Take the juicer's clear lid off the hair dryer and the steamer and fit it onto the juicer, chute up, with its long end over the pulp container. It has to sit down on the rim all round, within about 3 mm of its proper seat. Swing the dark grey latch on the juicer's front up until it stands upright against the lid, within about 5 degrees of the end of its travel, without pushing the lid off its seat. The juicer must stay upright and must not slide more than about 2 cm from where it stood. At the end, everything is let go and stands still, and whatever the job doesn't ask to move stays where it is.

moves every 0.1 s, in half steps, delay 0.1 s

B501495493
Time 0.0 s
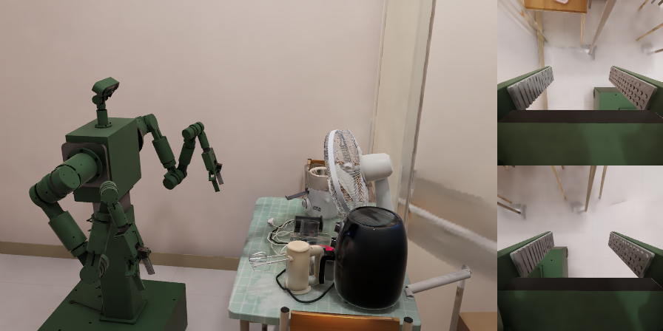C520 R413733596530595496485501401086e364721597 L463734811529596496486500401087e407717824 E500532

B502490488
B503485484
B503482481
B504481480
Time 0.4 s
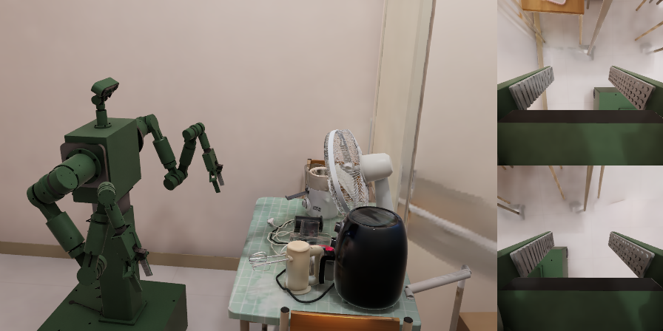C520 R410733593530595496483501401086e362721595 L465734806529596495484500401086e409717821 E500532

B504481480
B505481480
B505481480
B505481480
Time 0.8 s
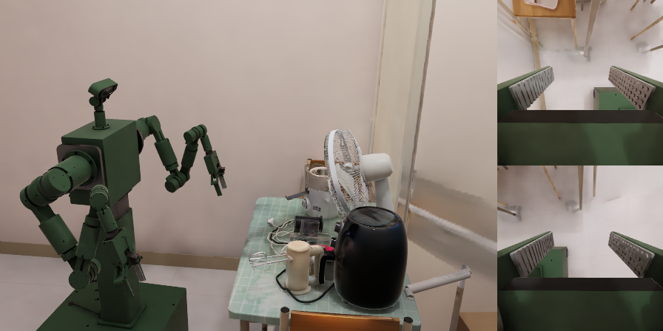C520 R405733585530595494479501402086e357721589 L468734796529596494480500402086e413717813 E500532

B504481480
B504481479
B504482479
B505482480
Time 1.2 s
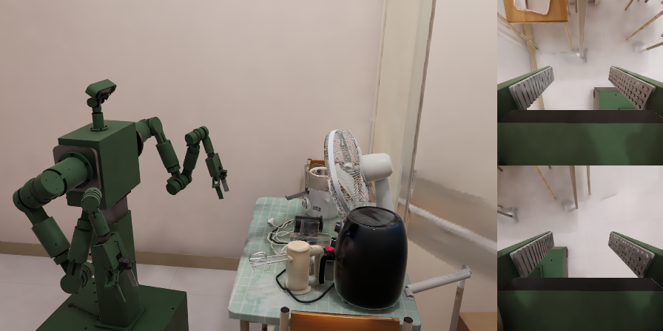C520 R401733579530595493476501403086e353721584 L470734788529596493477500403086e416717806 E500532

B505482480
B505481480
B505481480
B504481479
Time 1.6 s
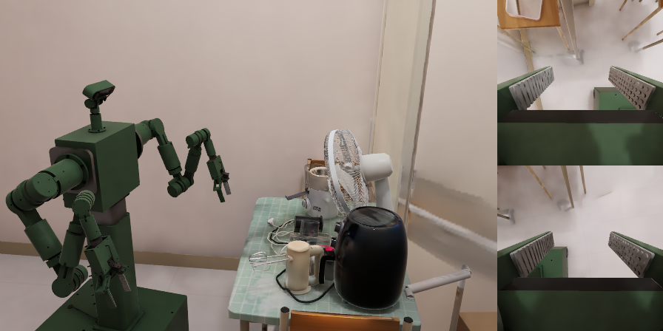C520 R396733571529595492472501404086e347721578 L473734776528596492473500404086e420717797 E500532

B504481479
B504481479
B505481479
B505481479
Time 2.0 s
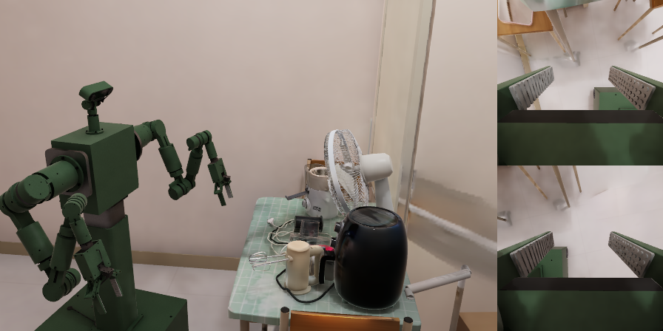C520 R390733563529595491468501405086e342721572 L475734766528596491470500405086e423717789 E500532

B505481480
B505482480
B505482480
B505482480
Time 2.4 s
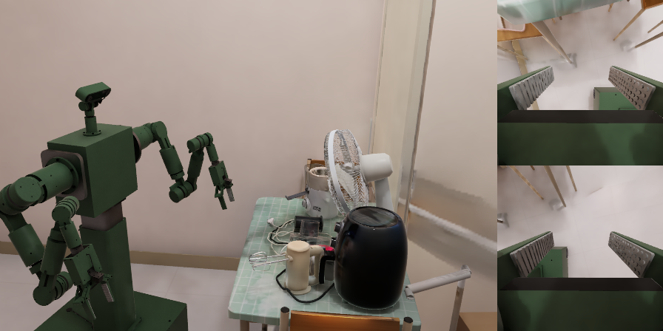C520 R384733556529595490465501406086e337721567 L477734756528596490466500406086e425717780 E500532

B504481479
B504481479
B504481480
B504481480
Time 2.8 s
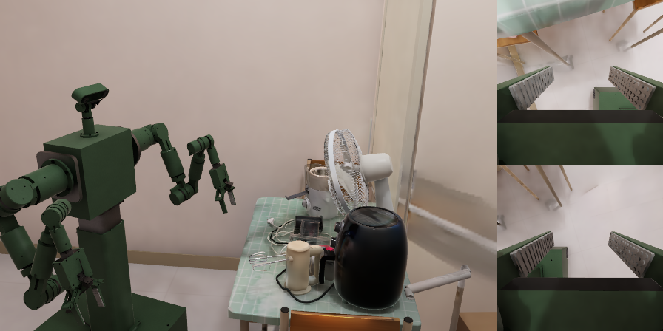C520 R379733551528595489462501408086e332721563 L479734747527596489463500407086e428717773 E500532

B504481480
B504481480
B502486485
B501491490
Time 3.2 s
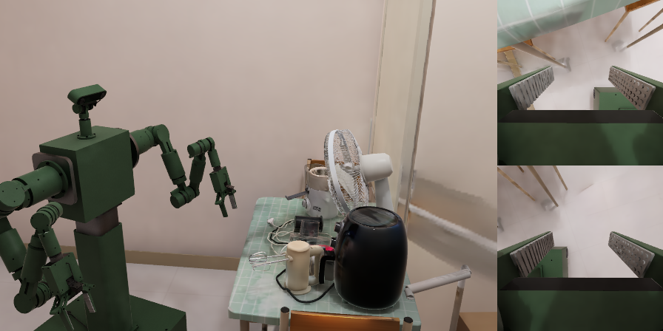C520 R373733543528595488458501409086e326721558 L480734735527596488459500409086e430717764 E500532

B500495495
hold
hold
hold
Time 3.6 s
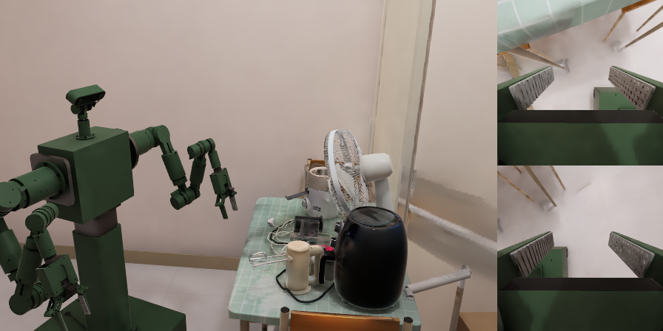C520 R370733541528595487457501410086e324721556 L481734731527596487458500409086e431717761 E501532

hold
E643500
E643500
E599500
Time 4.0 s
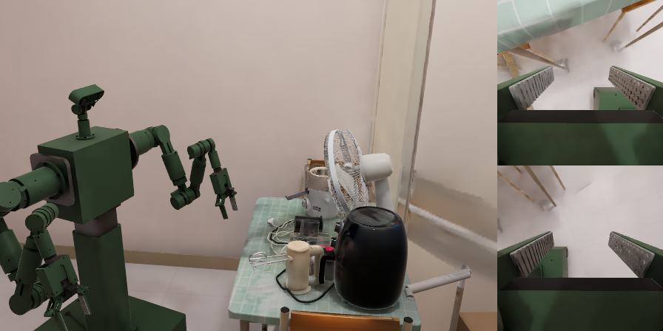C520 R370733541528595487457501410086e324721556 L481734731527596487458500409086e431717761 E511532

E530500
hold
hold
L506494492498500498500
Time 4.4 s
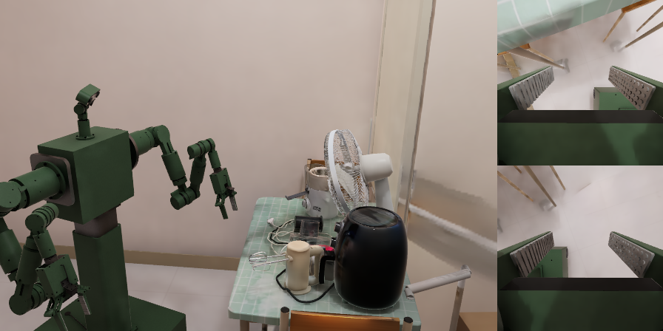C520 R370733541528595487457501410086e324721556 L481734731527596487458500409086e431717761 E528532

L513488483494500496500
L511488485
L511490487496500496500
L513486481494500494500
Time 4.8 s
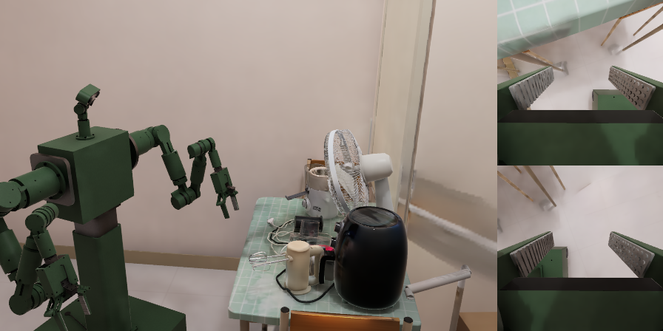C520 R370733541528595487457501410086e324721556 L483732729529594485458498409086e432717759 E528532

L513486481494500496500
L515486481494500496500
L515486481494500494500
L515486481494500494500
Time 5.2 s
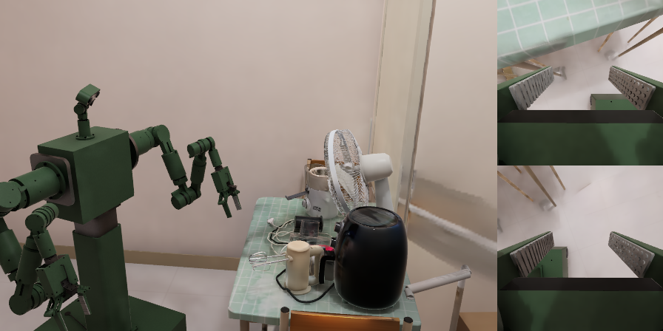C520 R370733541528595487457501410086e324721556 L486729724533592480457496410086e433716758 E528532

L513486481494500496500
L513486481494500496500
L515486481494500496500
L515486481494500496500
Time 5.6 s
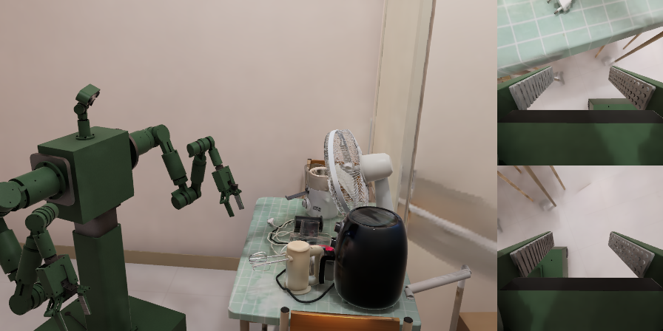C520 R370733541528595487457501410086e324721556 L489726720536590476457494410086e433716757 E528532

L515486481494500494500e497498480
L513486481496500494500e495498478
L513486479494500496500
L515486479494502496500
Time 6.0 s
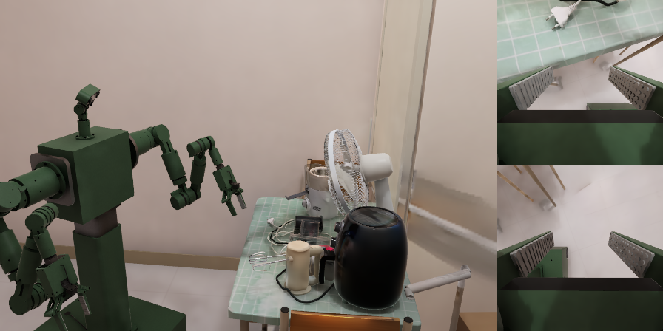C520 R370733541528595487457501410086e324721556 L492723716540588473457492410086e433715754 E528532

L511488485496502496500
L511488487496500496500
L513486483494500496500
L515486479494500496500
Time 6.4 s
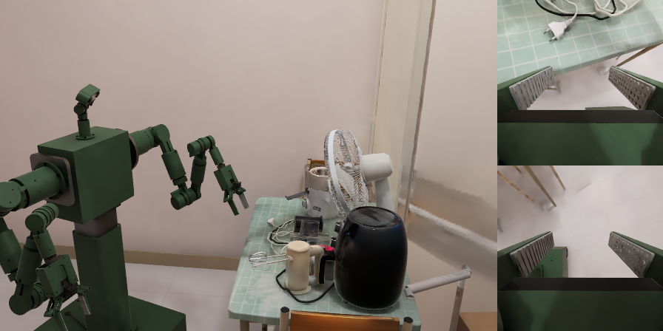C520 R370733541528595487457501410086e324721556 L495720712543585469456490411086e433715753 E529532

L515486481494500494500
L515486481494500494500e493500482
L513488481494500496500e493500480
L513486479494500496500
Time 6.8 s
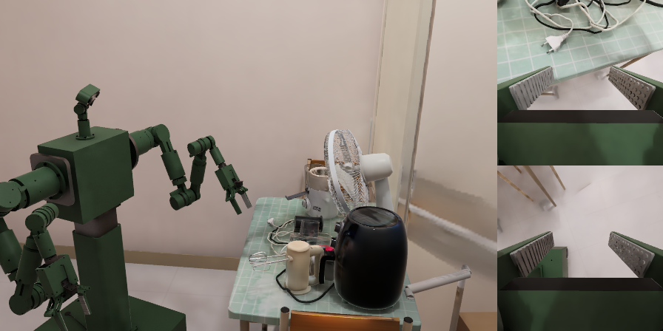C520 R370733541528595487457501410086e324721556 L498717708546582466455488411086e433715750 E529532

L511490485
L511490485496500496500
L513486483494500494500
L513488481494500496500
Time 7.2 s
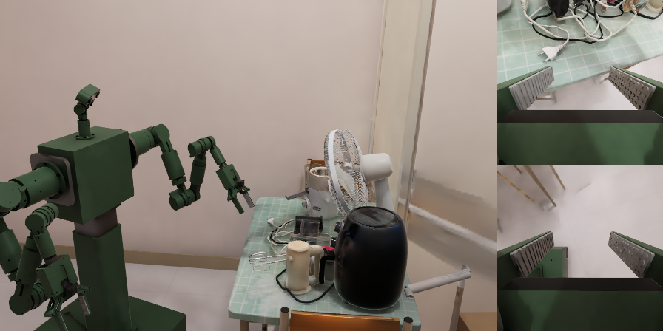C520 R370733541528595487457501410086e324721556 L501715704549579463455487412086e432714749 E529532

L515488479494500496500
L515486481494500496500
L515486481494500496500e493500484
L515486481494500494500e491500483
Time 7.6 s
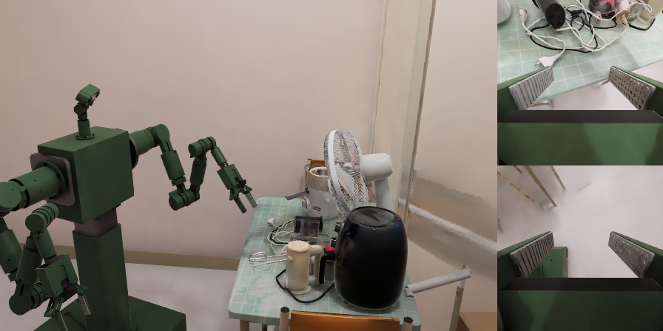C520 R370733541528595487457501410086e324721556 L504712700552575459454484412086e432714748 E529532

L511490485496500496500
L511494485496502496500
L513490479494502496500
L513492479494500496500
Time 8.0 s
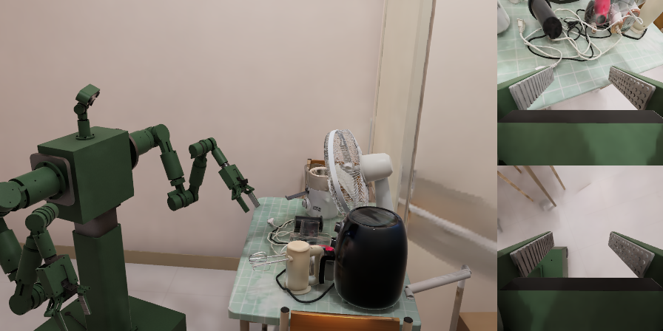C520 R370733541528595487457501410086e324721556 L507710696554572456453483413086e431715746 E529532

L515490479494500496500
L515492481496500496500
L515490479494500496500
L515492479494500496500
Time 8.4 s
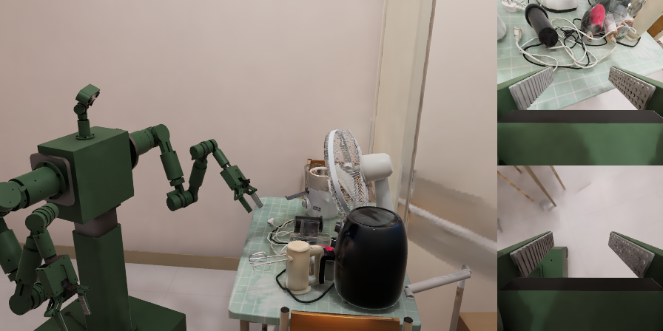C520 R370733541528595487457501410086e324721556 L511708691557568453452481414086e430715745 E529532

L511494485
L511494485496500496500
L515492481494500494500e489502487
L515496479496500496500e491502487
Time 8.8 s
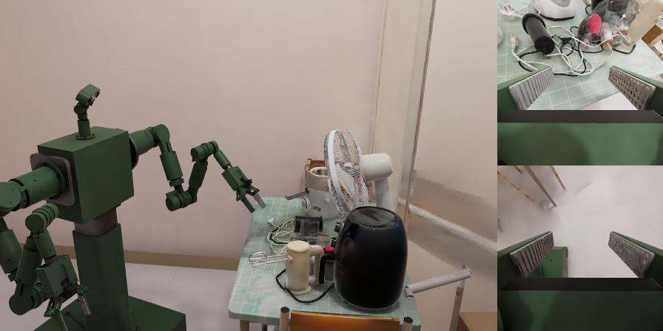C520 R370733541528595487457501410086e324721556 L514706687559564451451480415086e429715744 E529532

L515494477494500498500
L515492479494500496500
L515492479496500496500
L515494479496500496500
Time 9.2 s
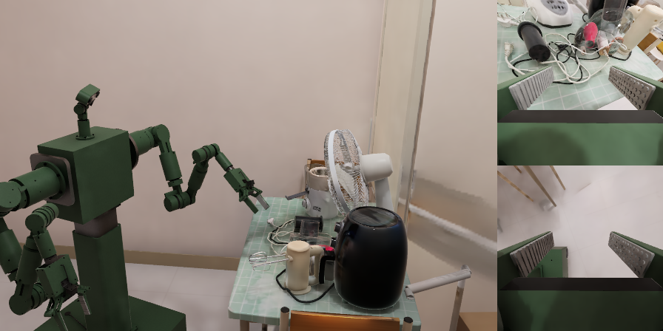C520 R370733541528595487457501410086e324721556 L517705682561560449451478416086e428715743 E529532

L511494485496500496500
L511496485496500498500
L515494479494500496500
L515492479494500496500
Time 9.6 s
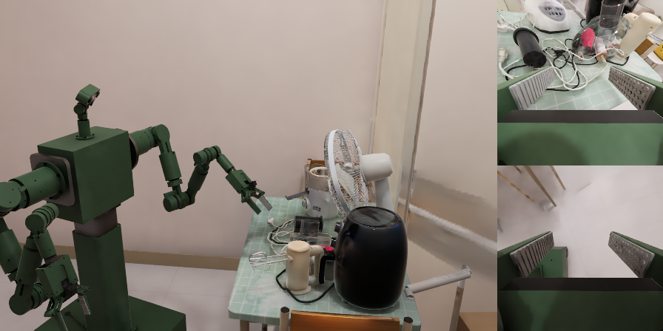C520 R370733541528595488457501410086e324721556 L520703678563557447450477417086e427716742 E529532

L515494479496500496500
L515492479494500496500
L515494479494502496500
L515494479496502496500
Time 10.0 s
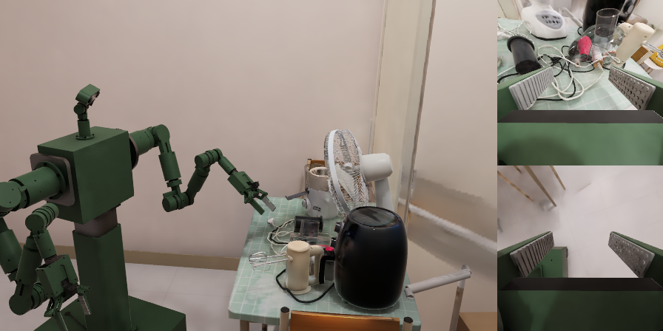C520 R370733541528595488457501410086e324721556 L524701674565552444449475418086e426716741 E529532

L511496485496500496500
L511494485
L513496481496500496500
L517492479494500494500
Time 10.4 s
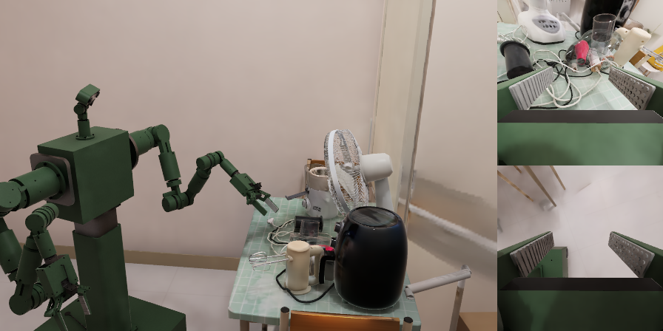C520 R370733541528595488457501410086e324721556 L527700670566548443448475419086e426716741 E529532

L515496479494500496500
L515492479494500496500
L515494479496500496500
L515494479496500496500
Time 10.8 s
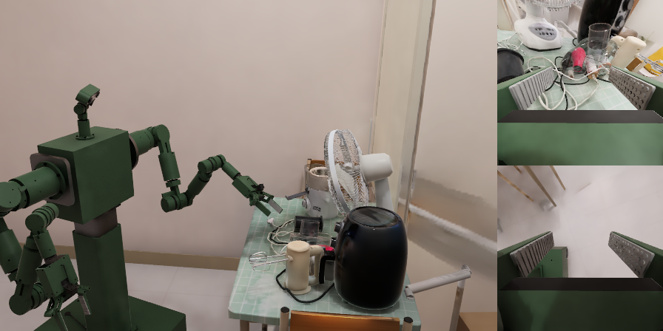C520 R370733541528595488457501410086e324721556 L530699665568543441447473420086e425716740 E529532

L511494485
L513494485496500498500
L515492479494500496500
L515494479494500496500
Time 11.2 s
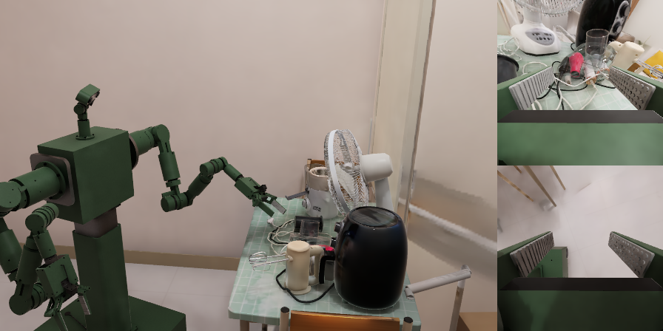C520 R370733541528595488457501410086e324721556 L533697661569539439446472421086e425715739 E529532

L515494479494500496500
L515494479494500496500
L515492479494500496500
L515492479496500496500
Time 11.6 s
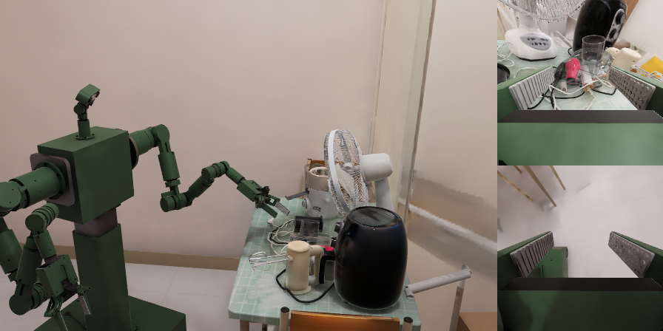C520 R370733541528595488457501410086e324721556 L537696656570534438445471422086e425715737 E529532

L513494485498500496500
L513494485496500496500
L513494483494502496500
L511496483
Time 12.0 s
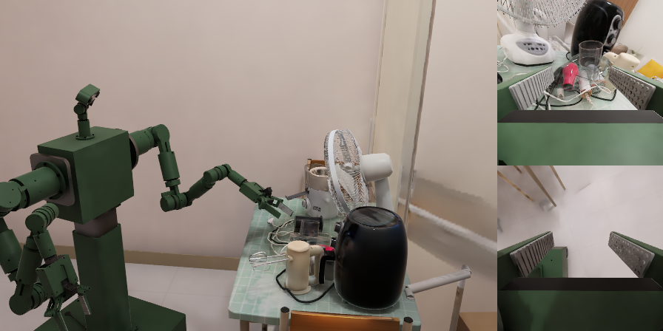C520 R370733541528595488457501410086e324721556 L540694652571530436443470423086e425714736 E529532

L511496485498500498500
L511492487496500496500
L511496489
L509498488498500498500
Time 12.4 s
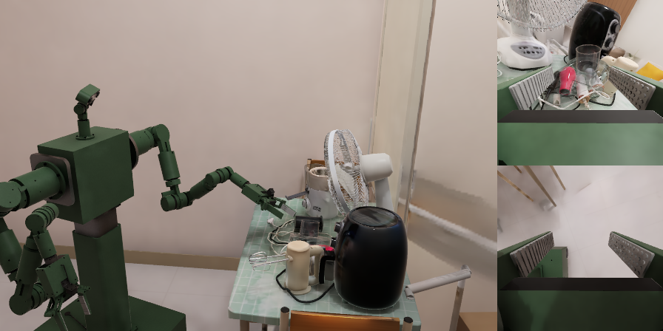C520 R370733541528595488457501410086e324721556 L542693649571527435442470424086e426714736 E529532

L507494488496500498500
L507496490
L506496492498500498500
L506496492
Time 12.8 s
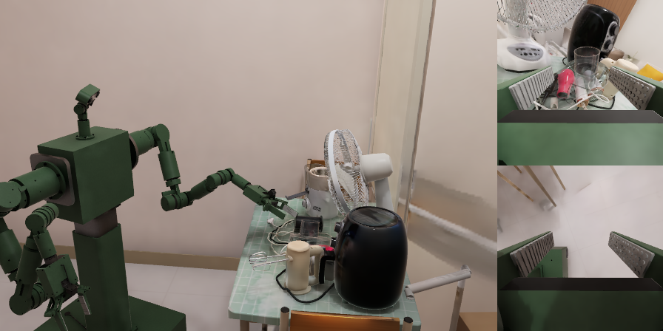C520 R370733541528595488457501410086e324721556 L544693647572524435442469425086e426713735 E529532

L504500492498500498500
L504496494
hold
L502498496
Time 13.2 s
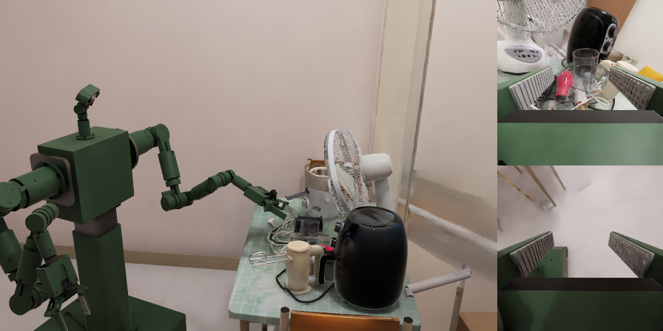C520 R370733541528595488457501410086e324721556 L545692645572523435441469425086e426713734 E529532

L504498494
L504498496498500500500
L502498496
L502498496
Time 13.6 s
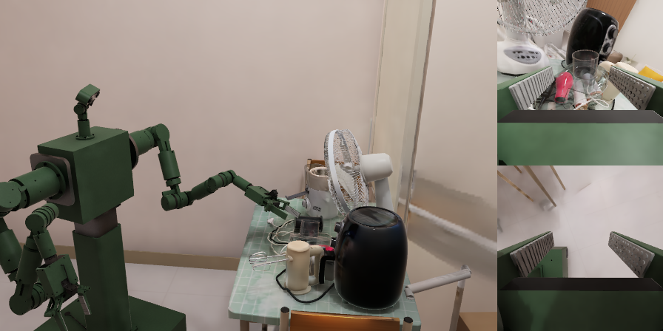C520 R370733541528595488457501410086e324721556 L545692645572522434441469425086e427712734 E529532

L502498496498500498500
L504498496
L502500496
L502496496
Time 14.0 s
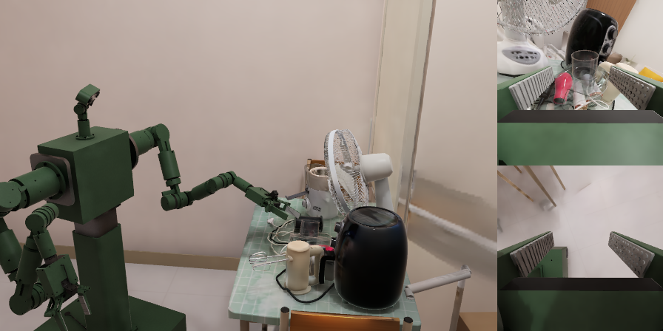C520 R370733541528595488457501410086e324721556 L546692644572521434441469425086e426712734 E529532

L502498496
L504498496498500498500
L504498496
hold
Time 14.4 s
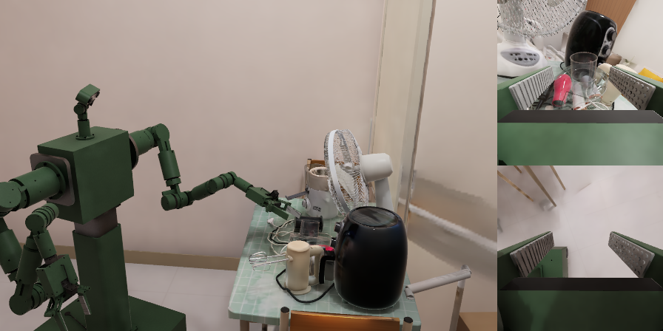C520 R370733541528595488457501410086e324721556 L546691643572520434441469426086e427712733 E529532

L502498498
hold
hold
hold
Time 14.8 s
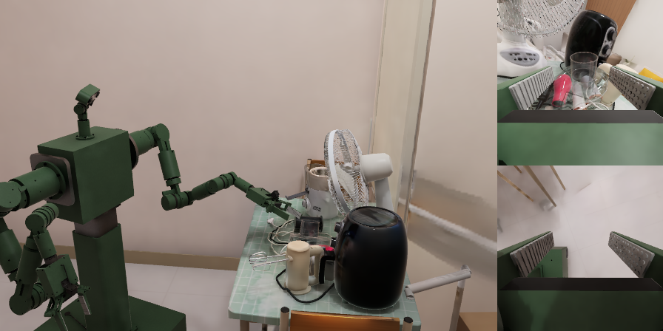C520 R370733541528595488457501410086e324721556 L547691643572520434441469426086e427712733 E529532

hold
L502500494
L507502488
L513502483
L515500479498502500500
L515500477
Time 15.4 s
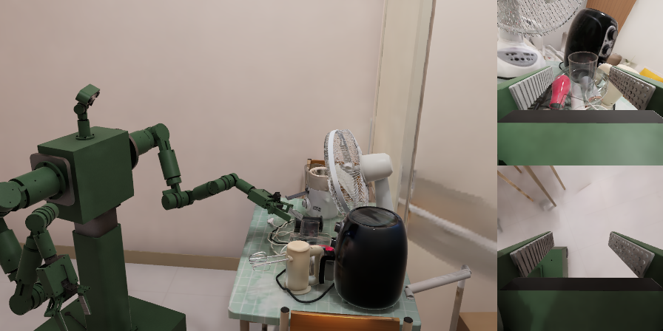C520 R370733541528595488457501410086e324721556 L549692640572520434441469426086e428710732 E529532

L513502483
L513502483
L517502481
L517502483
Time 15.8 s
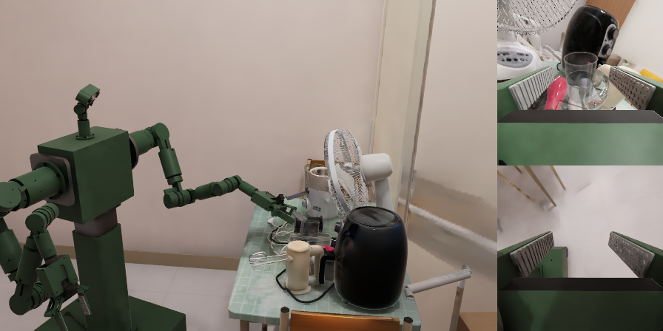C520 R370733541528595488457501410086e324721556 L552692635572519433440468426086e430707730 E529532

L515502485
L513502487
L513502489
L508502492
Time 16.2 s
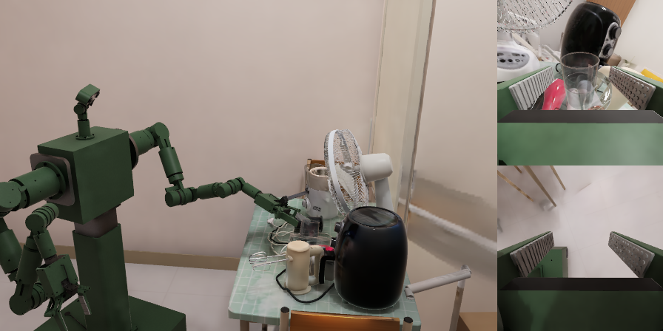C520 R370733541528595488457501410086e324721556 L555693632572519433440468426086e432705728 E529532

L508500492
L511502491
L508502492
L506500492
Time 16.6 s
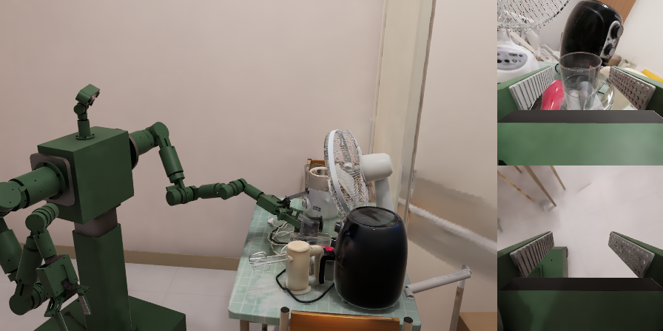C520 R370733541528595488457501410086e324721556 L557694631572519433440468426086e434703727 E529532

L506500492
L506500496
L506500496
L506500494
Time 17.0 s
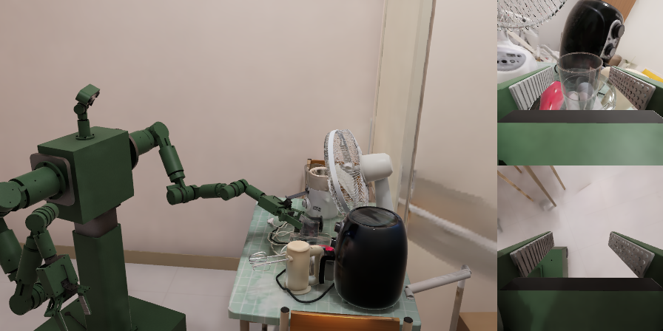C520 R370733541528595488457501410086e324721556 L558694629572519433440468426086e435701726 E529532

L504500496
L504500496
L504502496
L504500496
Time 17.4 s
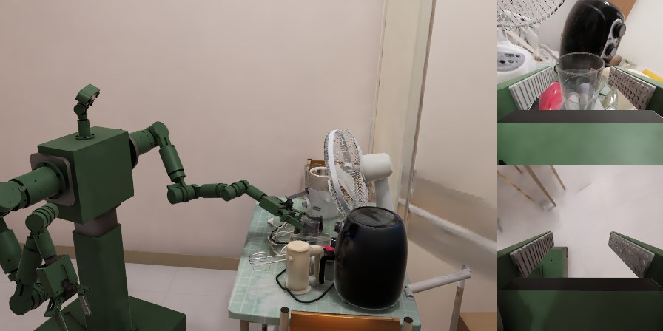C520 R370733541528595488457501410086e324721556 L559694628572519433440468426086e436700726 E529532

L504500496
L502500496
L502500498
L504500498
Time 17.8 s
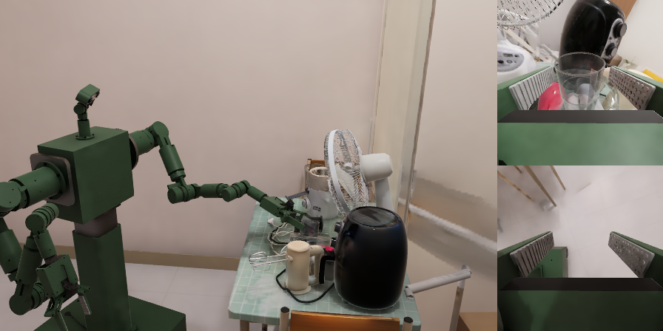C520 R370733541528595488457501410086e324721556 L560694628572519433440468426086e436699725 E529532

L504500496
L502500496
L502500498
L504500498
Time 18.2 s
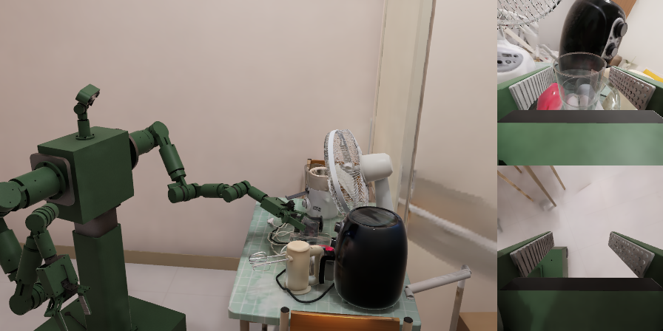C520 R370733541528595488457501410086e324721556 L561695627572519433440468426086e437699725 E529532

L504500496
hold
hold
hold
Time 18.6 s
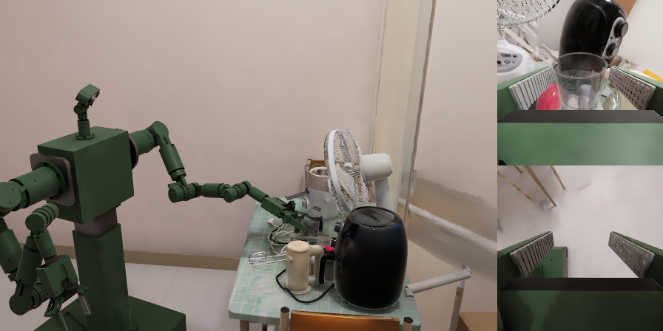C520 R370733541528595488457501410086e324721556 L561695626572519433440468426086e437698724 E529532

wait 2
L500500500500500500495
L500500500500500500495
L500500500500500500495
L500500500500500500491
L500500500500500500491
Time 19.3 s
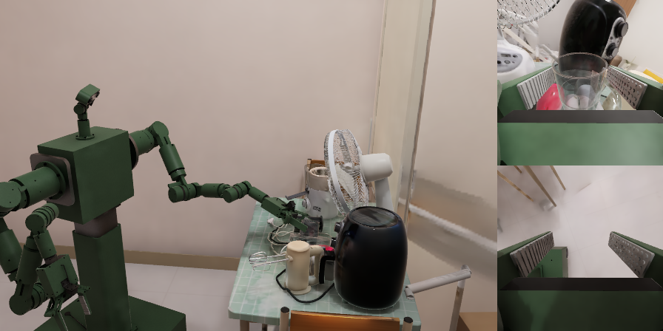C520 R370733541528595488457501410086e324721556 L561695626572519433440468426080e437698724 E529532

L500500500500500500491
L500500500500500500491
L500500500500500500491
L500500500500500500491
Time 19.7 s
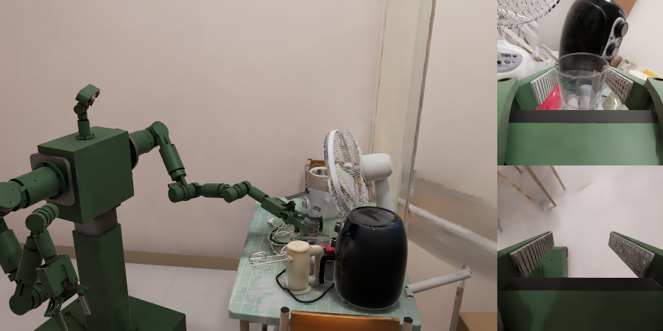C520 R370733541528595488457501410086e324721556 L561695626572519433440468426069e437698724 E529532

L500500500500500500495
L500500500500500500495
L500500500500500500495
L500500500500500500505
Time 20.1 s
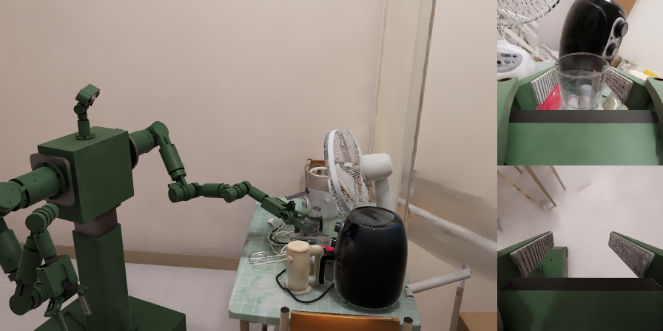C520 R370733541528595488457501410086e324721556 L561695626572519433440468426069e437698724 E529532

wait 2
L500494502
L500488502
L498478504
L498472506
L498472506
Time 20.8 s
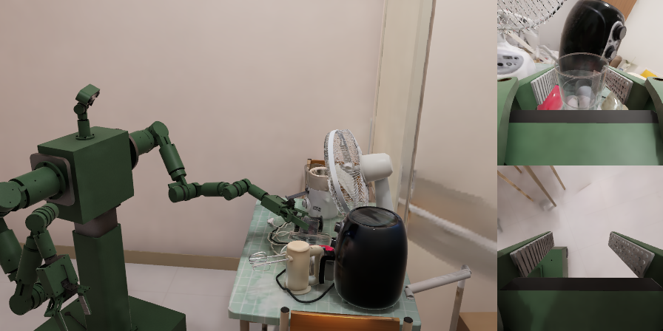C520 R370733541528595488457501410086e324721556 L561692627572520433440468426069e437698725 E529532

L500484502
L496484506
L491478512502500498500
L489478513504498498500
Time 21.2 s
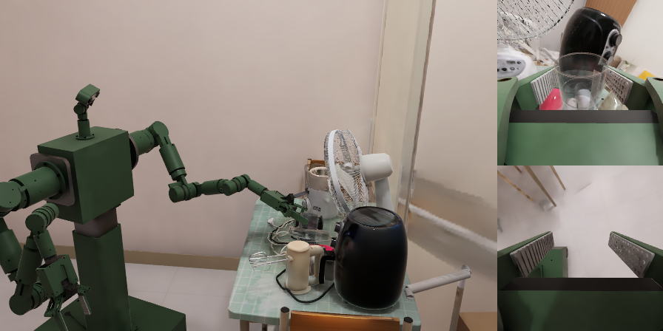C520 R370733541528595488457501410086e324721556 L560688628572519433440468426069e438698725 E529532

L489478515
L494484508
L493490510504500498500
L489488517506498498500
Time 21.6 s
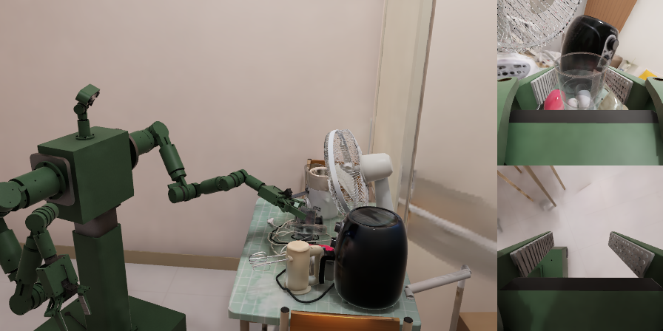C520 R370733541528595488457501410086e324721556 L558684631573521434441470425069e437699725 E529532

L487484521504498498500
L487484519504498498500
L487484519504498498500
L485484517504498498500
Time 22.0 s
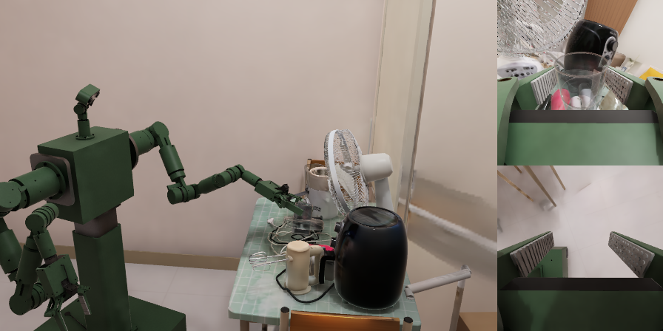C520 R370733541528595488457501410086e324721556 L556681635574522436442474423069e436700726 E529532

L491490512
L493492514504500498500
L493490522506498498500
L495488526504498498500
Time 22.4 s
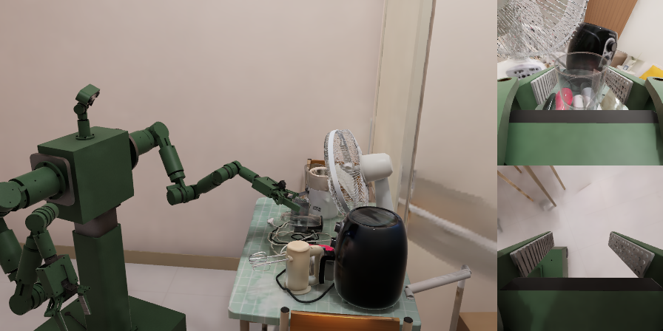C520 R370733541528595488457501410086e324721556 L553679639575524438442477422069e435701726 E529532

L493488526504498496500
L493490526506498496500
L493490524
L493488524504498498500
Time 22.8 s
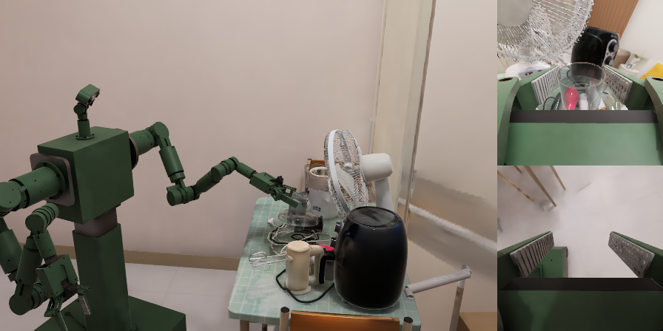C520 R370733541528595488457501410086e324721556 L552677644576524440443481420066e435702728 E529532

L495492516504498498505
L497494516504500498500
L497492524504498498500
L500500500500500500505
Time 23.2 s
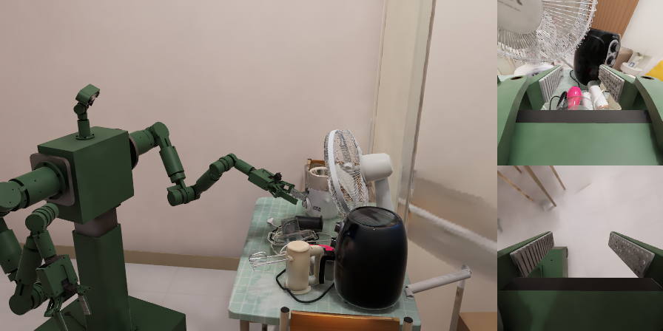C520 R370733541528595488457501410086e324721556 L551675649577525441444484419059e435703729 E529532

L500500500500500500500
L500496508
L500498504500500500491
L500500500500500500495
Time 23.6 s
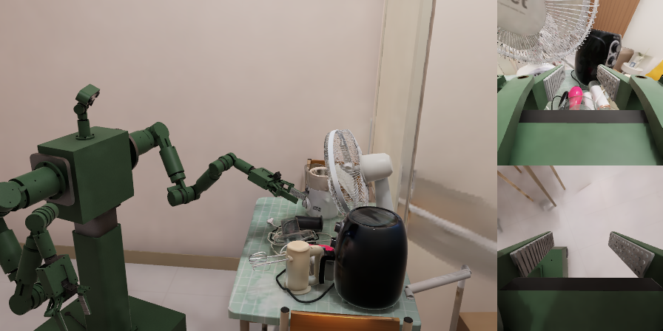C520 R370733541528595488457501410086e324721556 L551675649577525442444484419053e435703729 E529532

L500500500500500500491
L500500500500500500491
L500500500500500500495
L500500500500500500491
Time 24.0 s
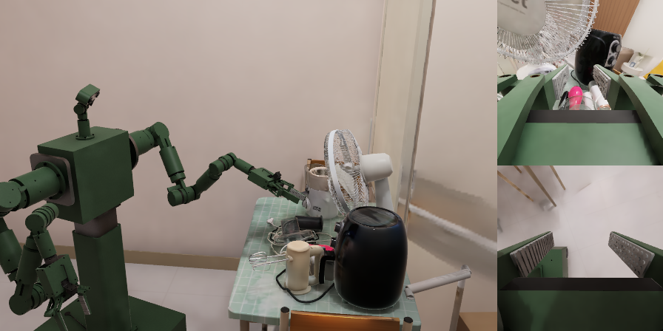C520 R370733541528595488457501410086e324721556 L551675649577525442444484419042e435703729 E529532

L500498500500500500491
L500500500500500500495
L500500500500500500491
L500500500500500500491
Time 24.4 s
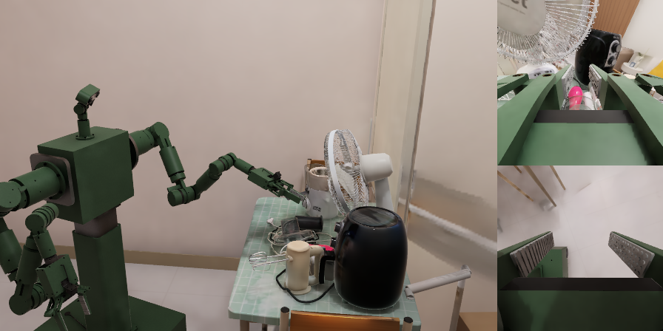C520 R370733541528595488457501410086e324721556 L551675649577525442444484419027e435703729 E529532

L500498500500500500495
L500500500500500500491
L500500500500500500491
L500500500500500500495
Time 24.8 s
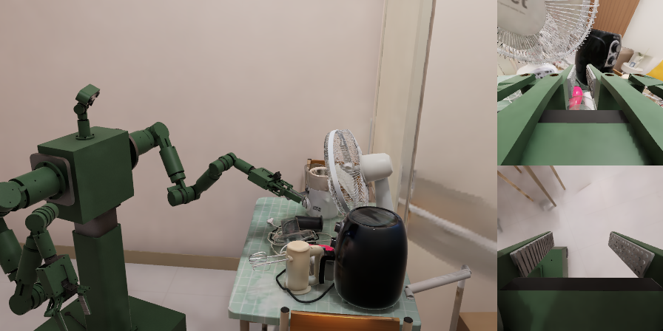C520 R370733541528595488457501410086e324721556 L551675649577525442444484419015e435703729 E529532

L500498500500500500495
L500500500500500500495
L500500500500500500495
hold
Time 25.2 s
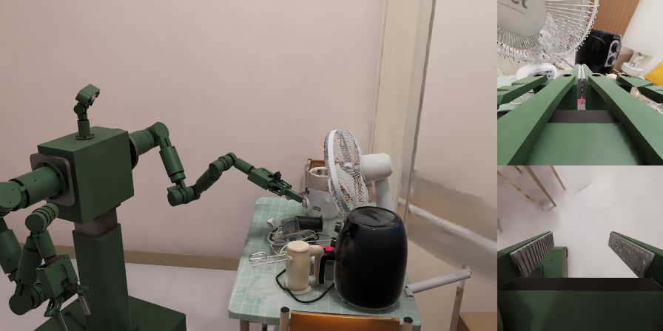C520 R370733541528595488457501410086e324721556 L551675649577525442444484419000e435703729 E529532

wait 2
L492500504500500498509
L485502509498500496509
L481508513496502496530
L477510515496502494525
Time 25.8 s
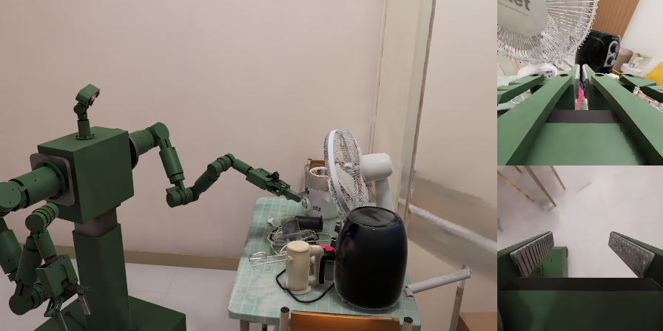C520 R370733541528595488457501410086e324721556 L549675651578523441443484419008e433706730 E529532

L477510515496502494517
L477510515498502496500
L481508513498500496500
L481508511496500496526
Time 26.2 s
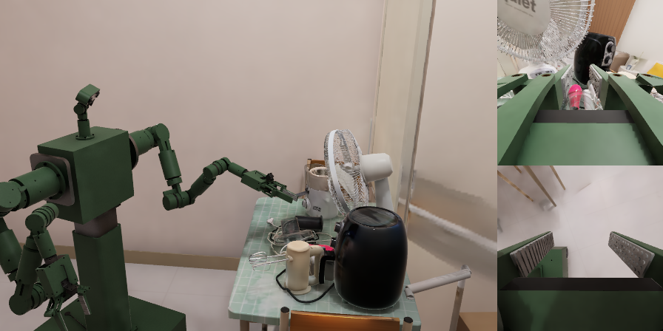C520 R370733541528595488457501410086e324721556 L544676654578518440442485420029e428712734 E529532

L479508513496502496526
L477508515498502496519
L477510515498502494500
L479508513496502494500
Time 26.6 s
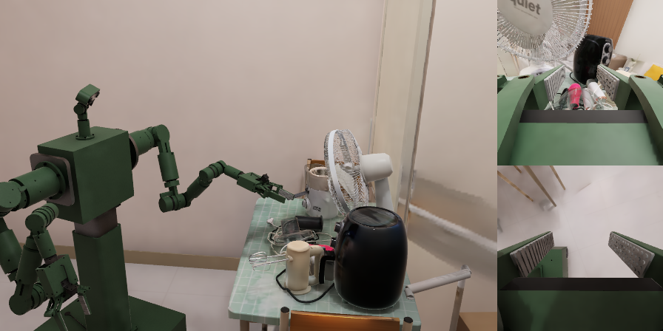C520 R370733541528595487457501410086e324721556 L540677656578515439441485421054e423716737 E529532

L479510515496502496524
L477510515496502496524
L477510515498500496518
L477512515498500496505
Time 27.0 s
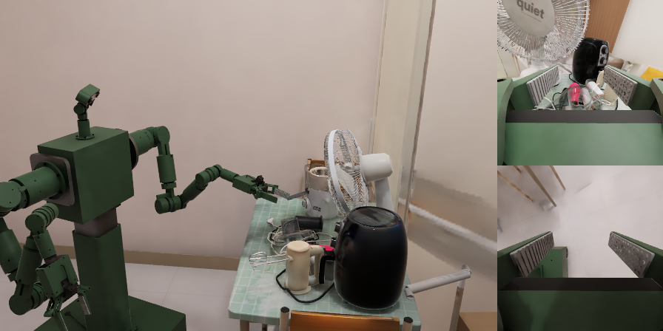C520 R370733541528595487457501410086e324721556 L535679659577509437439485422073e418720742 E529532

L479508511496502494500
L486518507498502496508
L488526505498502496508
L488526503496502496507
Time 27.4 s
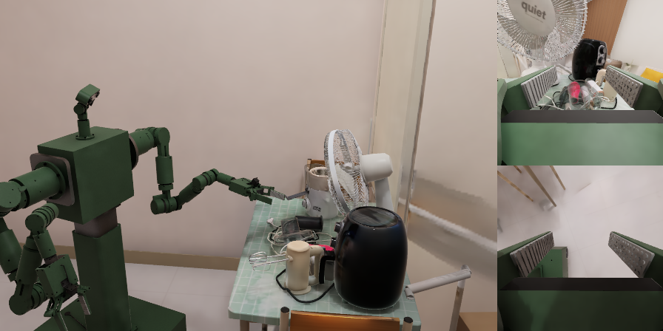C520 R370733541528595487457501410086e324721556 L531681662577505437438486423078e412724746 E529532

L490530503
L494520502500500498500
L496518500
L496526500498500498500
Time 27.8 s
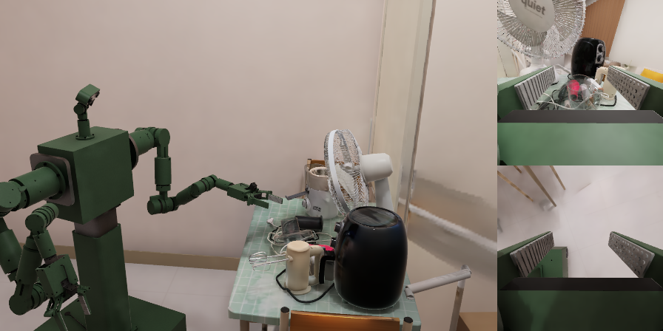C520 R370733541528595487457501410086e324721556 L529686662577502436437486424083e407726749 E529532

L496528500
L498528498500502498500
L498522498
L498520500498500498500
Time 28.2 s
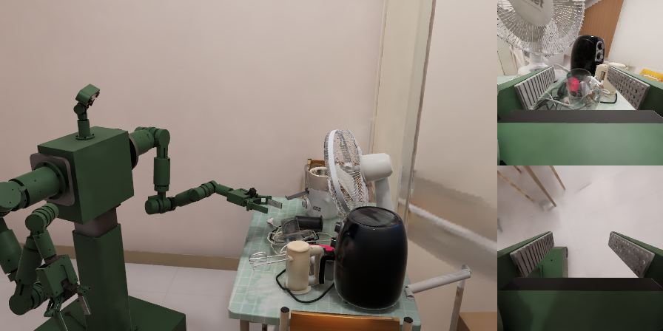C520 R370733541528595487457501410086e324721556 L528691662576500435436487425083e403727751 E529532

L498516500
L498518500
L498516498
L498514498500500498500
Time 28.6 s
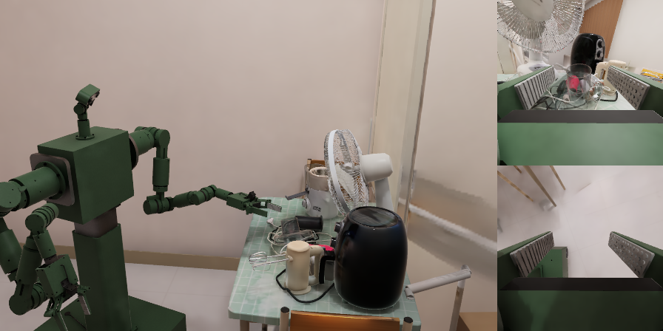C520 R370733541528595487457501410086e324721556 L528695662576498435436486425083e401728752 E529532

L498512500
L498512500
L500510500
L500510500498500498500
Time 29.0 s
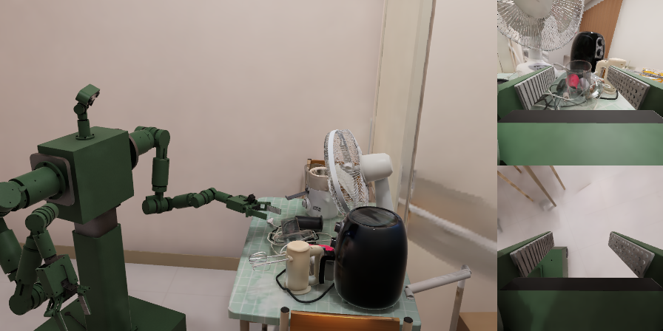C520 R370733541528595487457501410086e324721556 L528697661576497435435487425083e400728752 E529532

L498510500
L498510500
L500506500
L500506500
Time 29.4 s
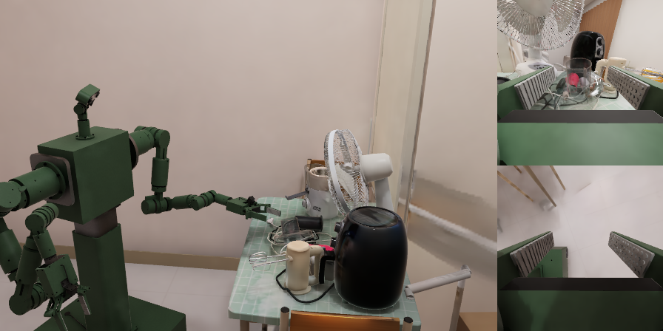C520 R370733541528595487457501410086e324721556 L527699661576496435435487425083e399728753 E529532

L500506500
hold
L498502500
L498504500
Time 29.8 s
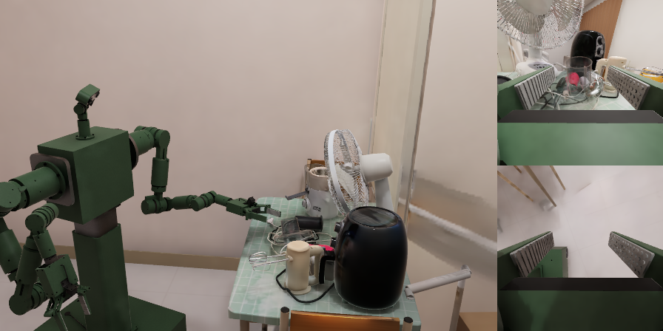C520 R370733541528595487457501410086e324721556 L527700661576496435435487425083e398728753 E529532

L500506498
L500506498500502498500
L500504500
L500504500
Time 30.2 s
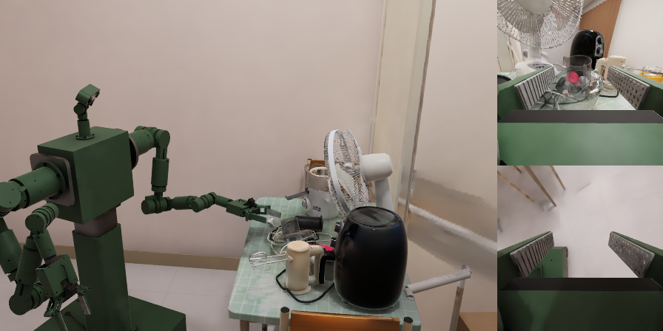C520 R370733541528595487457501410086e324721556 L527701661576495435435487425083e398728754 E529532

L498504500
L498506500
L500506500
hold
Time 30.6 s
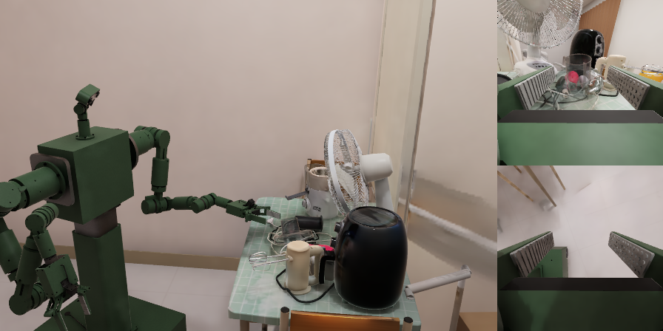C520 R370733541528595487457501410086e324721556 L527702661575495435435487425083e398728754 E529532

hold
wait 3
L506500496
L513500491
L517500487498500502500
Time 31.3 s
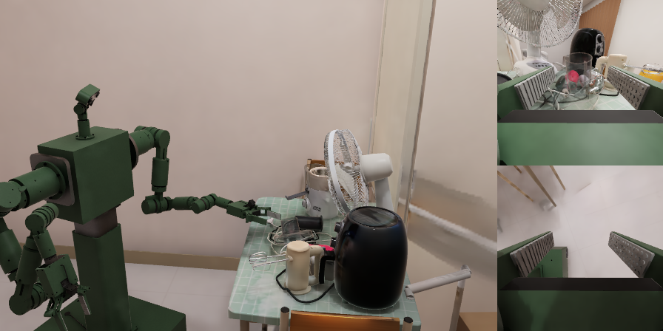C520 R370733541528595487457501410086e324721556 L528702661575496435435487425083e399728754 E529532

L521500485
L523498483
L521496487
L519496487
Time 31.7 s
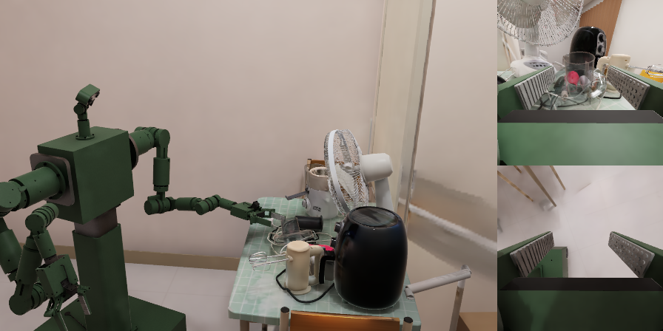C520 R370733541528595487457501410086e324721556 L532703657576496435435486425083e403727751 E529532

L519498483
L519498483
L513498491
L510498493
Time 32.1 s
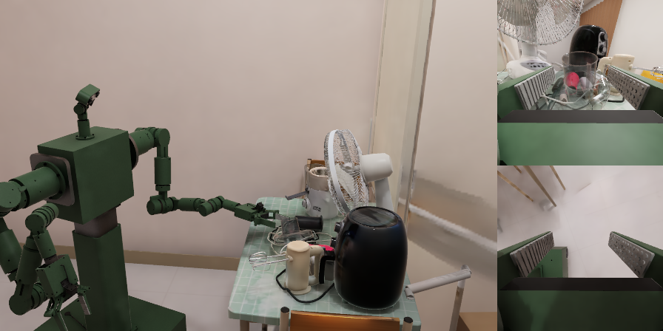C520 R370733541528595487457501410086e324721556 L536703655576496435435486425083e406726748 E529532

L513498489
L513496489
L510496493
L510498493
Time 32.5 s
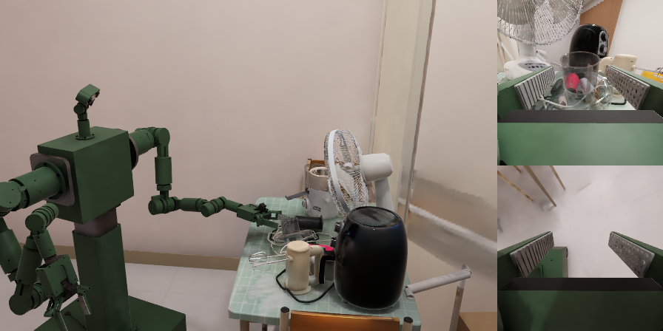C520 R370733541528595487457501410086e324721556 L539702652576496435435486425083e408724746 E529532

L511498491
L509498490
L508498492
L508498494
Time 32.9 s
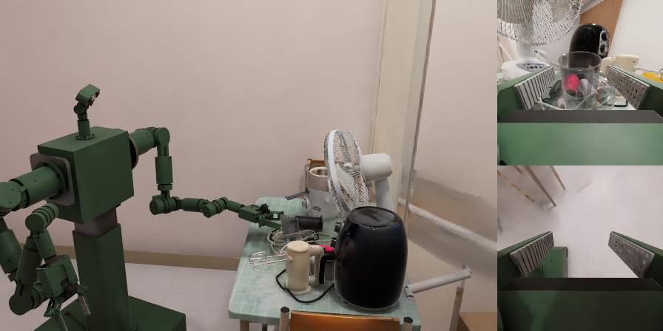C520 R370733541528595487457501410086e324721556 L541702651576496435435486425083e410724744 E529532

L506498494
L504498494
L504498494
L506498496
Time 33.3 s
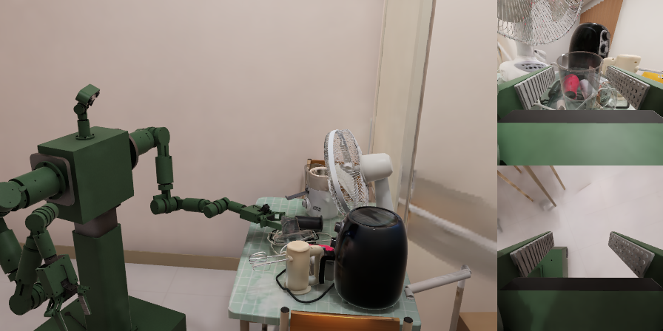C520 R370733541528595487457501410086e324721556 L542702650576496435435486426083e411723743 E529532

L506498496
L504498496
L504498496
L504498496
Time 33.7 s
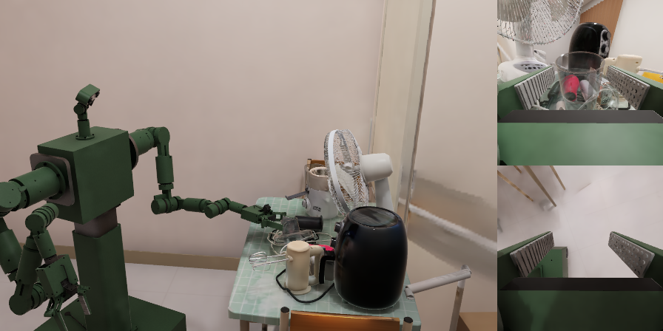C520 R370733541528595488457501410086e324721556 L543702649576496435435486425083e412722743 E529532

L502498496
L502498498
L504500498
L504500496
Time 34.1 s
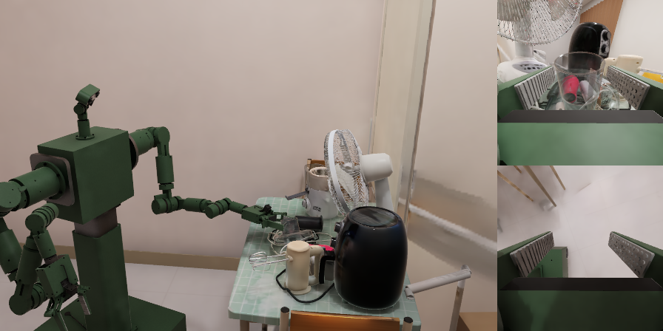C520 R370733541528595488457501410086e324721556 L544702648576496435435486426083e413722742 E529532

L504498496
L504498496
L502498496
L502498496
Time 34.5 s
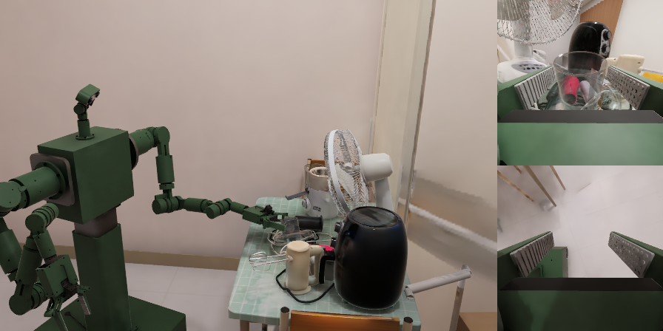C520 R370733541528595488457501410086e324721556 L545702647576496435435486425083e414721741 E529532

hold
hold
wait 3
L502500500500500502495
L502500500500500502495
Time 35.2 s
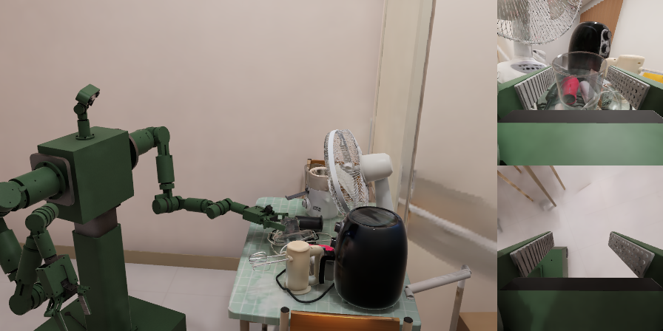C520 R370733541528595488457501410086e324721556 L545702647576496435435486425083e414721741 E529532

L500498500498500500495
L500500500500500500491
L500502500500500502491
L500498500500500500491
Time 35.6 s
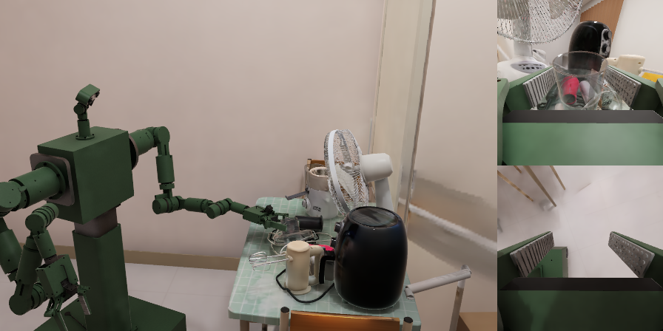C520 R370733541528595488457501410086e324721556 L545702647576496435435486425073e414721741 E529532

L500500500500500500491
L500500500500500500495
L500500500500500500495
L500500500500500500495
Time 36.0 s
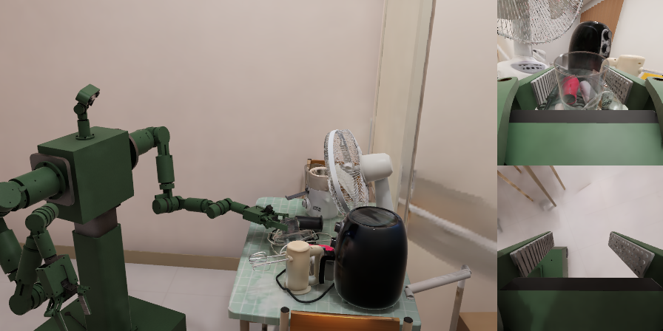C520 R370733541528595488457501410086e324721556 L545702647576496435435485425069e414721741 E529532

L500500500500500500505
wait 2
L500494502
L498488502
L498478502
L498472502
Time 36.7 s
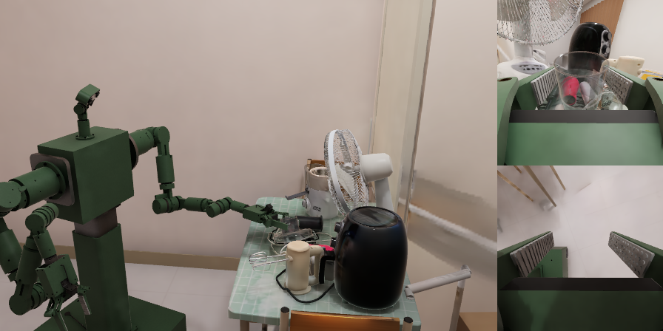C520 R370733541528595488457501410086e324721556 L545700647576496435435485425069e414721741 E529532

L498470502
L500472506
L500472508502498500500
L498472508
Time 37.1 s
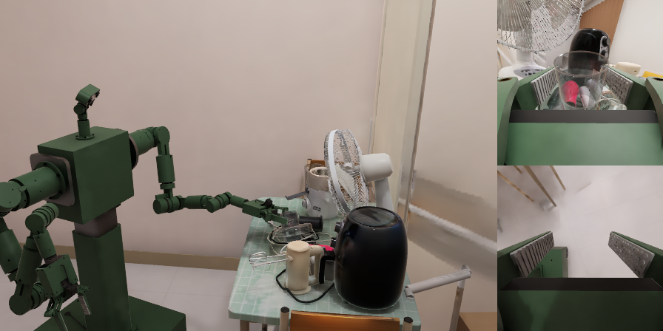C520 R370733541528595488457501410086e324721556 L544695648576497435435486425069e415721741 E529532

L498472506502500502500
L499476510504498502500
L501474514506496502500
L499474514506498504500
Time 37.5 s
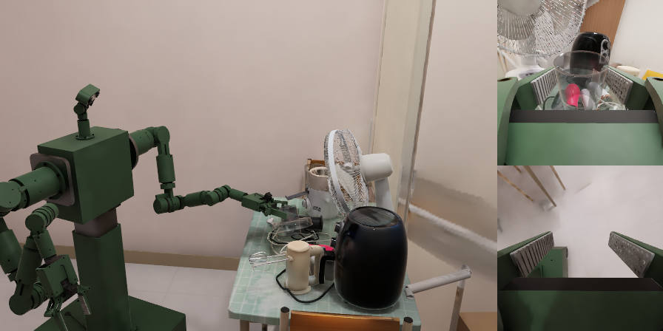C520 R370733541528595487457501410086e324721556 L544690650577500436437487424069e416720740 E529532

L499472514506498502500
L501474514506496502500
L501476514506496502500
L501476514506498502500
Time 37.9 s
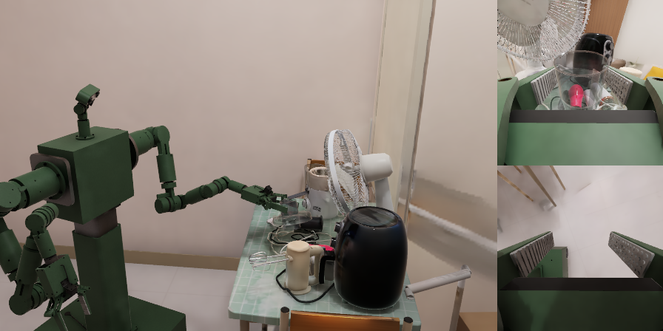C520 R370733541528595487457501410086e324721556 L544685654578505438439489422069e418719739 E529532

L501476516506498502500
L501474518506496502500
L501476518506496502500
L501476518506498502500
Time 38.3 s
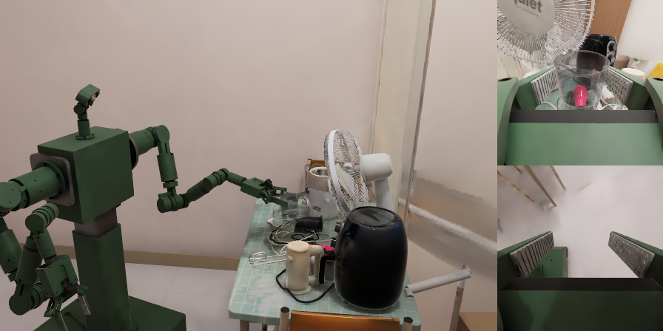C520 R370733541528595487457501410086e324721556 L544681657579510440441491420069e421717738 E529532

L501476518506498502500
L501478514504496502500
L503480516504496502500
L503478518506498502500
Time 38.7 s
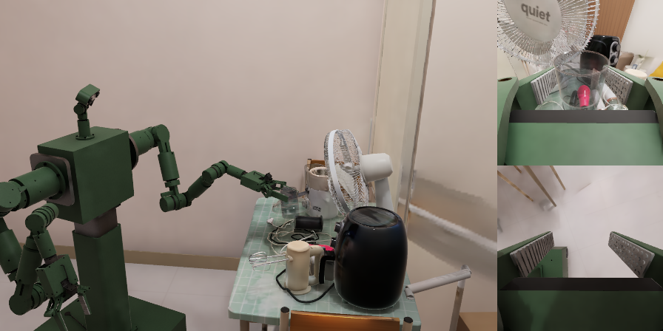C520 R370733541528595487457501410086e324721556 L545677661581515443443493418069e425715737 E529532

L503478520506498502500
L503478522504498502500
L503478520506498502500
L503478520506496502500
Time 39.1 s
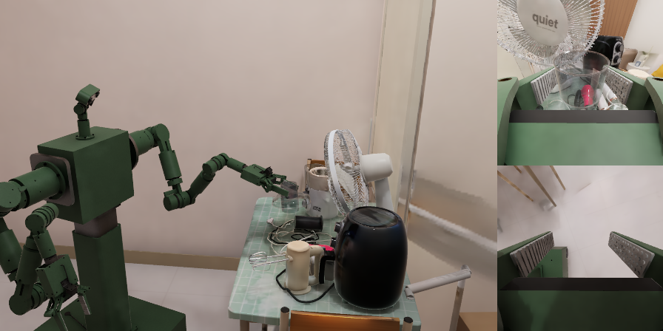C520 R370733541528595488457501410086e324721556 L545673665581519445444495417069e429712737 E529532

L503478520506496502500
L503484516
L503484516504498500500
L503484520506498502500
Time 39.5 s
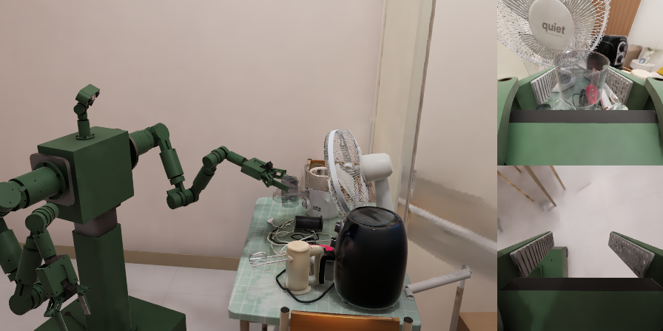C520 R370733541528595487457501410086e324721556 L546669669582523447446498416069e433709736 E529532

L505478522504498502500
L505478522504496502500
L503480522506496502500
L503480522506498502500
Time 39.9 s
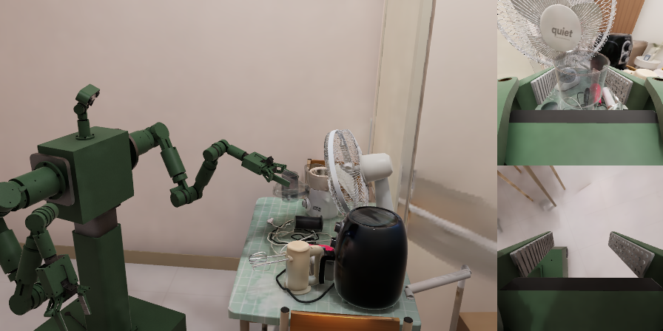C520 R370733541528595487457501410086e324721556 L546666674582527450448500414069e437706736 E529532

L505480520504498502500
L503482516504498502500
L503486518502498500500
L505488524502496500500
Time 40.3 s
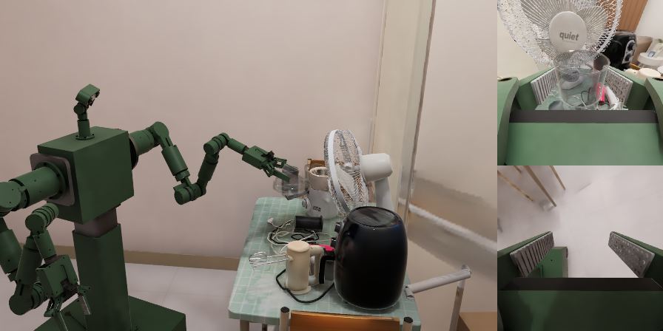C520 R370733541528595487457501410086e324721556 L547663678583530452450501414069e441702736 E529532

L505490524
L507486524502496500500
L507488526
L505486526502496500500
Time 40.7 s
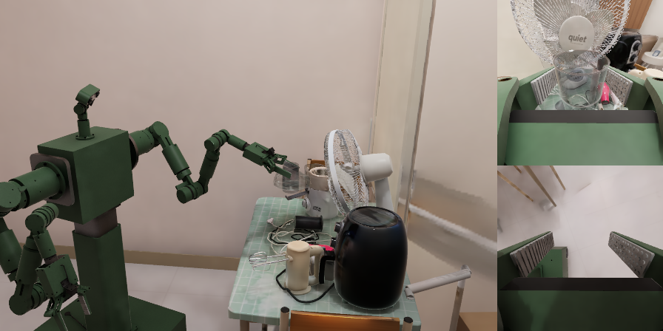C520 R370733541528595487457501410086e324721556 L548661684584531455452503412069e444700737 E529532

L505488524
L503490516
L505492520502498500500
L507492524502496500500
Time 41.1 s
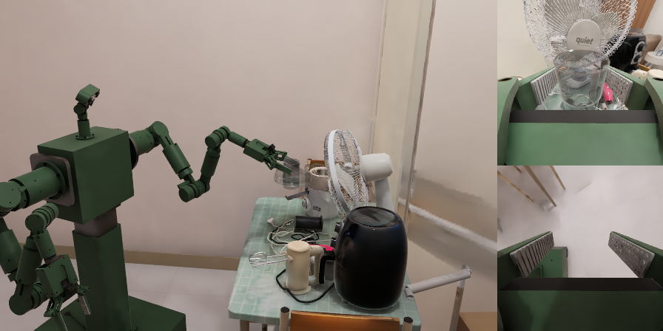C520 R370733541528595487457501410086e324721556 L549659688584532457453503412069e445699738 E529532

L507492526500496500500
L505492526
L505492526500496500500
L506492528
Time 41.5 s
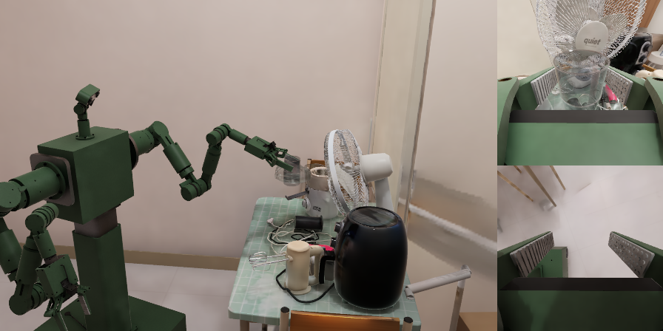C520 R370733541528595487457501410086e324721556 L550657694585532459456504410069e447698740 E529532

L507492526500496500500
L505494520
L505494520500496500500
L507492526
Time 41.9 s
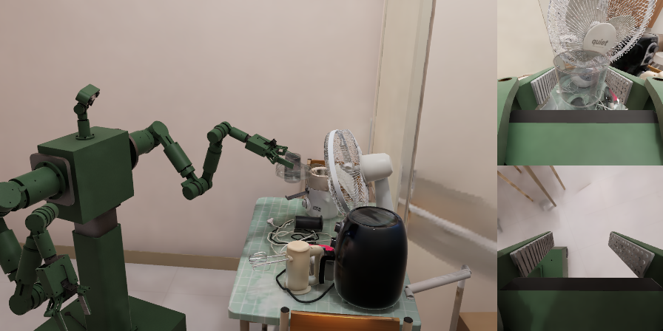C520 R370733541528595487457501410086e324721556 L551656699586533462458504409069e448697742 E529532

L506492528500496500500
L507492526
L507492526498496500500
L507492526
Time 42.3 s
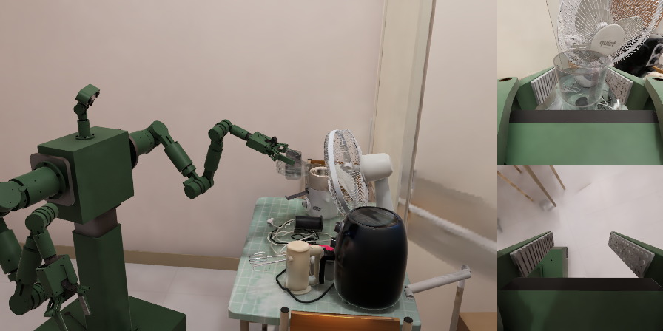C520 R370733541528595487457501410086e324721556 L553655704587533463460504408069e449696743 E529532

L507492526500496500500
L505494522
L507494518
L513494523500498498500
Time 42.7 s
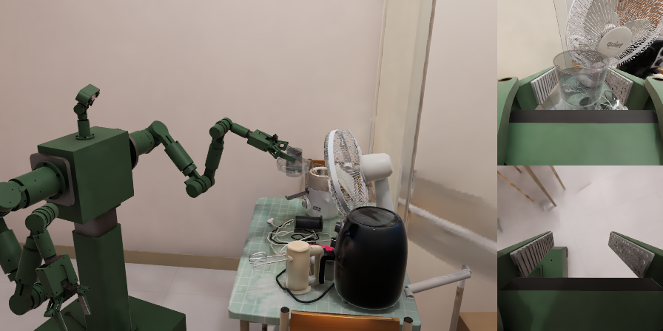C520 R370733541528595487457501410086e324721556 L554654710588533466463503407069e451695745 E529532

L515494525
L515498523500498500500
L515496523500496500500
L515494523
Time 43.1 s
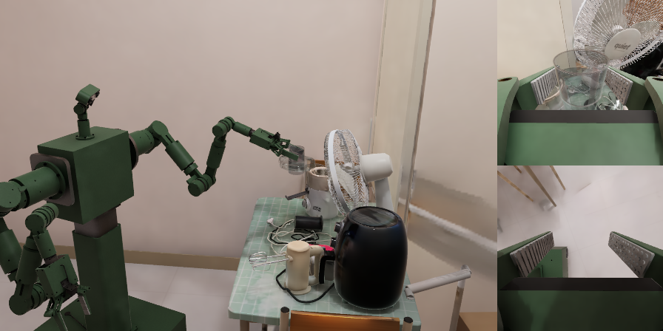C520 R370733541528595487457501410086e324721556 L557653715589532467464503407069e452695747 E529532

L515494523
L517496519500498500500
L521498517
L523498515
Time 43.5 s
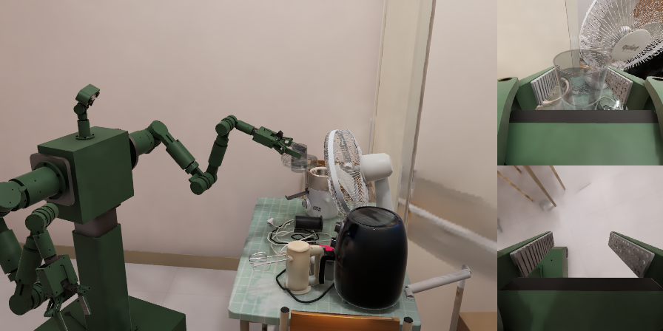C520 R370733541528595487457501410086e324721556 L561652719589532468466503406069e453693750 E529532

L523500515
L523498515500498500500
L523498515
L523498517
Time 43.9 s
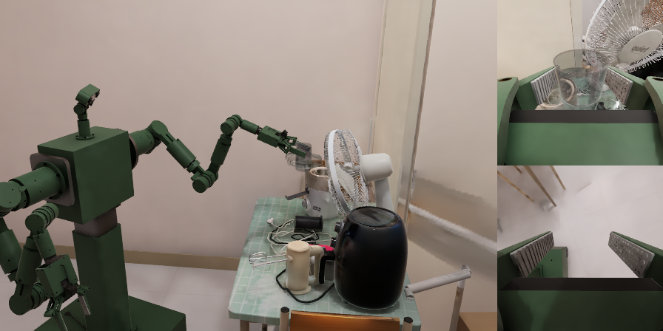C520 R370733541528595487457501410086e324721556 L566652722589532469466503406069e455692752 E529532

L517498513
L517498511
L521500513502498500500
L523500515
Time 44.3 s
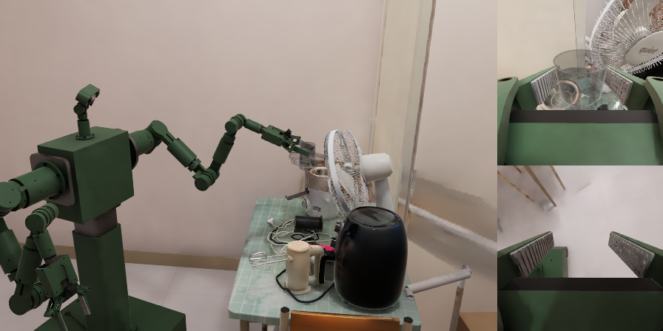C520 R370733541528595487457501410086e324721556 L570652725590532469467503406069e456690754 E529532

L523498515
L523498515
L523498515
L523498515500498500500
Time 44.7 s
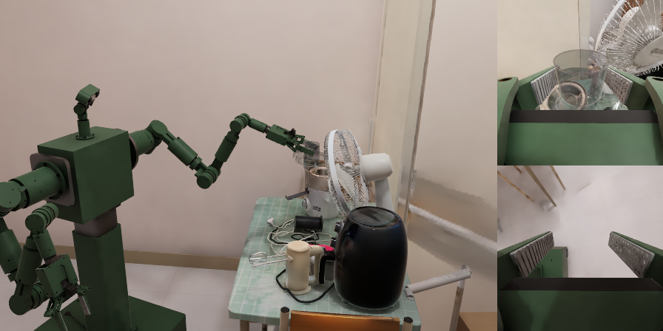C520 R370733541528595487457501410086e324721556 L575652728590533470467504406069e457688756 E529532

L519498513
L517500513
L521500513
L523500515
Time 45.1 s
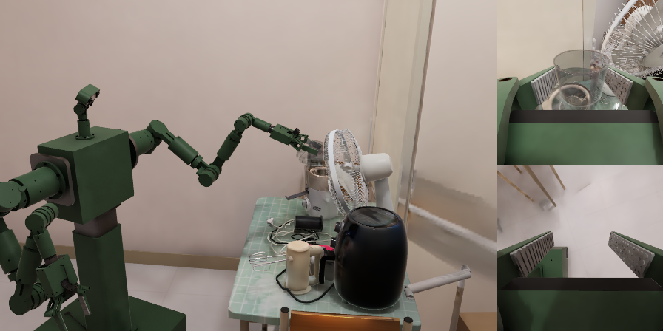C520 R370733541528595487457501410086e324721556 L580653731590533471468504405069e459686757 E529532

L523500515
L521500513500498500500
L519500513
L517500511
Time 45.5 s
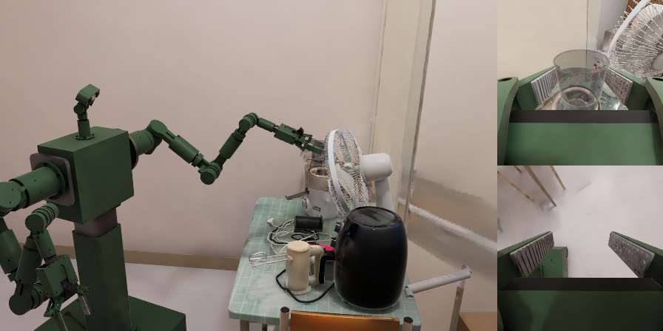C520 R370733541528595487457501410086e324721556 L584653734590533471469503405069e460684759 E529532

L512498509
L508502506
L508508504
L508510504
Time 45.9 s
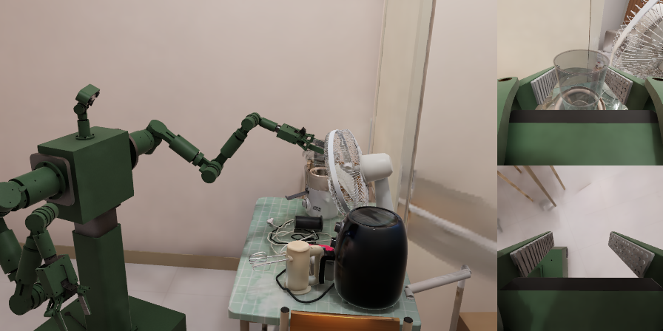C520 R370733541528595487457501410086e324721556 L587653736590533472469503405069e460683760 E529532

L508510506
L508508506
L508506504
L504504502
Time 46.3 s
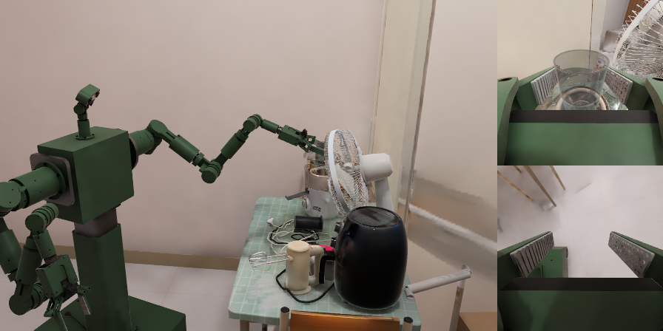C520 R370733541528595487457501410086e324721556 L588655737590533472469503405069e460684761 E529532

L502504502
L502506500
L502506500
L502506502
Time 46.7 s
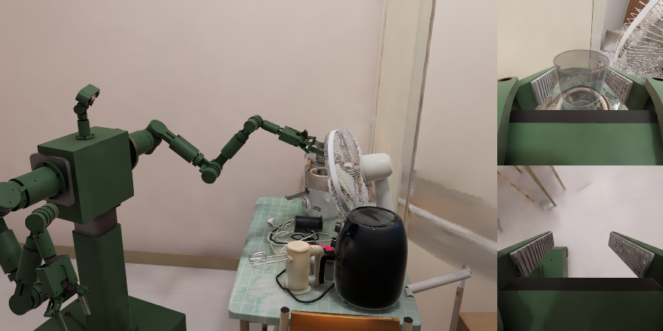C520 R370733541528595487457501410086e324721556 L589657737590533472469503405069e460684761 E529532

L502506502
L500506500
L500504500
L502504502
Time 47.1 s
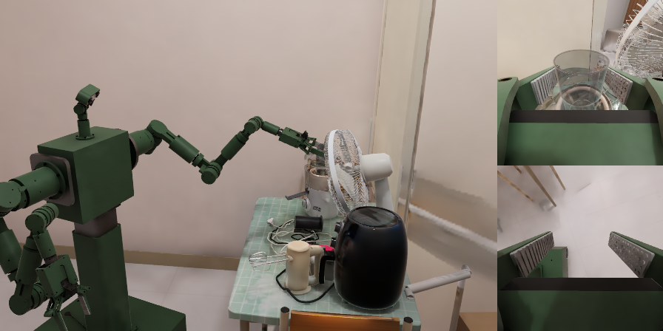C520 R370733541528595487457501410086e324721556 L589658737590533472469503405069e460685761 E529532

L502504502
L500504500
L500504500
hold
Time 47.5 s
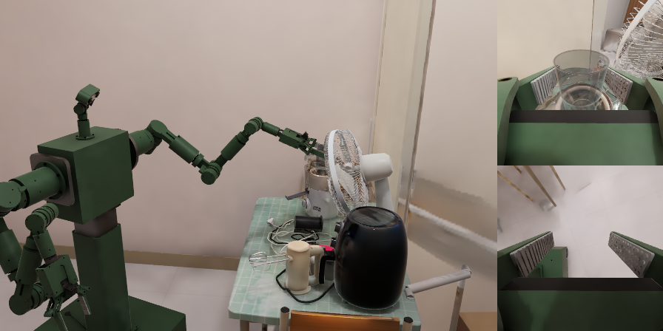C520 R370733541528595487457501410086e324721556 L590659737590533472469503405069e459685762 E529532

L502502500
L502504500
L502504502
L502504502
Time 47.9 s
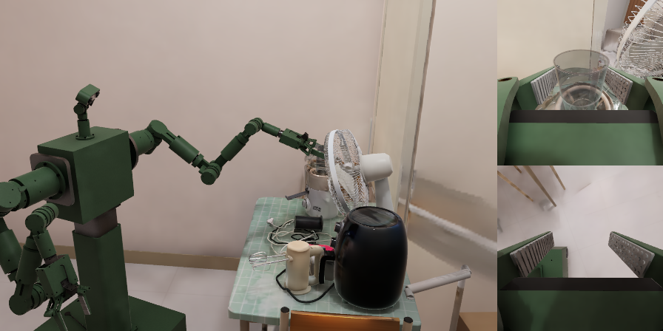C520 R370733541528595487457501410086e324721556 L590660737590533472469503405069e459686762 E529532

L500504500
hold
hold
hold
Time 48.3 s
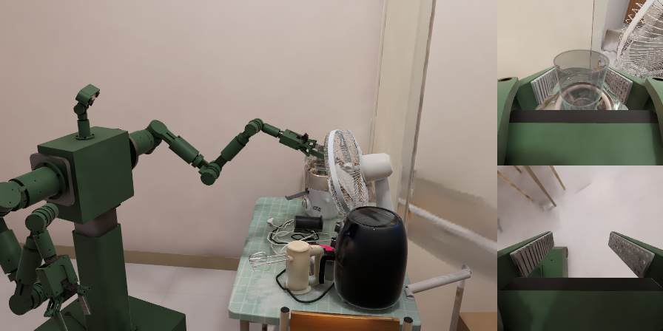C520 R370733541528595487457501410086e324721556 L590660738590533472469503405069e459686762 E529532

hold
L500502500
L500506502
L498512502
L498516502
L498516502
L498516502
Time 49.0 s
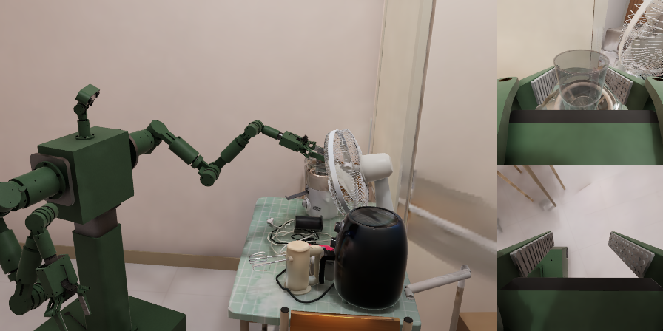C520 R370733541528595487457501410086e324721556 L590663738590533472469504405069e458688762 E529532

L500514500
L500512500
L498508500
L498508500
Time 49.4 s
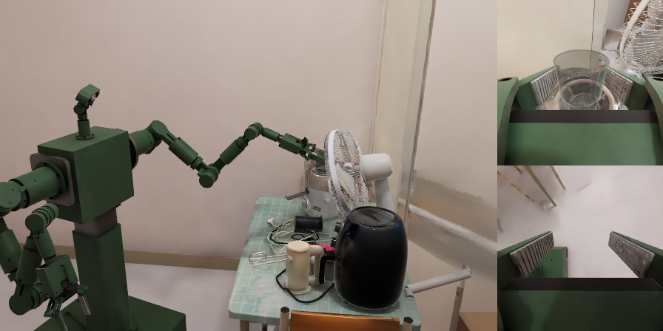C520 R370733541528595487457501410086e324721556 L589666738590533472469504405069e457690762 E529532

L500510500
L500508500
L500506498
L498506494
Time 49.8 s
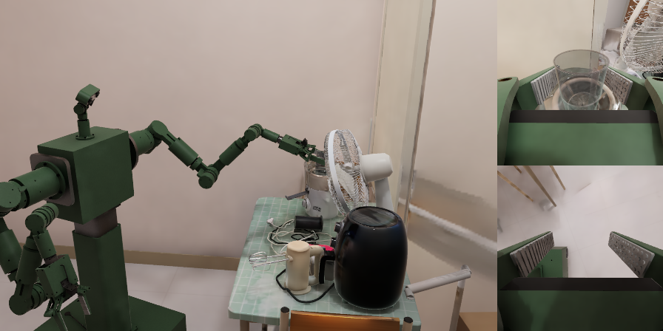C520 R370733541528595487457501410086e324721556 L589667738590532472469503405069e456691762 E529532

L498504496
L500504496
L500502494
L498502494
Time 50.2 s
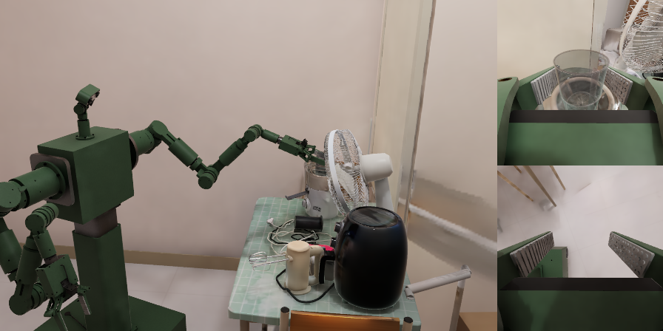C520 R370733541528595488457501410086e324721556 L589667737590532472469503405069e456691762 E529532

L498502496
L498502496498500500500
L498502496
L500502496
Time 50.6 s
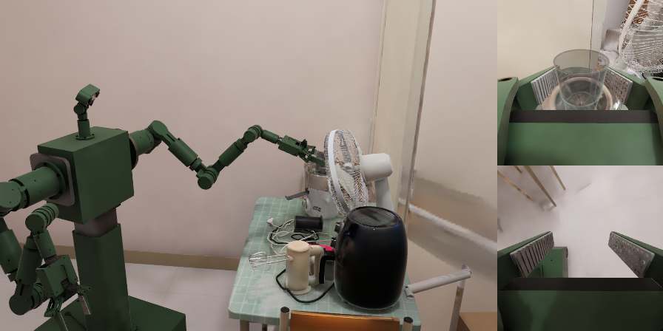C520 R370733541528595488457501410086e324721556 L589667737590532472469503405069e456692761 E529532

L500504498496500502500
L500504500494500502500
L500504500492500500500
L500506500492500502500
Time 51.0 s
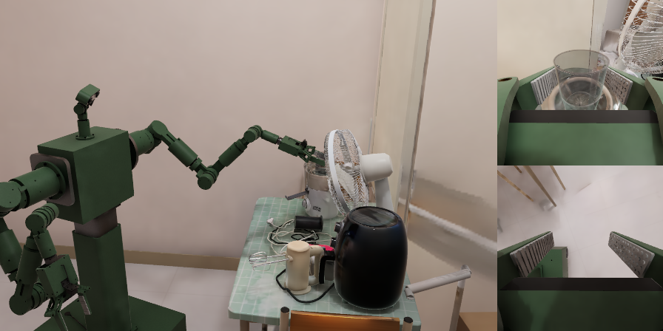C520 R370733541528595488457501410086e324721556 L589667737590532471469502405069e455692761 E529532

L500506502
L500504504
L500506502
L502506502502500502500
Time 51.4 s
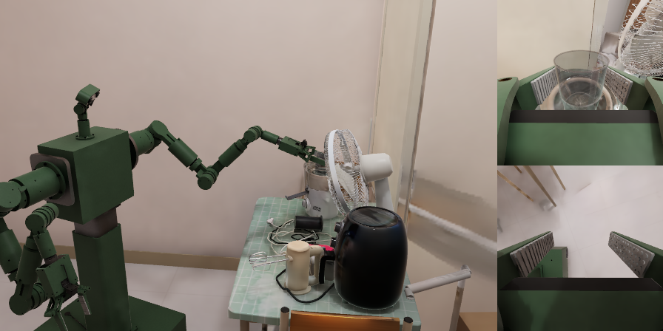C520 R370733541528595488457501410086e324721556 L589667737590530470469498405069e455692761 E529532

L502504502
L500502500502500500516
L500504500500500500516
L500502500500500500514
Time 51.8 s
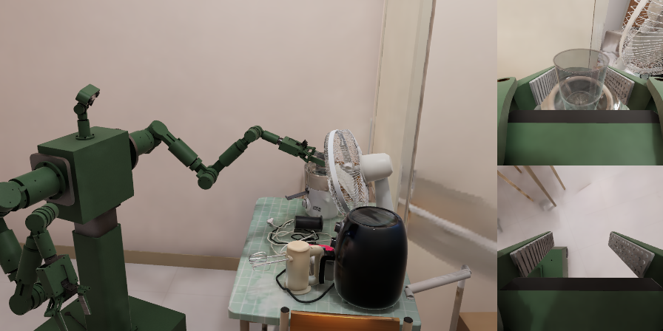C520 R370733541528595488457501410086e324721556 L589668737590532470469499405075e455692762 E529532

L500500500500500500506
hold
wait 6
L492496504
L482492505
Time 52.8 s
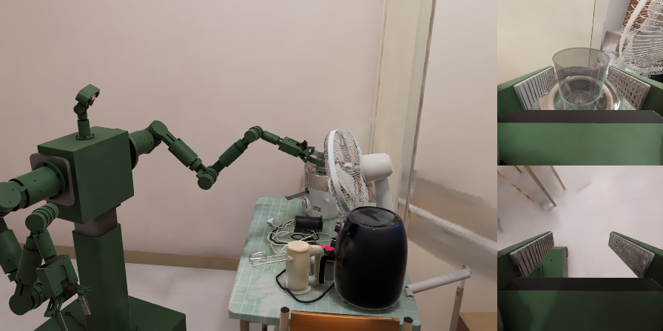C520 R370733541528595488457501410086e324721556 L589669737590532470469499405083e455692762 E529532

L478492507
L475492509
L475490509
L475490509
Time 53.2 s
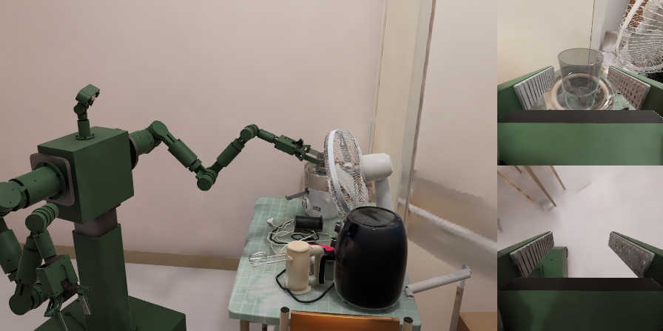C520 R370733541528595488457501410086e324721556 L584667739590532470469499405083e454694762 E529532

L478492507
L478494507500500500496
L476494507
L474494507
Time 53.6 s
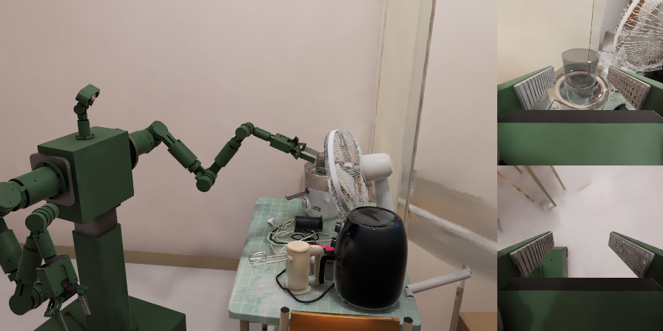C520 R370733541528595488457501410086e324721556 L579665741590532470469499405082e453696763 E529532

L474494507
L474494507
L484496503
L484504499500500498495
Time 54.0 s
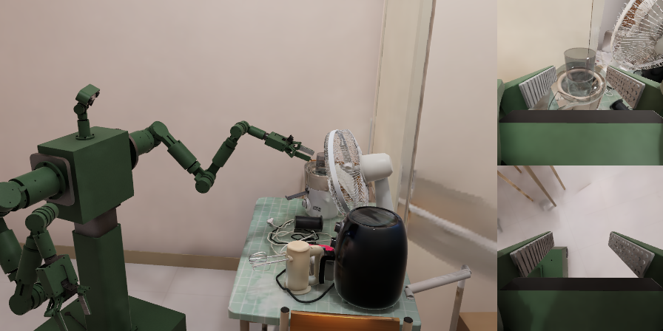C520 R370733541528595488457501410086e324721556 L574664742590532470469499405079e451698763 E529532

L476508499500500498495
L474510501500498498495
L476508501500498498491
L474510499500500500491
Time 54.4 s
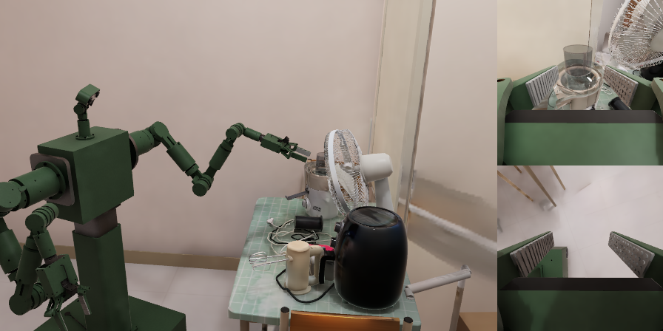C520 R370733541528595488457501410086e324721556 L569665742591530471470499405073e448702763 E529532

L474510499500500498491
L482506499500500498491
L482508499500500500491
L476510499500500498491
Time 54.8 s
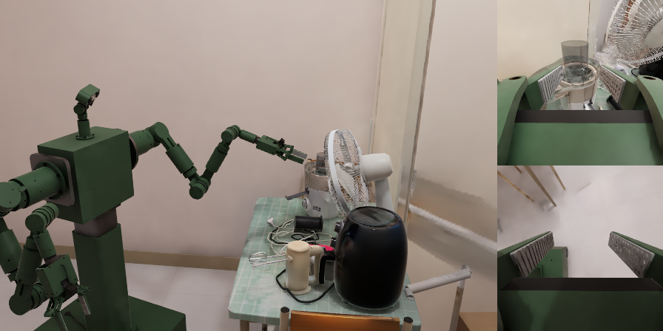C520 R370733541528595488457501410086e324721556 L564667742591529471470500405058e445705762 E529532

L476512499500498498491
L476512499500498500491
L474512497498500498491
L474512499500500498491
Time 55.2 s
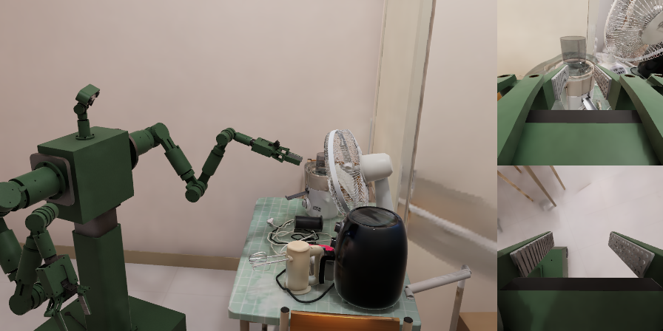C520 R370733541528595488457501410086e324721556 L559669742592528472471500404043e441709761 E529532

L482510499500500500491
L488512497500500500491
L488522499500500500491
L488526499500500498495
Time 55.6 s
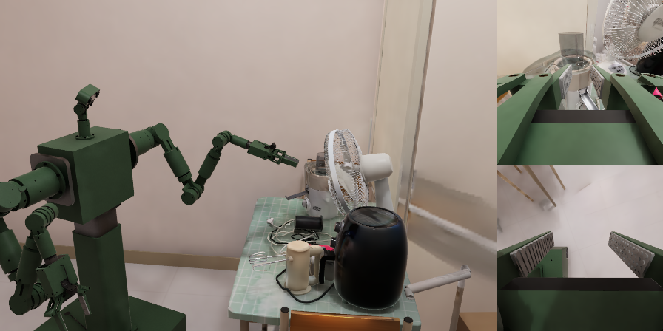C520 R370733541528595487457501410086e324721556 L555672741592527472471500404030e436713760 E529532

L488526499500500498491
L486526497500500500491
L486526499500500500495
L492518500
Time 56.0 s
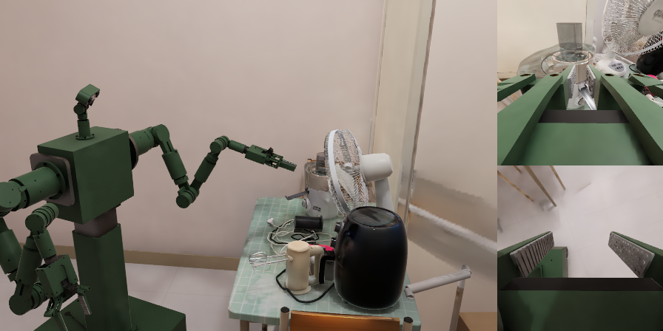C520 R370733541528595487457501410086e324721556 L552677741592526472471500404016e430717760 E529532

L492518500502500500496
L490522497502500500494
L490526497500500500495
L490526499
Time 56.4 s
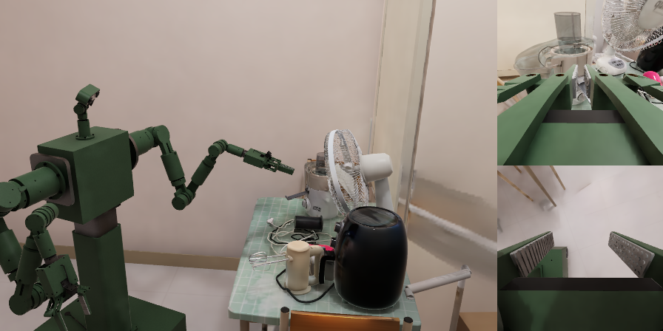C520 R370733541528595487457501410086e324721556 L550682741592526472471500404009e425719760 E529532

L490528499
L490528499
L492522500
L490520499
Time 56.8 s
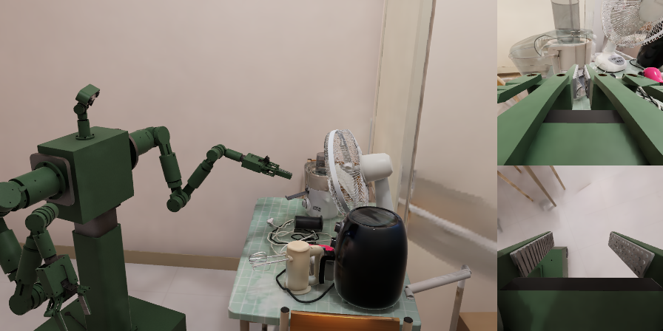C520 R370733541528595487457501410086e324721556 L548687740592526472471500404009e419722759 E529532

L490524497500498498500
L490528497
L488528497
L488526499
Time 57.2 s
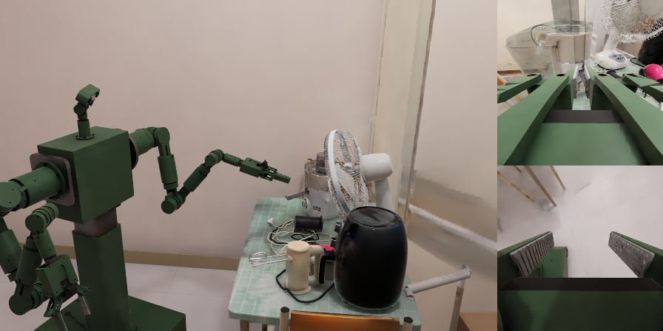C520 R370733541528595487457501410086e324721556 L546692740593525473472500404009e413725758 E529532

L490526499
L492522500
L492522500500500500496
L490524499
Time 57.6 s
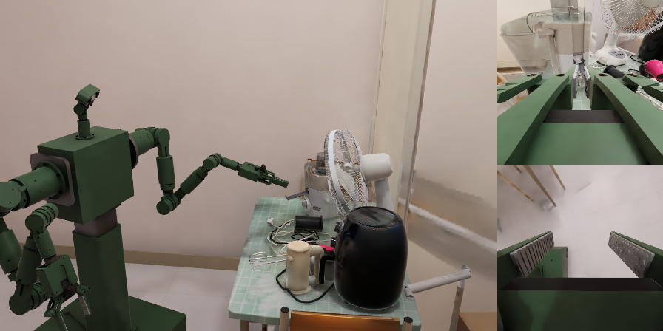C520 R370733541528595487457501410086e324721556 L544697740593525473472500404008e408726758 E529532

L488526499
L490526497500500500506
L490528497500500498506
L490528499500500500506
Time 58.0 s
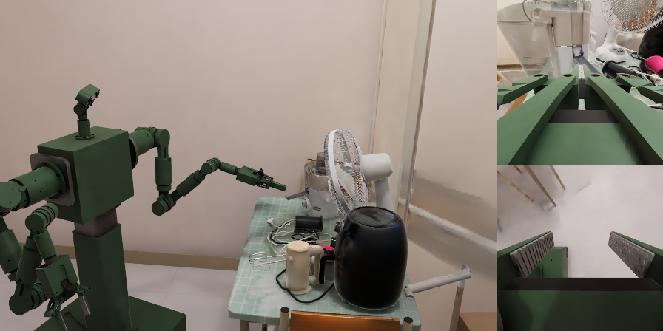C520 R370733541528595487457501410086e324721556 L542702740593525473472500404000e402727758 E529532

L492522500500500502506
L498520498
L502526496
L502528496
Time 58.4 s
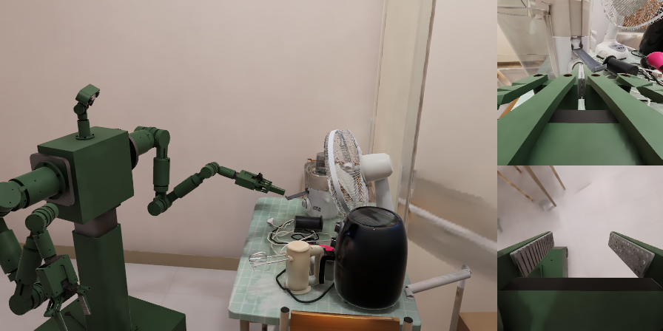C520 R370733541528595487457501410086e324721556 L541707740593524473472500404000e398728758 E529532

L502528496
L502518498
L506516496
L510522493
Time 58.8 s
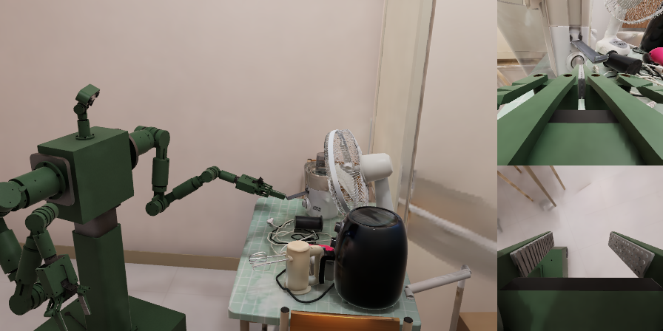C520 R370733541528595487457501410086e324721556 L542712739593524473472500404000e395728758 E529532

L512524493
L510520495
L509510486
L509504476
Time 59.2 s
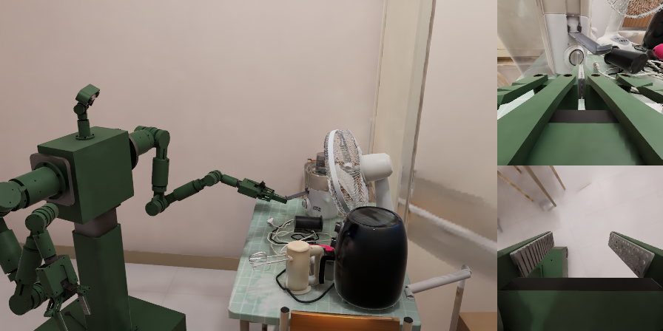C520 R370733541528595487457501410086e324721556 L544716738593525473472500404000e395728758 E529532

L510500472
L505500484
L503492486
L505486480
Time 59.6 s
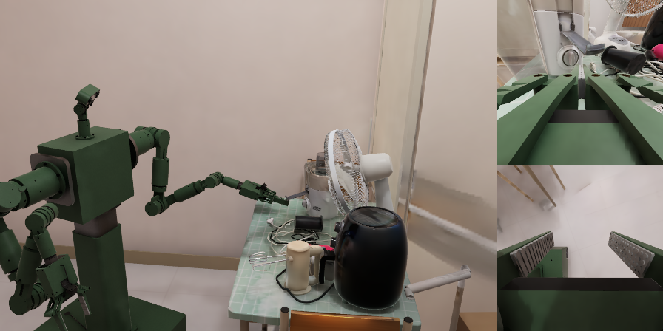C520 R370733541528595487457501410086e324721556 L546717733593525473472500404000e396728753 E529532

L505484480
L501480488
L498474494
L498470498
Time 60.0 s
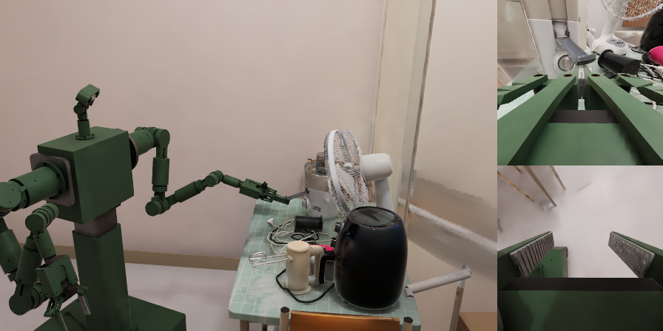C520 R370733541528595487457501410086e324721556 L546713730593525473472500404000e398727750 E529532

L498470498
L498476498
L500476498
L500472500
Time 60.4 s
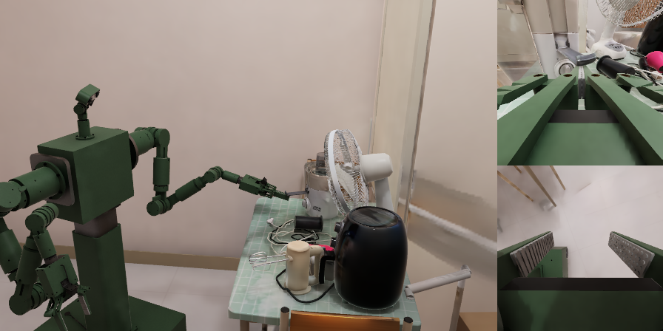C520 R370733541528595487457501410086e324721556 L546708730593525473472500404000e400726748 E529532

L500468500
L500470500
L500476500
L504476500
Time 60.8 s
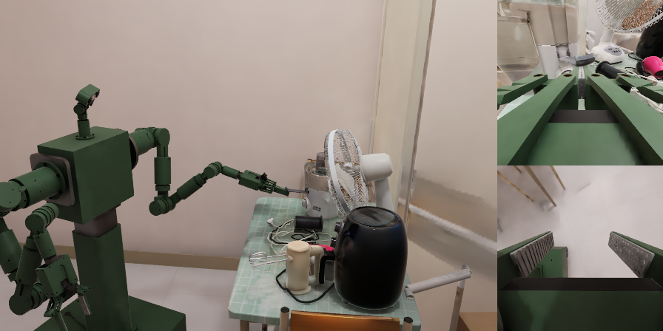C520 R370733541528595487457501410086e324721556 L545702730593525473472500404000e404725748 E529532

L506472500
L508470500
L508470502
L506476502
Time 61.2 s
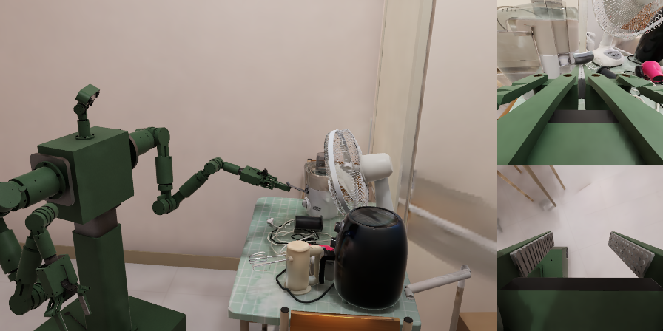C520 R370733541528595487457501410086e324721556 L547697730593525473472500404000e408724747 E529532

L510478503
L514476503
L516474503
L516474505
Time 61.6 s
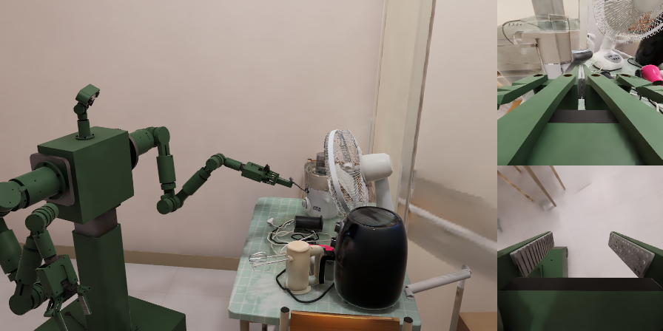C520 R370733541528595487457501410086e324721556 L549692730593525473472500404000e413723748 E529532

L512480503
L514482503
L520480505
L522480505
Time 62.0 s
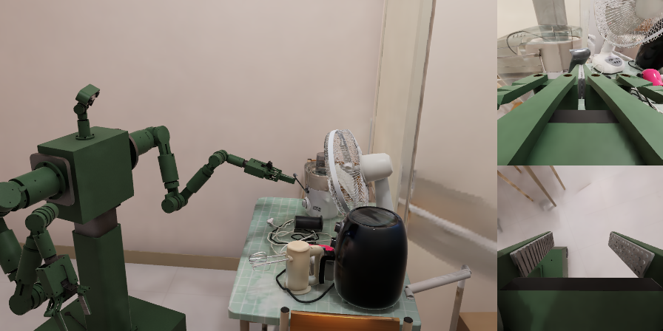C520 R370733541528595487457501410086e324721556 L552688731593525473472500404000e419721748 E529532

L520480505
L516484505
L516488505
L516492505
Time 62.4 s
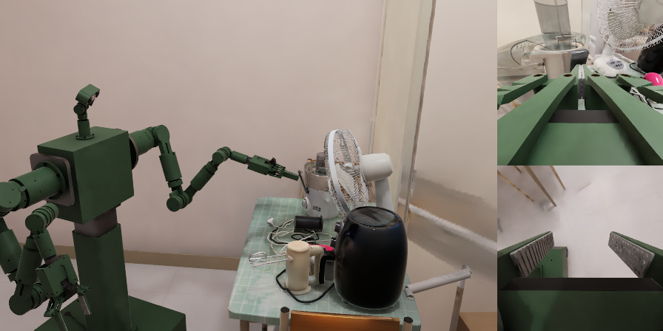C520 R370733541528595487457501410086e324721556 L556685732593525473472500404000e424719749 E529532

L514492503
L512492503
L512492503
L512494503
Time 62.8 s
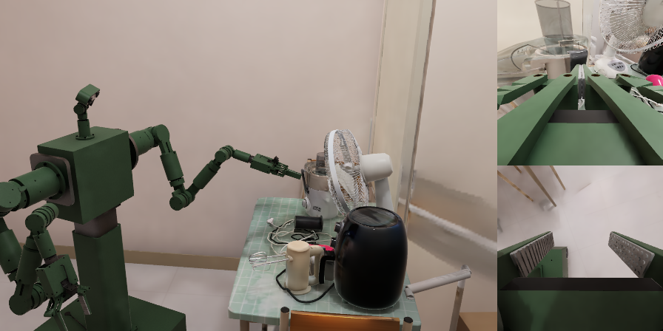C520 R370733541528595487457501410086e324721556 L559684733593525473472500404000e427717750 E529532

L510494503
L506496502
L506498502
L508498502
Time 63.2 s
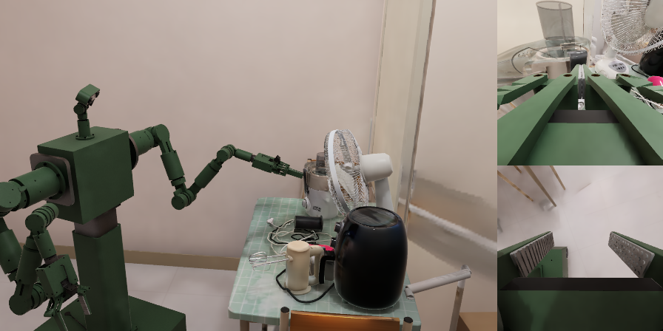C520 R370733541528595487457501410086e324721556 L561683733593525473472500404000e428716751 E529532

L508496502
L506496500
L506498500
L506498502
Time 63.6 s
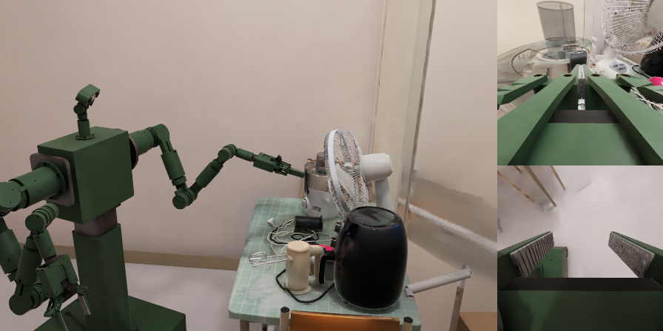C520 R370733541528595488457501410086e324721556 L562683734593525473472500404000e429716751 E529532

L504498502
L504498500
L504498500
L504498502
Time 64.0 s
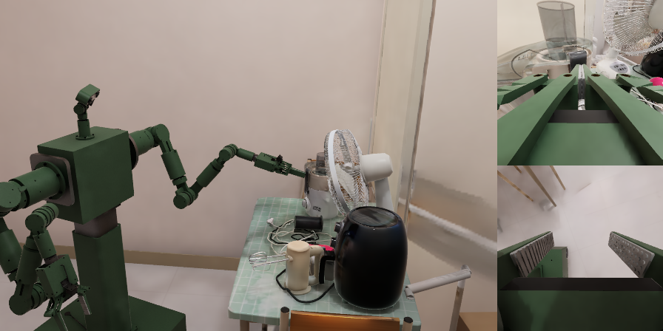C520 R370733541528595488457501410086e324721556 L563683734593525473472500404000e430715752 E529532

L506498502
L506498500
L504498500
hold
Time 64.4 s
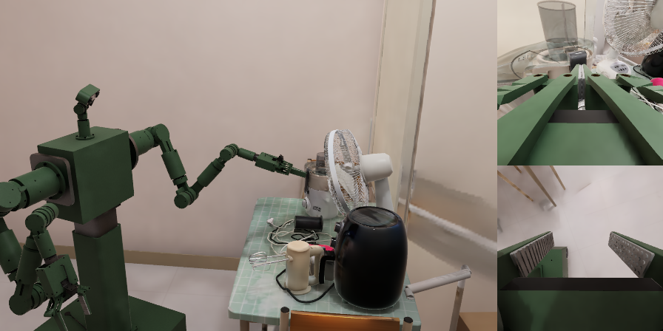C520 R370733541528595488457501410086e324721556 L564682734593525473472500404000e431715752 E529532

L502498500
L504498502
L504498502
hold
hold
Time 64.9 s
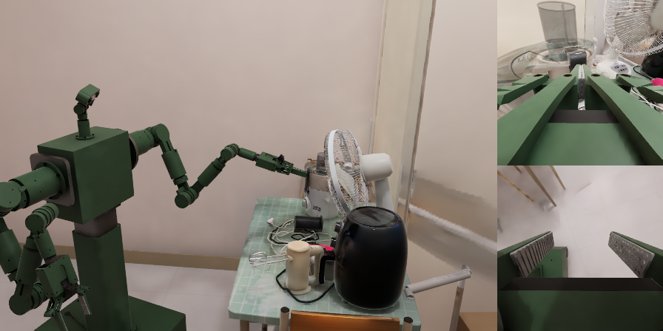C520 R370733541528595488457501410086e324721556 L565682734593525473472500404000e431715752 E529532

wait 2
L496496502
L490494503
L486492503
L486492503
L486492503
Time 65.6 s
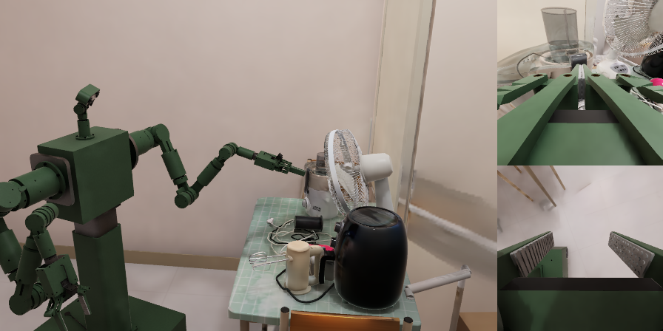C520 R370733541528595487457501410086e324721556 L563681735593525473472500404000e431715753 E529532

L486492503
L488492503
L492496502
L494496502
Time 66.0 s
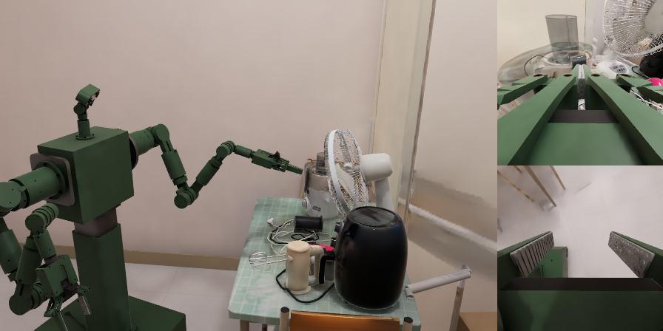C520 R370733541528595487457501410086e324721556 L560679736593525473472500404000e431715753 E529532

L492496502
L492494502
L492496502
L492496500
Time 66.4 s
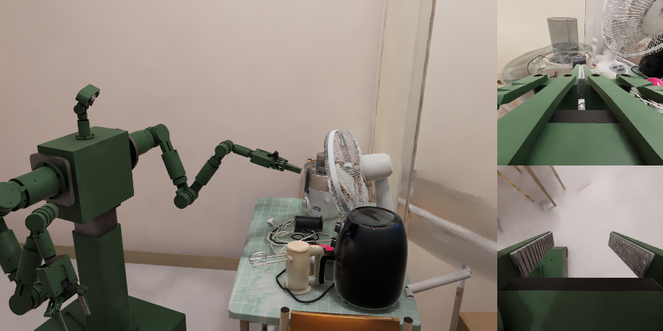C520 R370733541528595487457501410086e324721556 L558678736593525473472500404000e430716753 E529532

L494496500
L494496502
L494496502
L496498500
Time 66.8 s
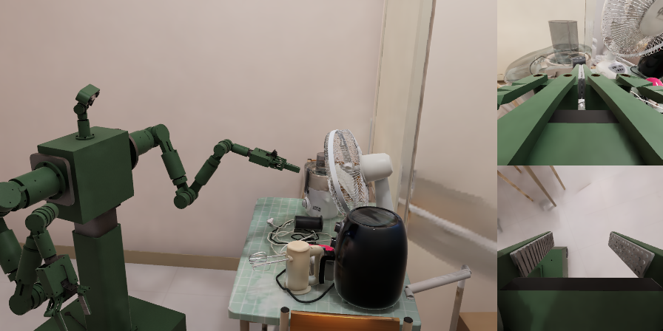C520 R370733541528595487457501410086e324721556 L557678737593525473472500404000e430716753 E529532

L496498500
L496498500
L496498500
L496498500
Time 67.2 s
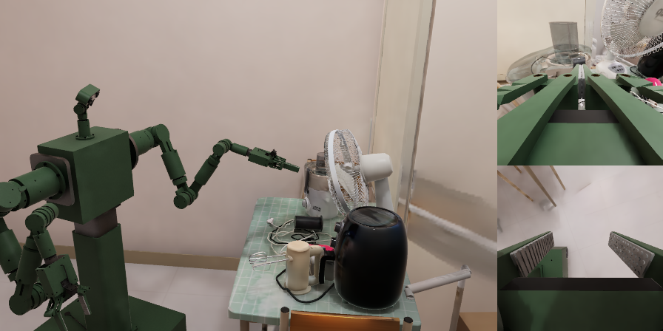C520 R370733541528595487457501410086e324721556 L556677737593525473472500404000e430716753 E529532

L498498500
L496498502
L496498502
L496498500
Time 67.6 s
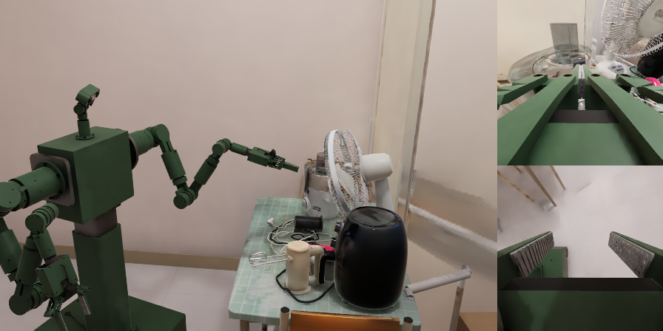C520 R370733541528595487457501410086e324721556 L555677737593525473472500404000e430716753 E529532

L496498500
L496496500
hold
hold
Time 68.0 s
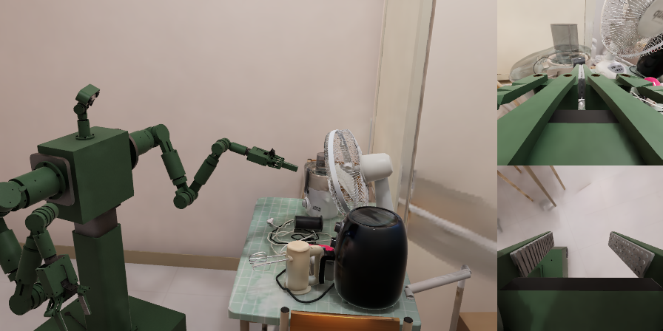C520 R370733541528595487457501410086e324721556 L555676737593525473472500404000e430716753 E529532

hold
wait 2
L500500500500500498540
L500500500500500498540
L500502500502500500540
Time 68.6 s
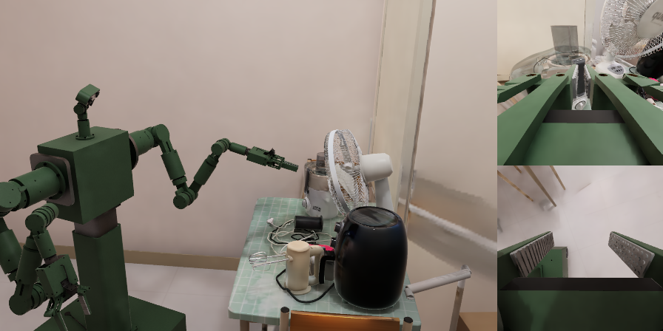C520 R370733541528595487457501410086e324721556 L555676737593524473472500404010e430716753 E529532

L500500500500500500540
L500500500500500500540
L500500500500500500531
L500498500500500500515
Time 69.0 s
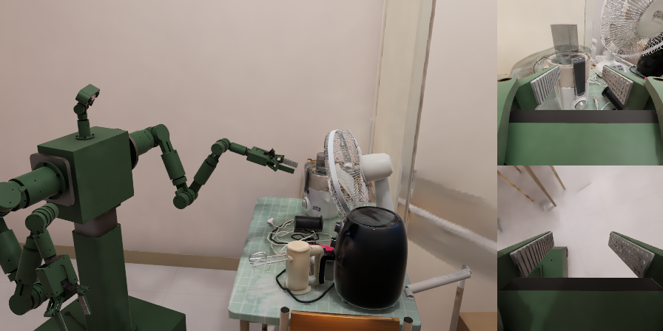C520 R370733541528595487457501410086e324721556 L555676737593524473472500404074e430716753 E529532

L500500500500500500505
hold
hold
hold
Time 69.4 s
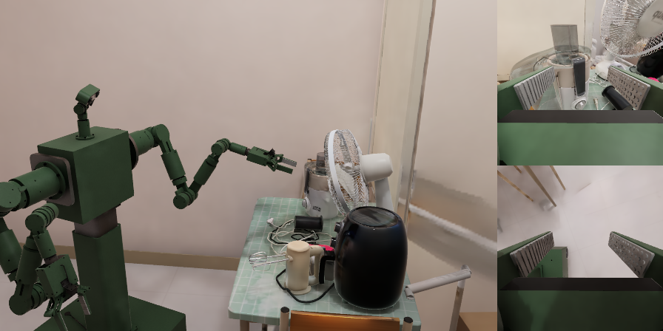C520 R370733541528595487457501410086e324721556 L555676737593524473472500404083e430716753 E529532

hold
hold
hold
hold
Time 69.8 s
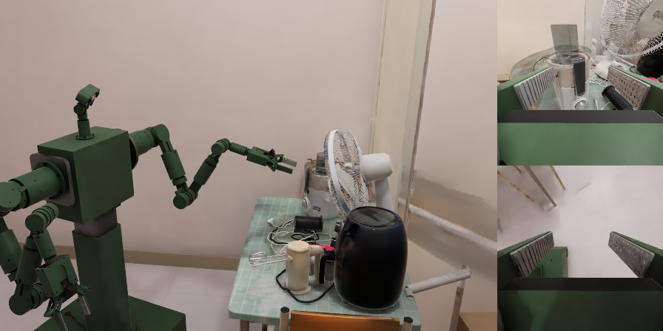C520 R370733541528595487457501410086e324721556 L555676737593524473472500404083e430716753 E529532

hold
hold
hold
hold
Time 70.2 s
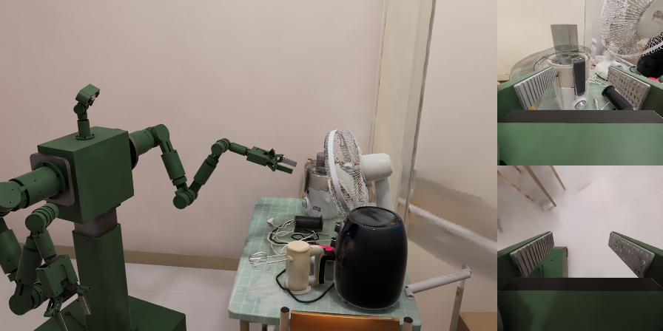C520 R370733541528595487457501410086e324721556 L555676737593524473472500404083e430716753 E529532

hold
hold
hold
hold
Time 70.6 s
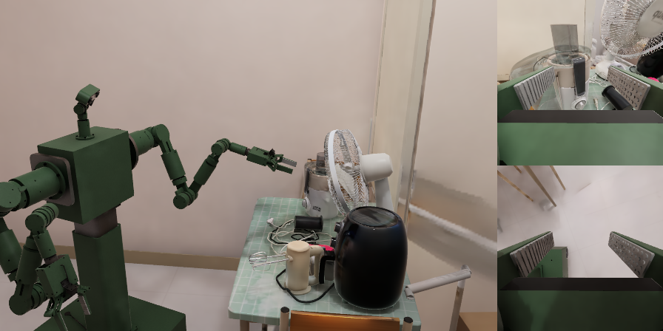C520 R370733541528595487457501410086e324721556 L555676737593524473472500404083e430716753 E529532

done
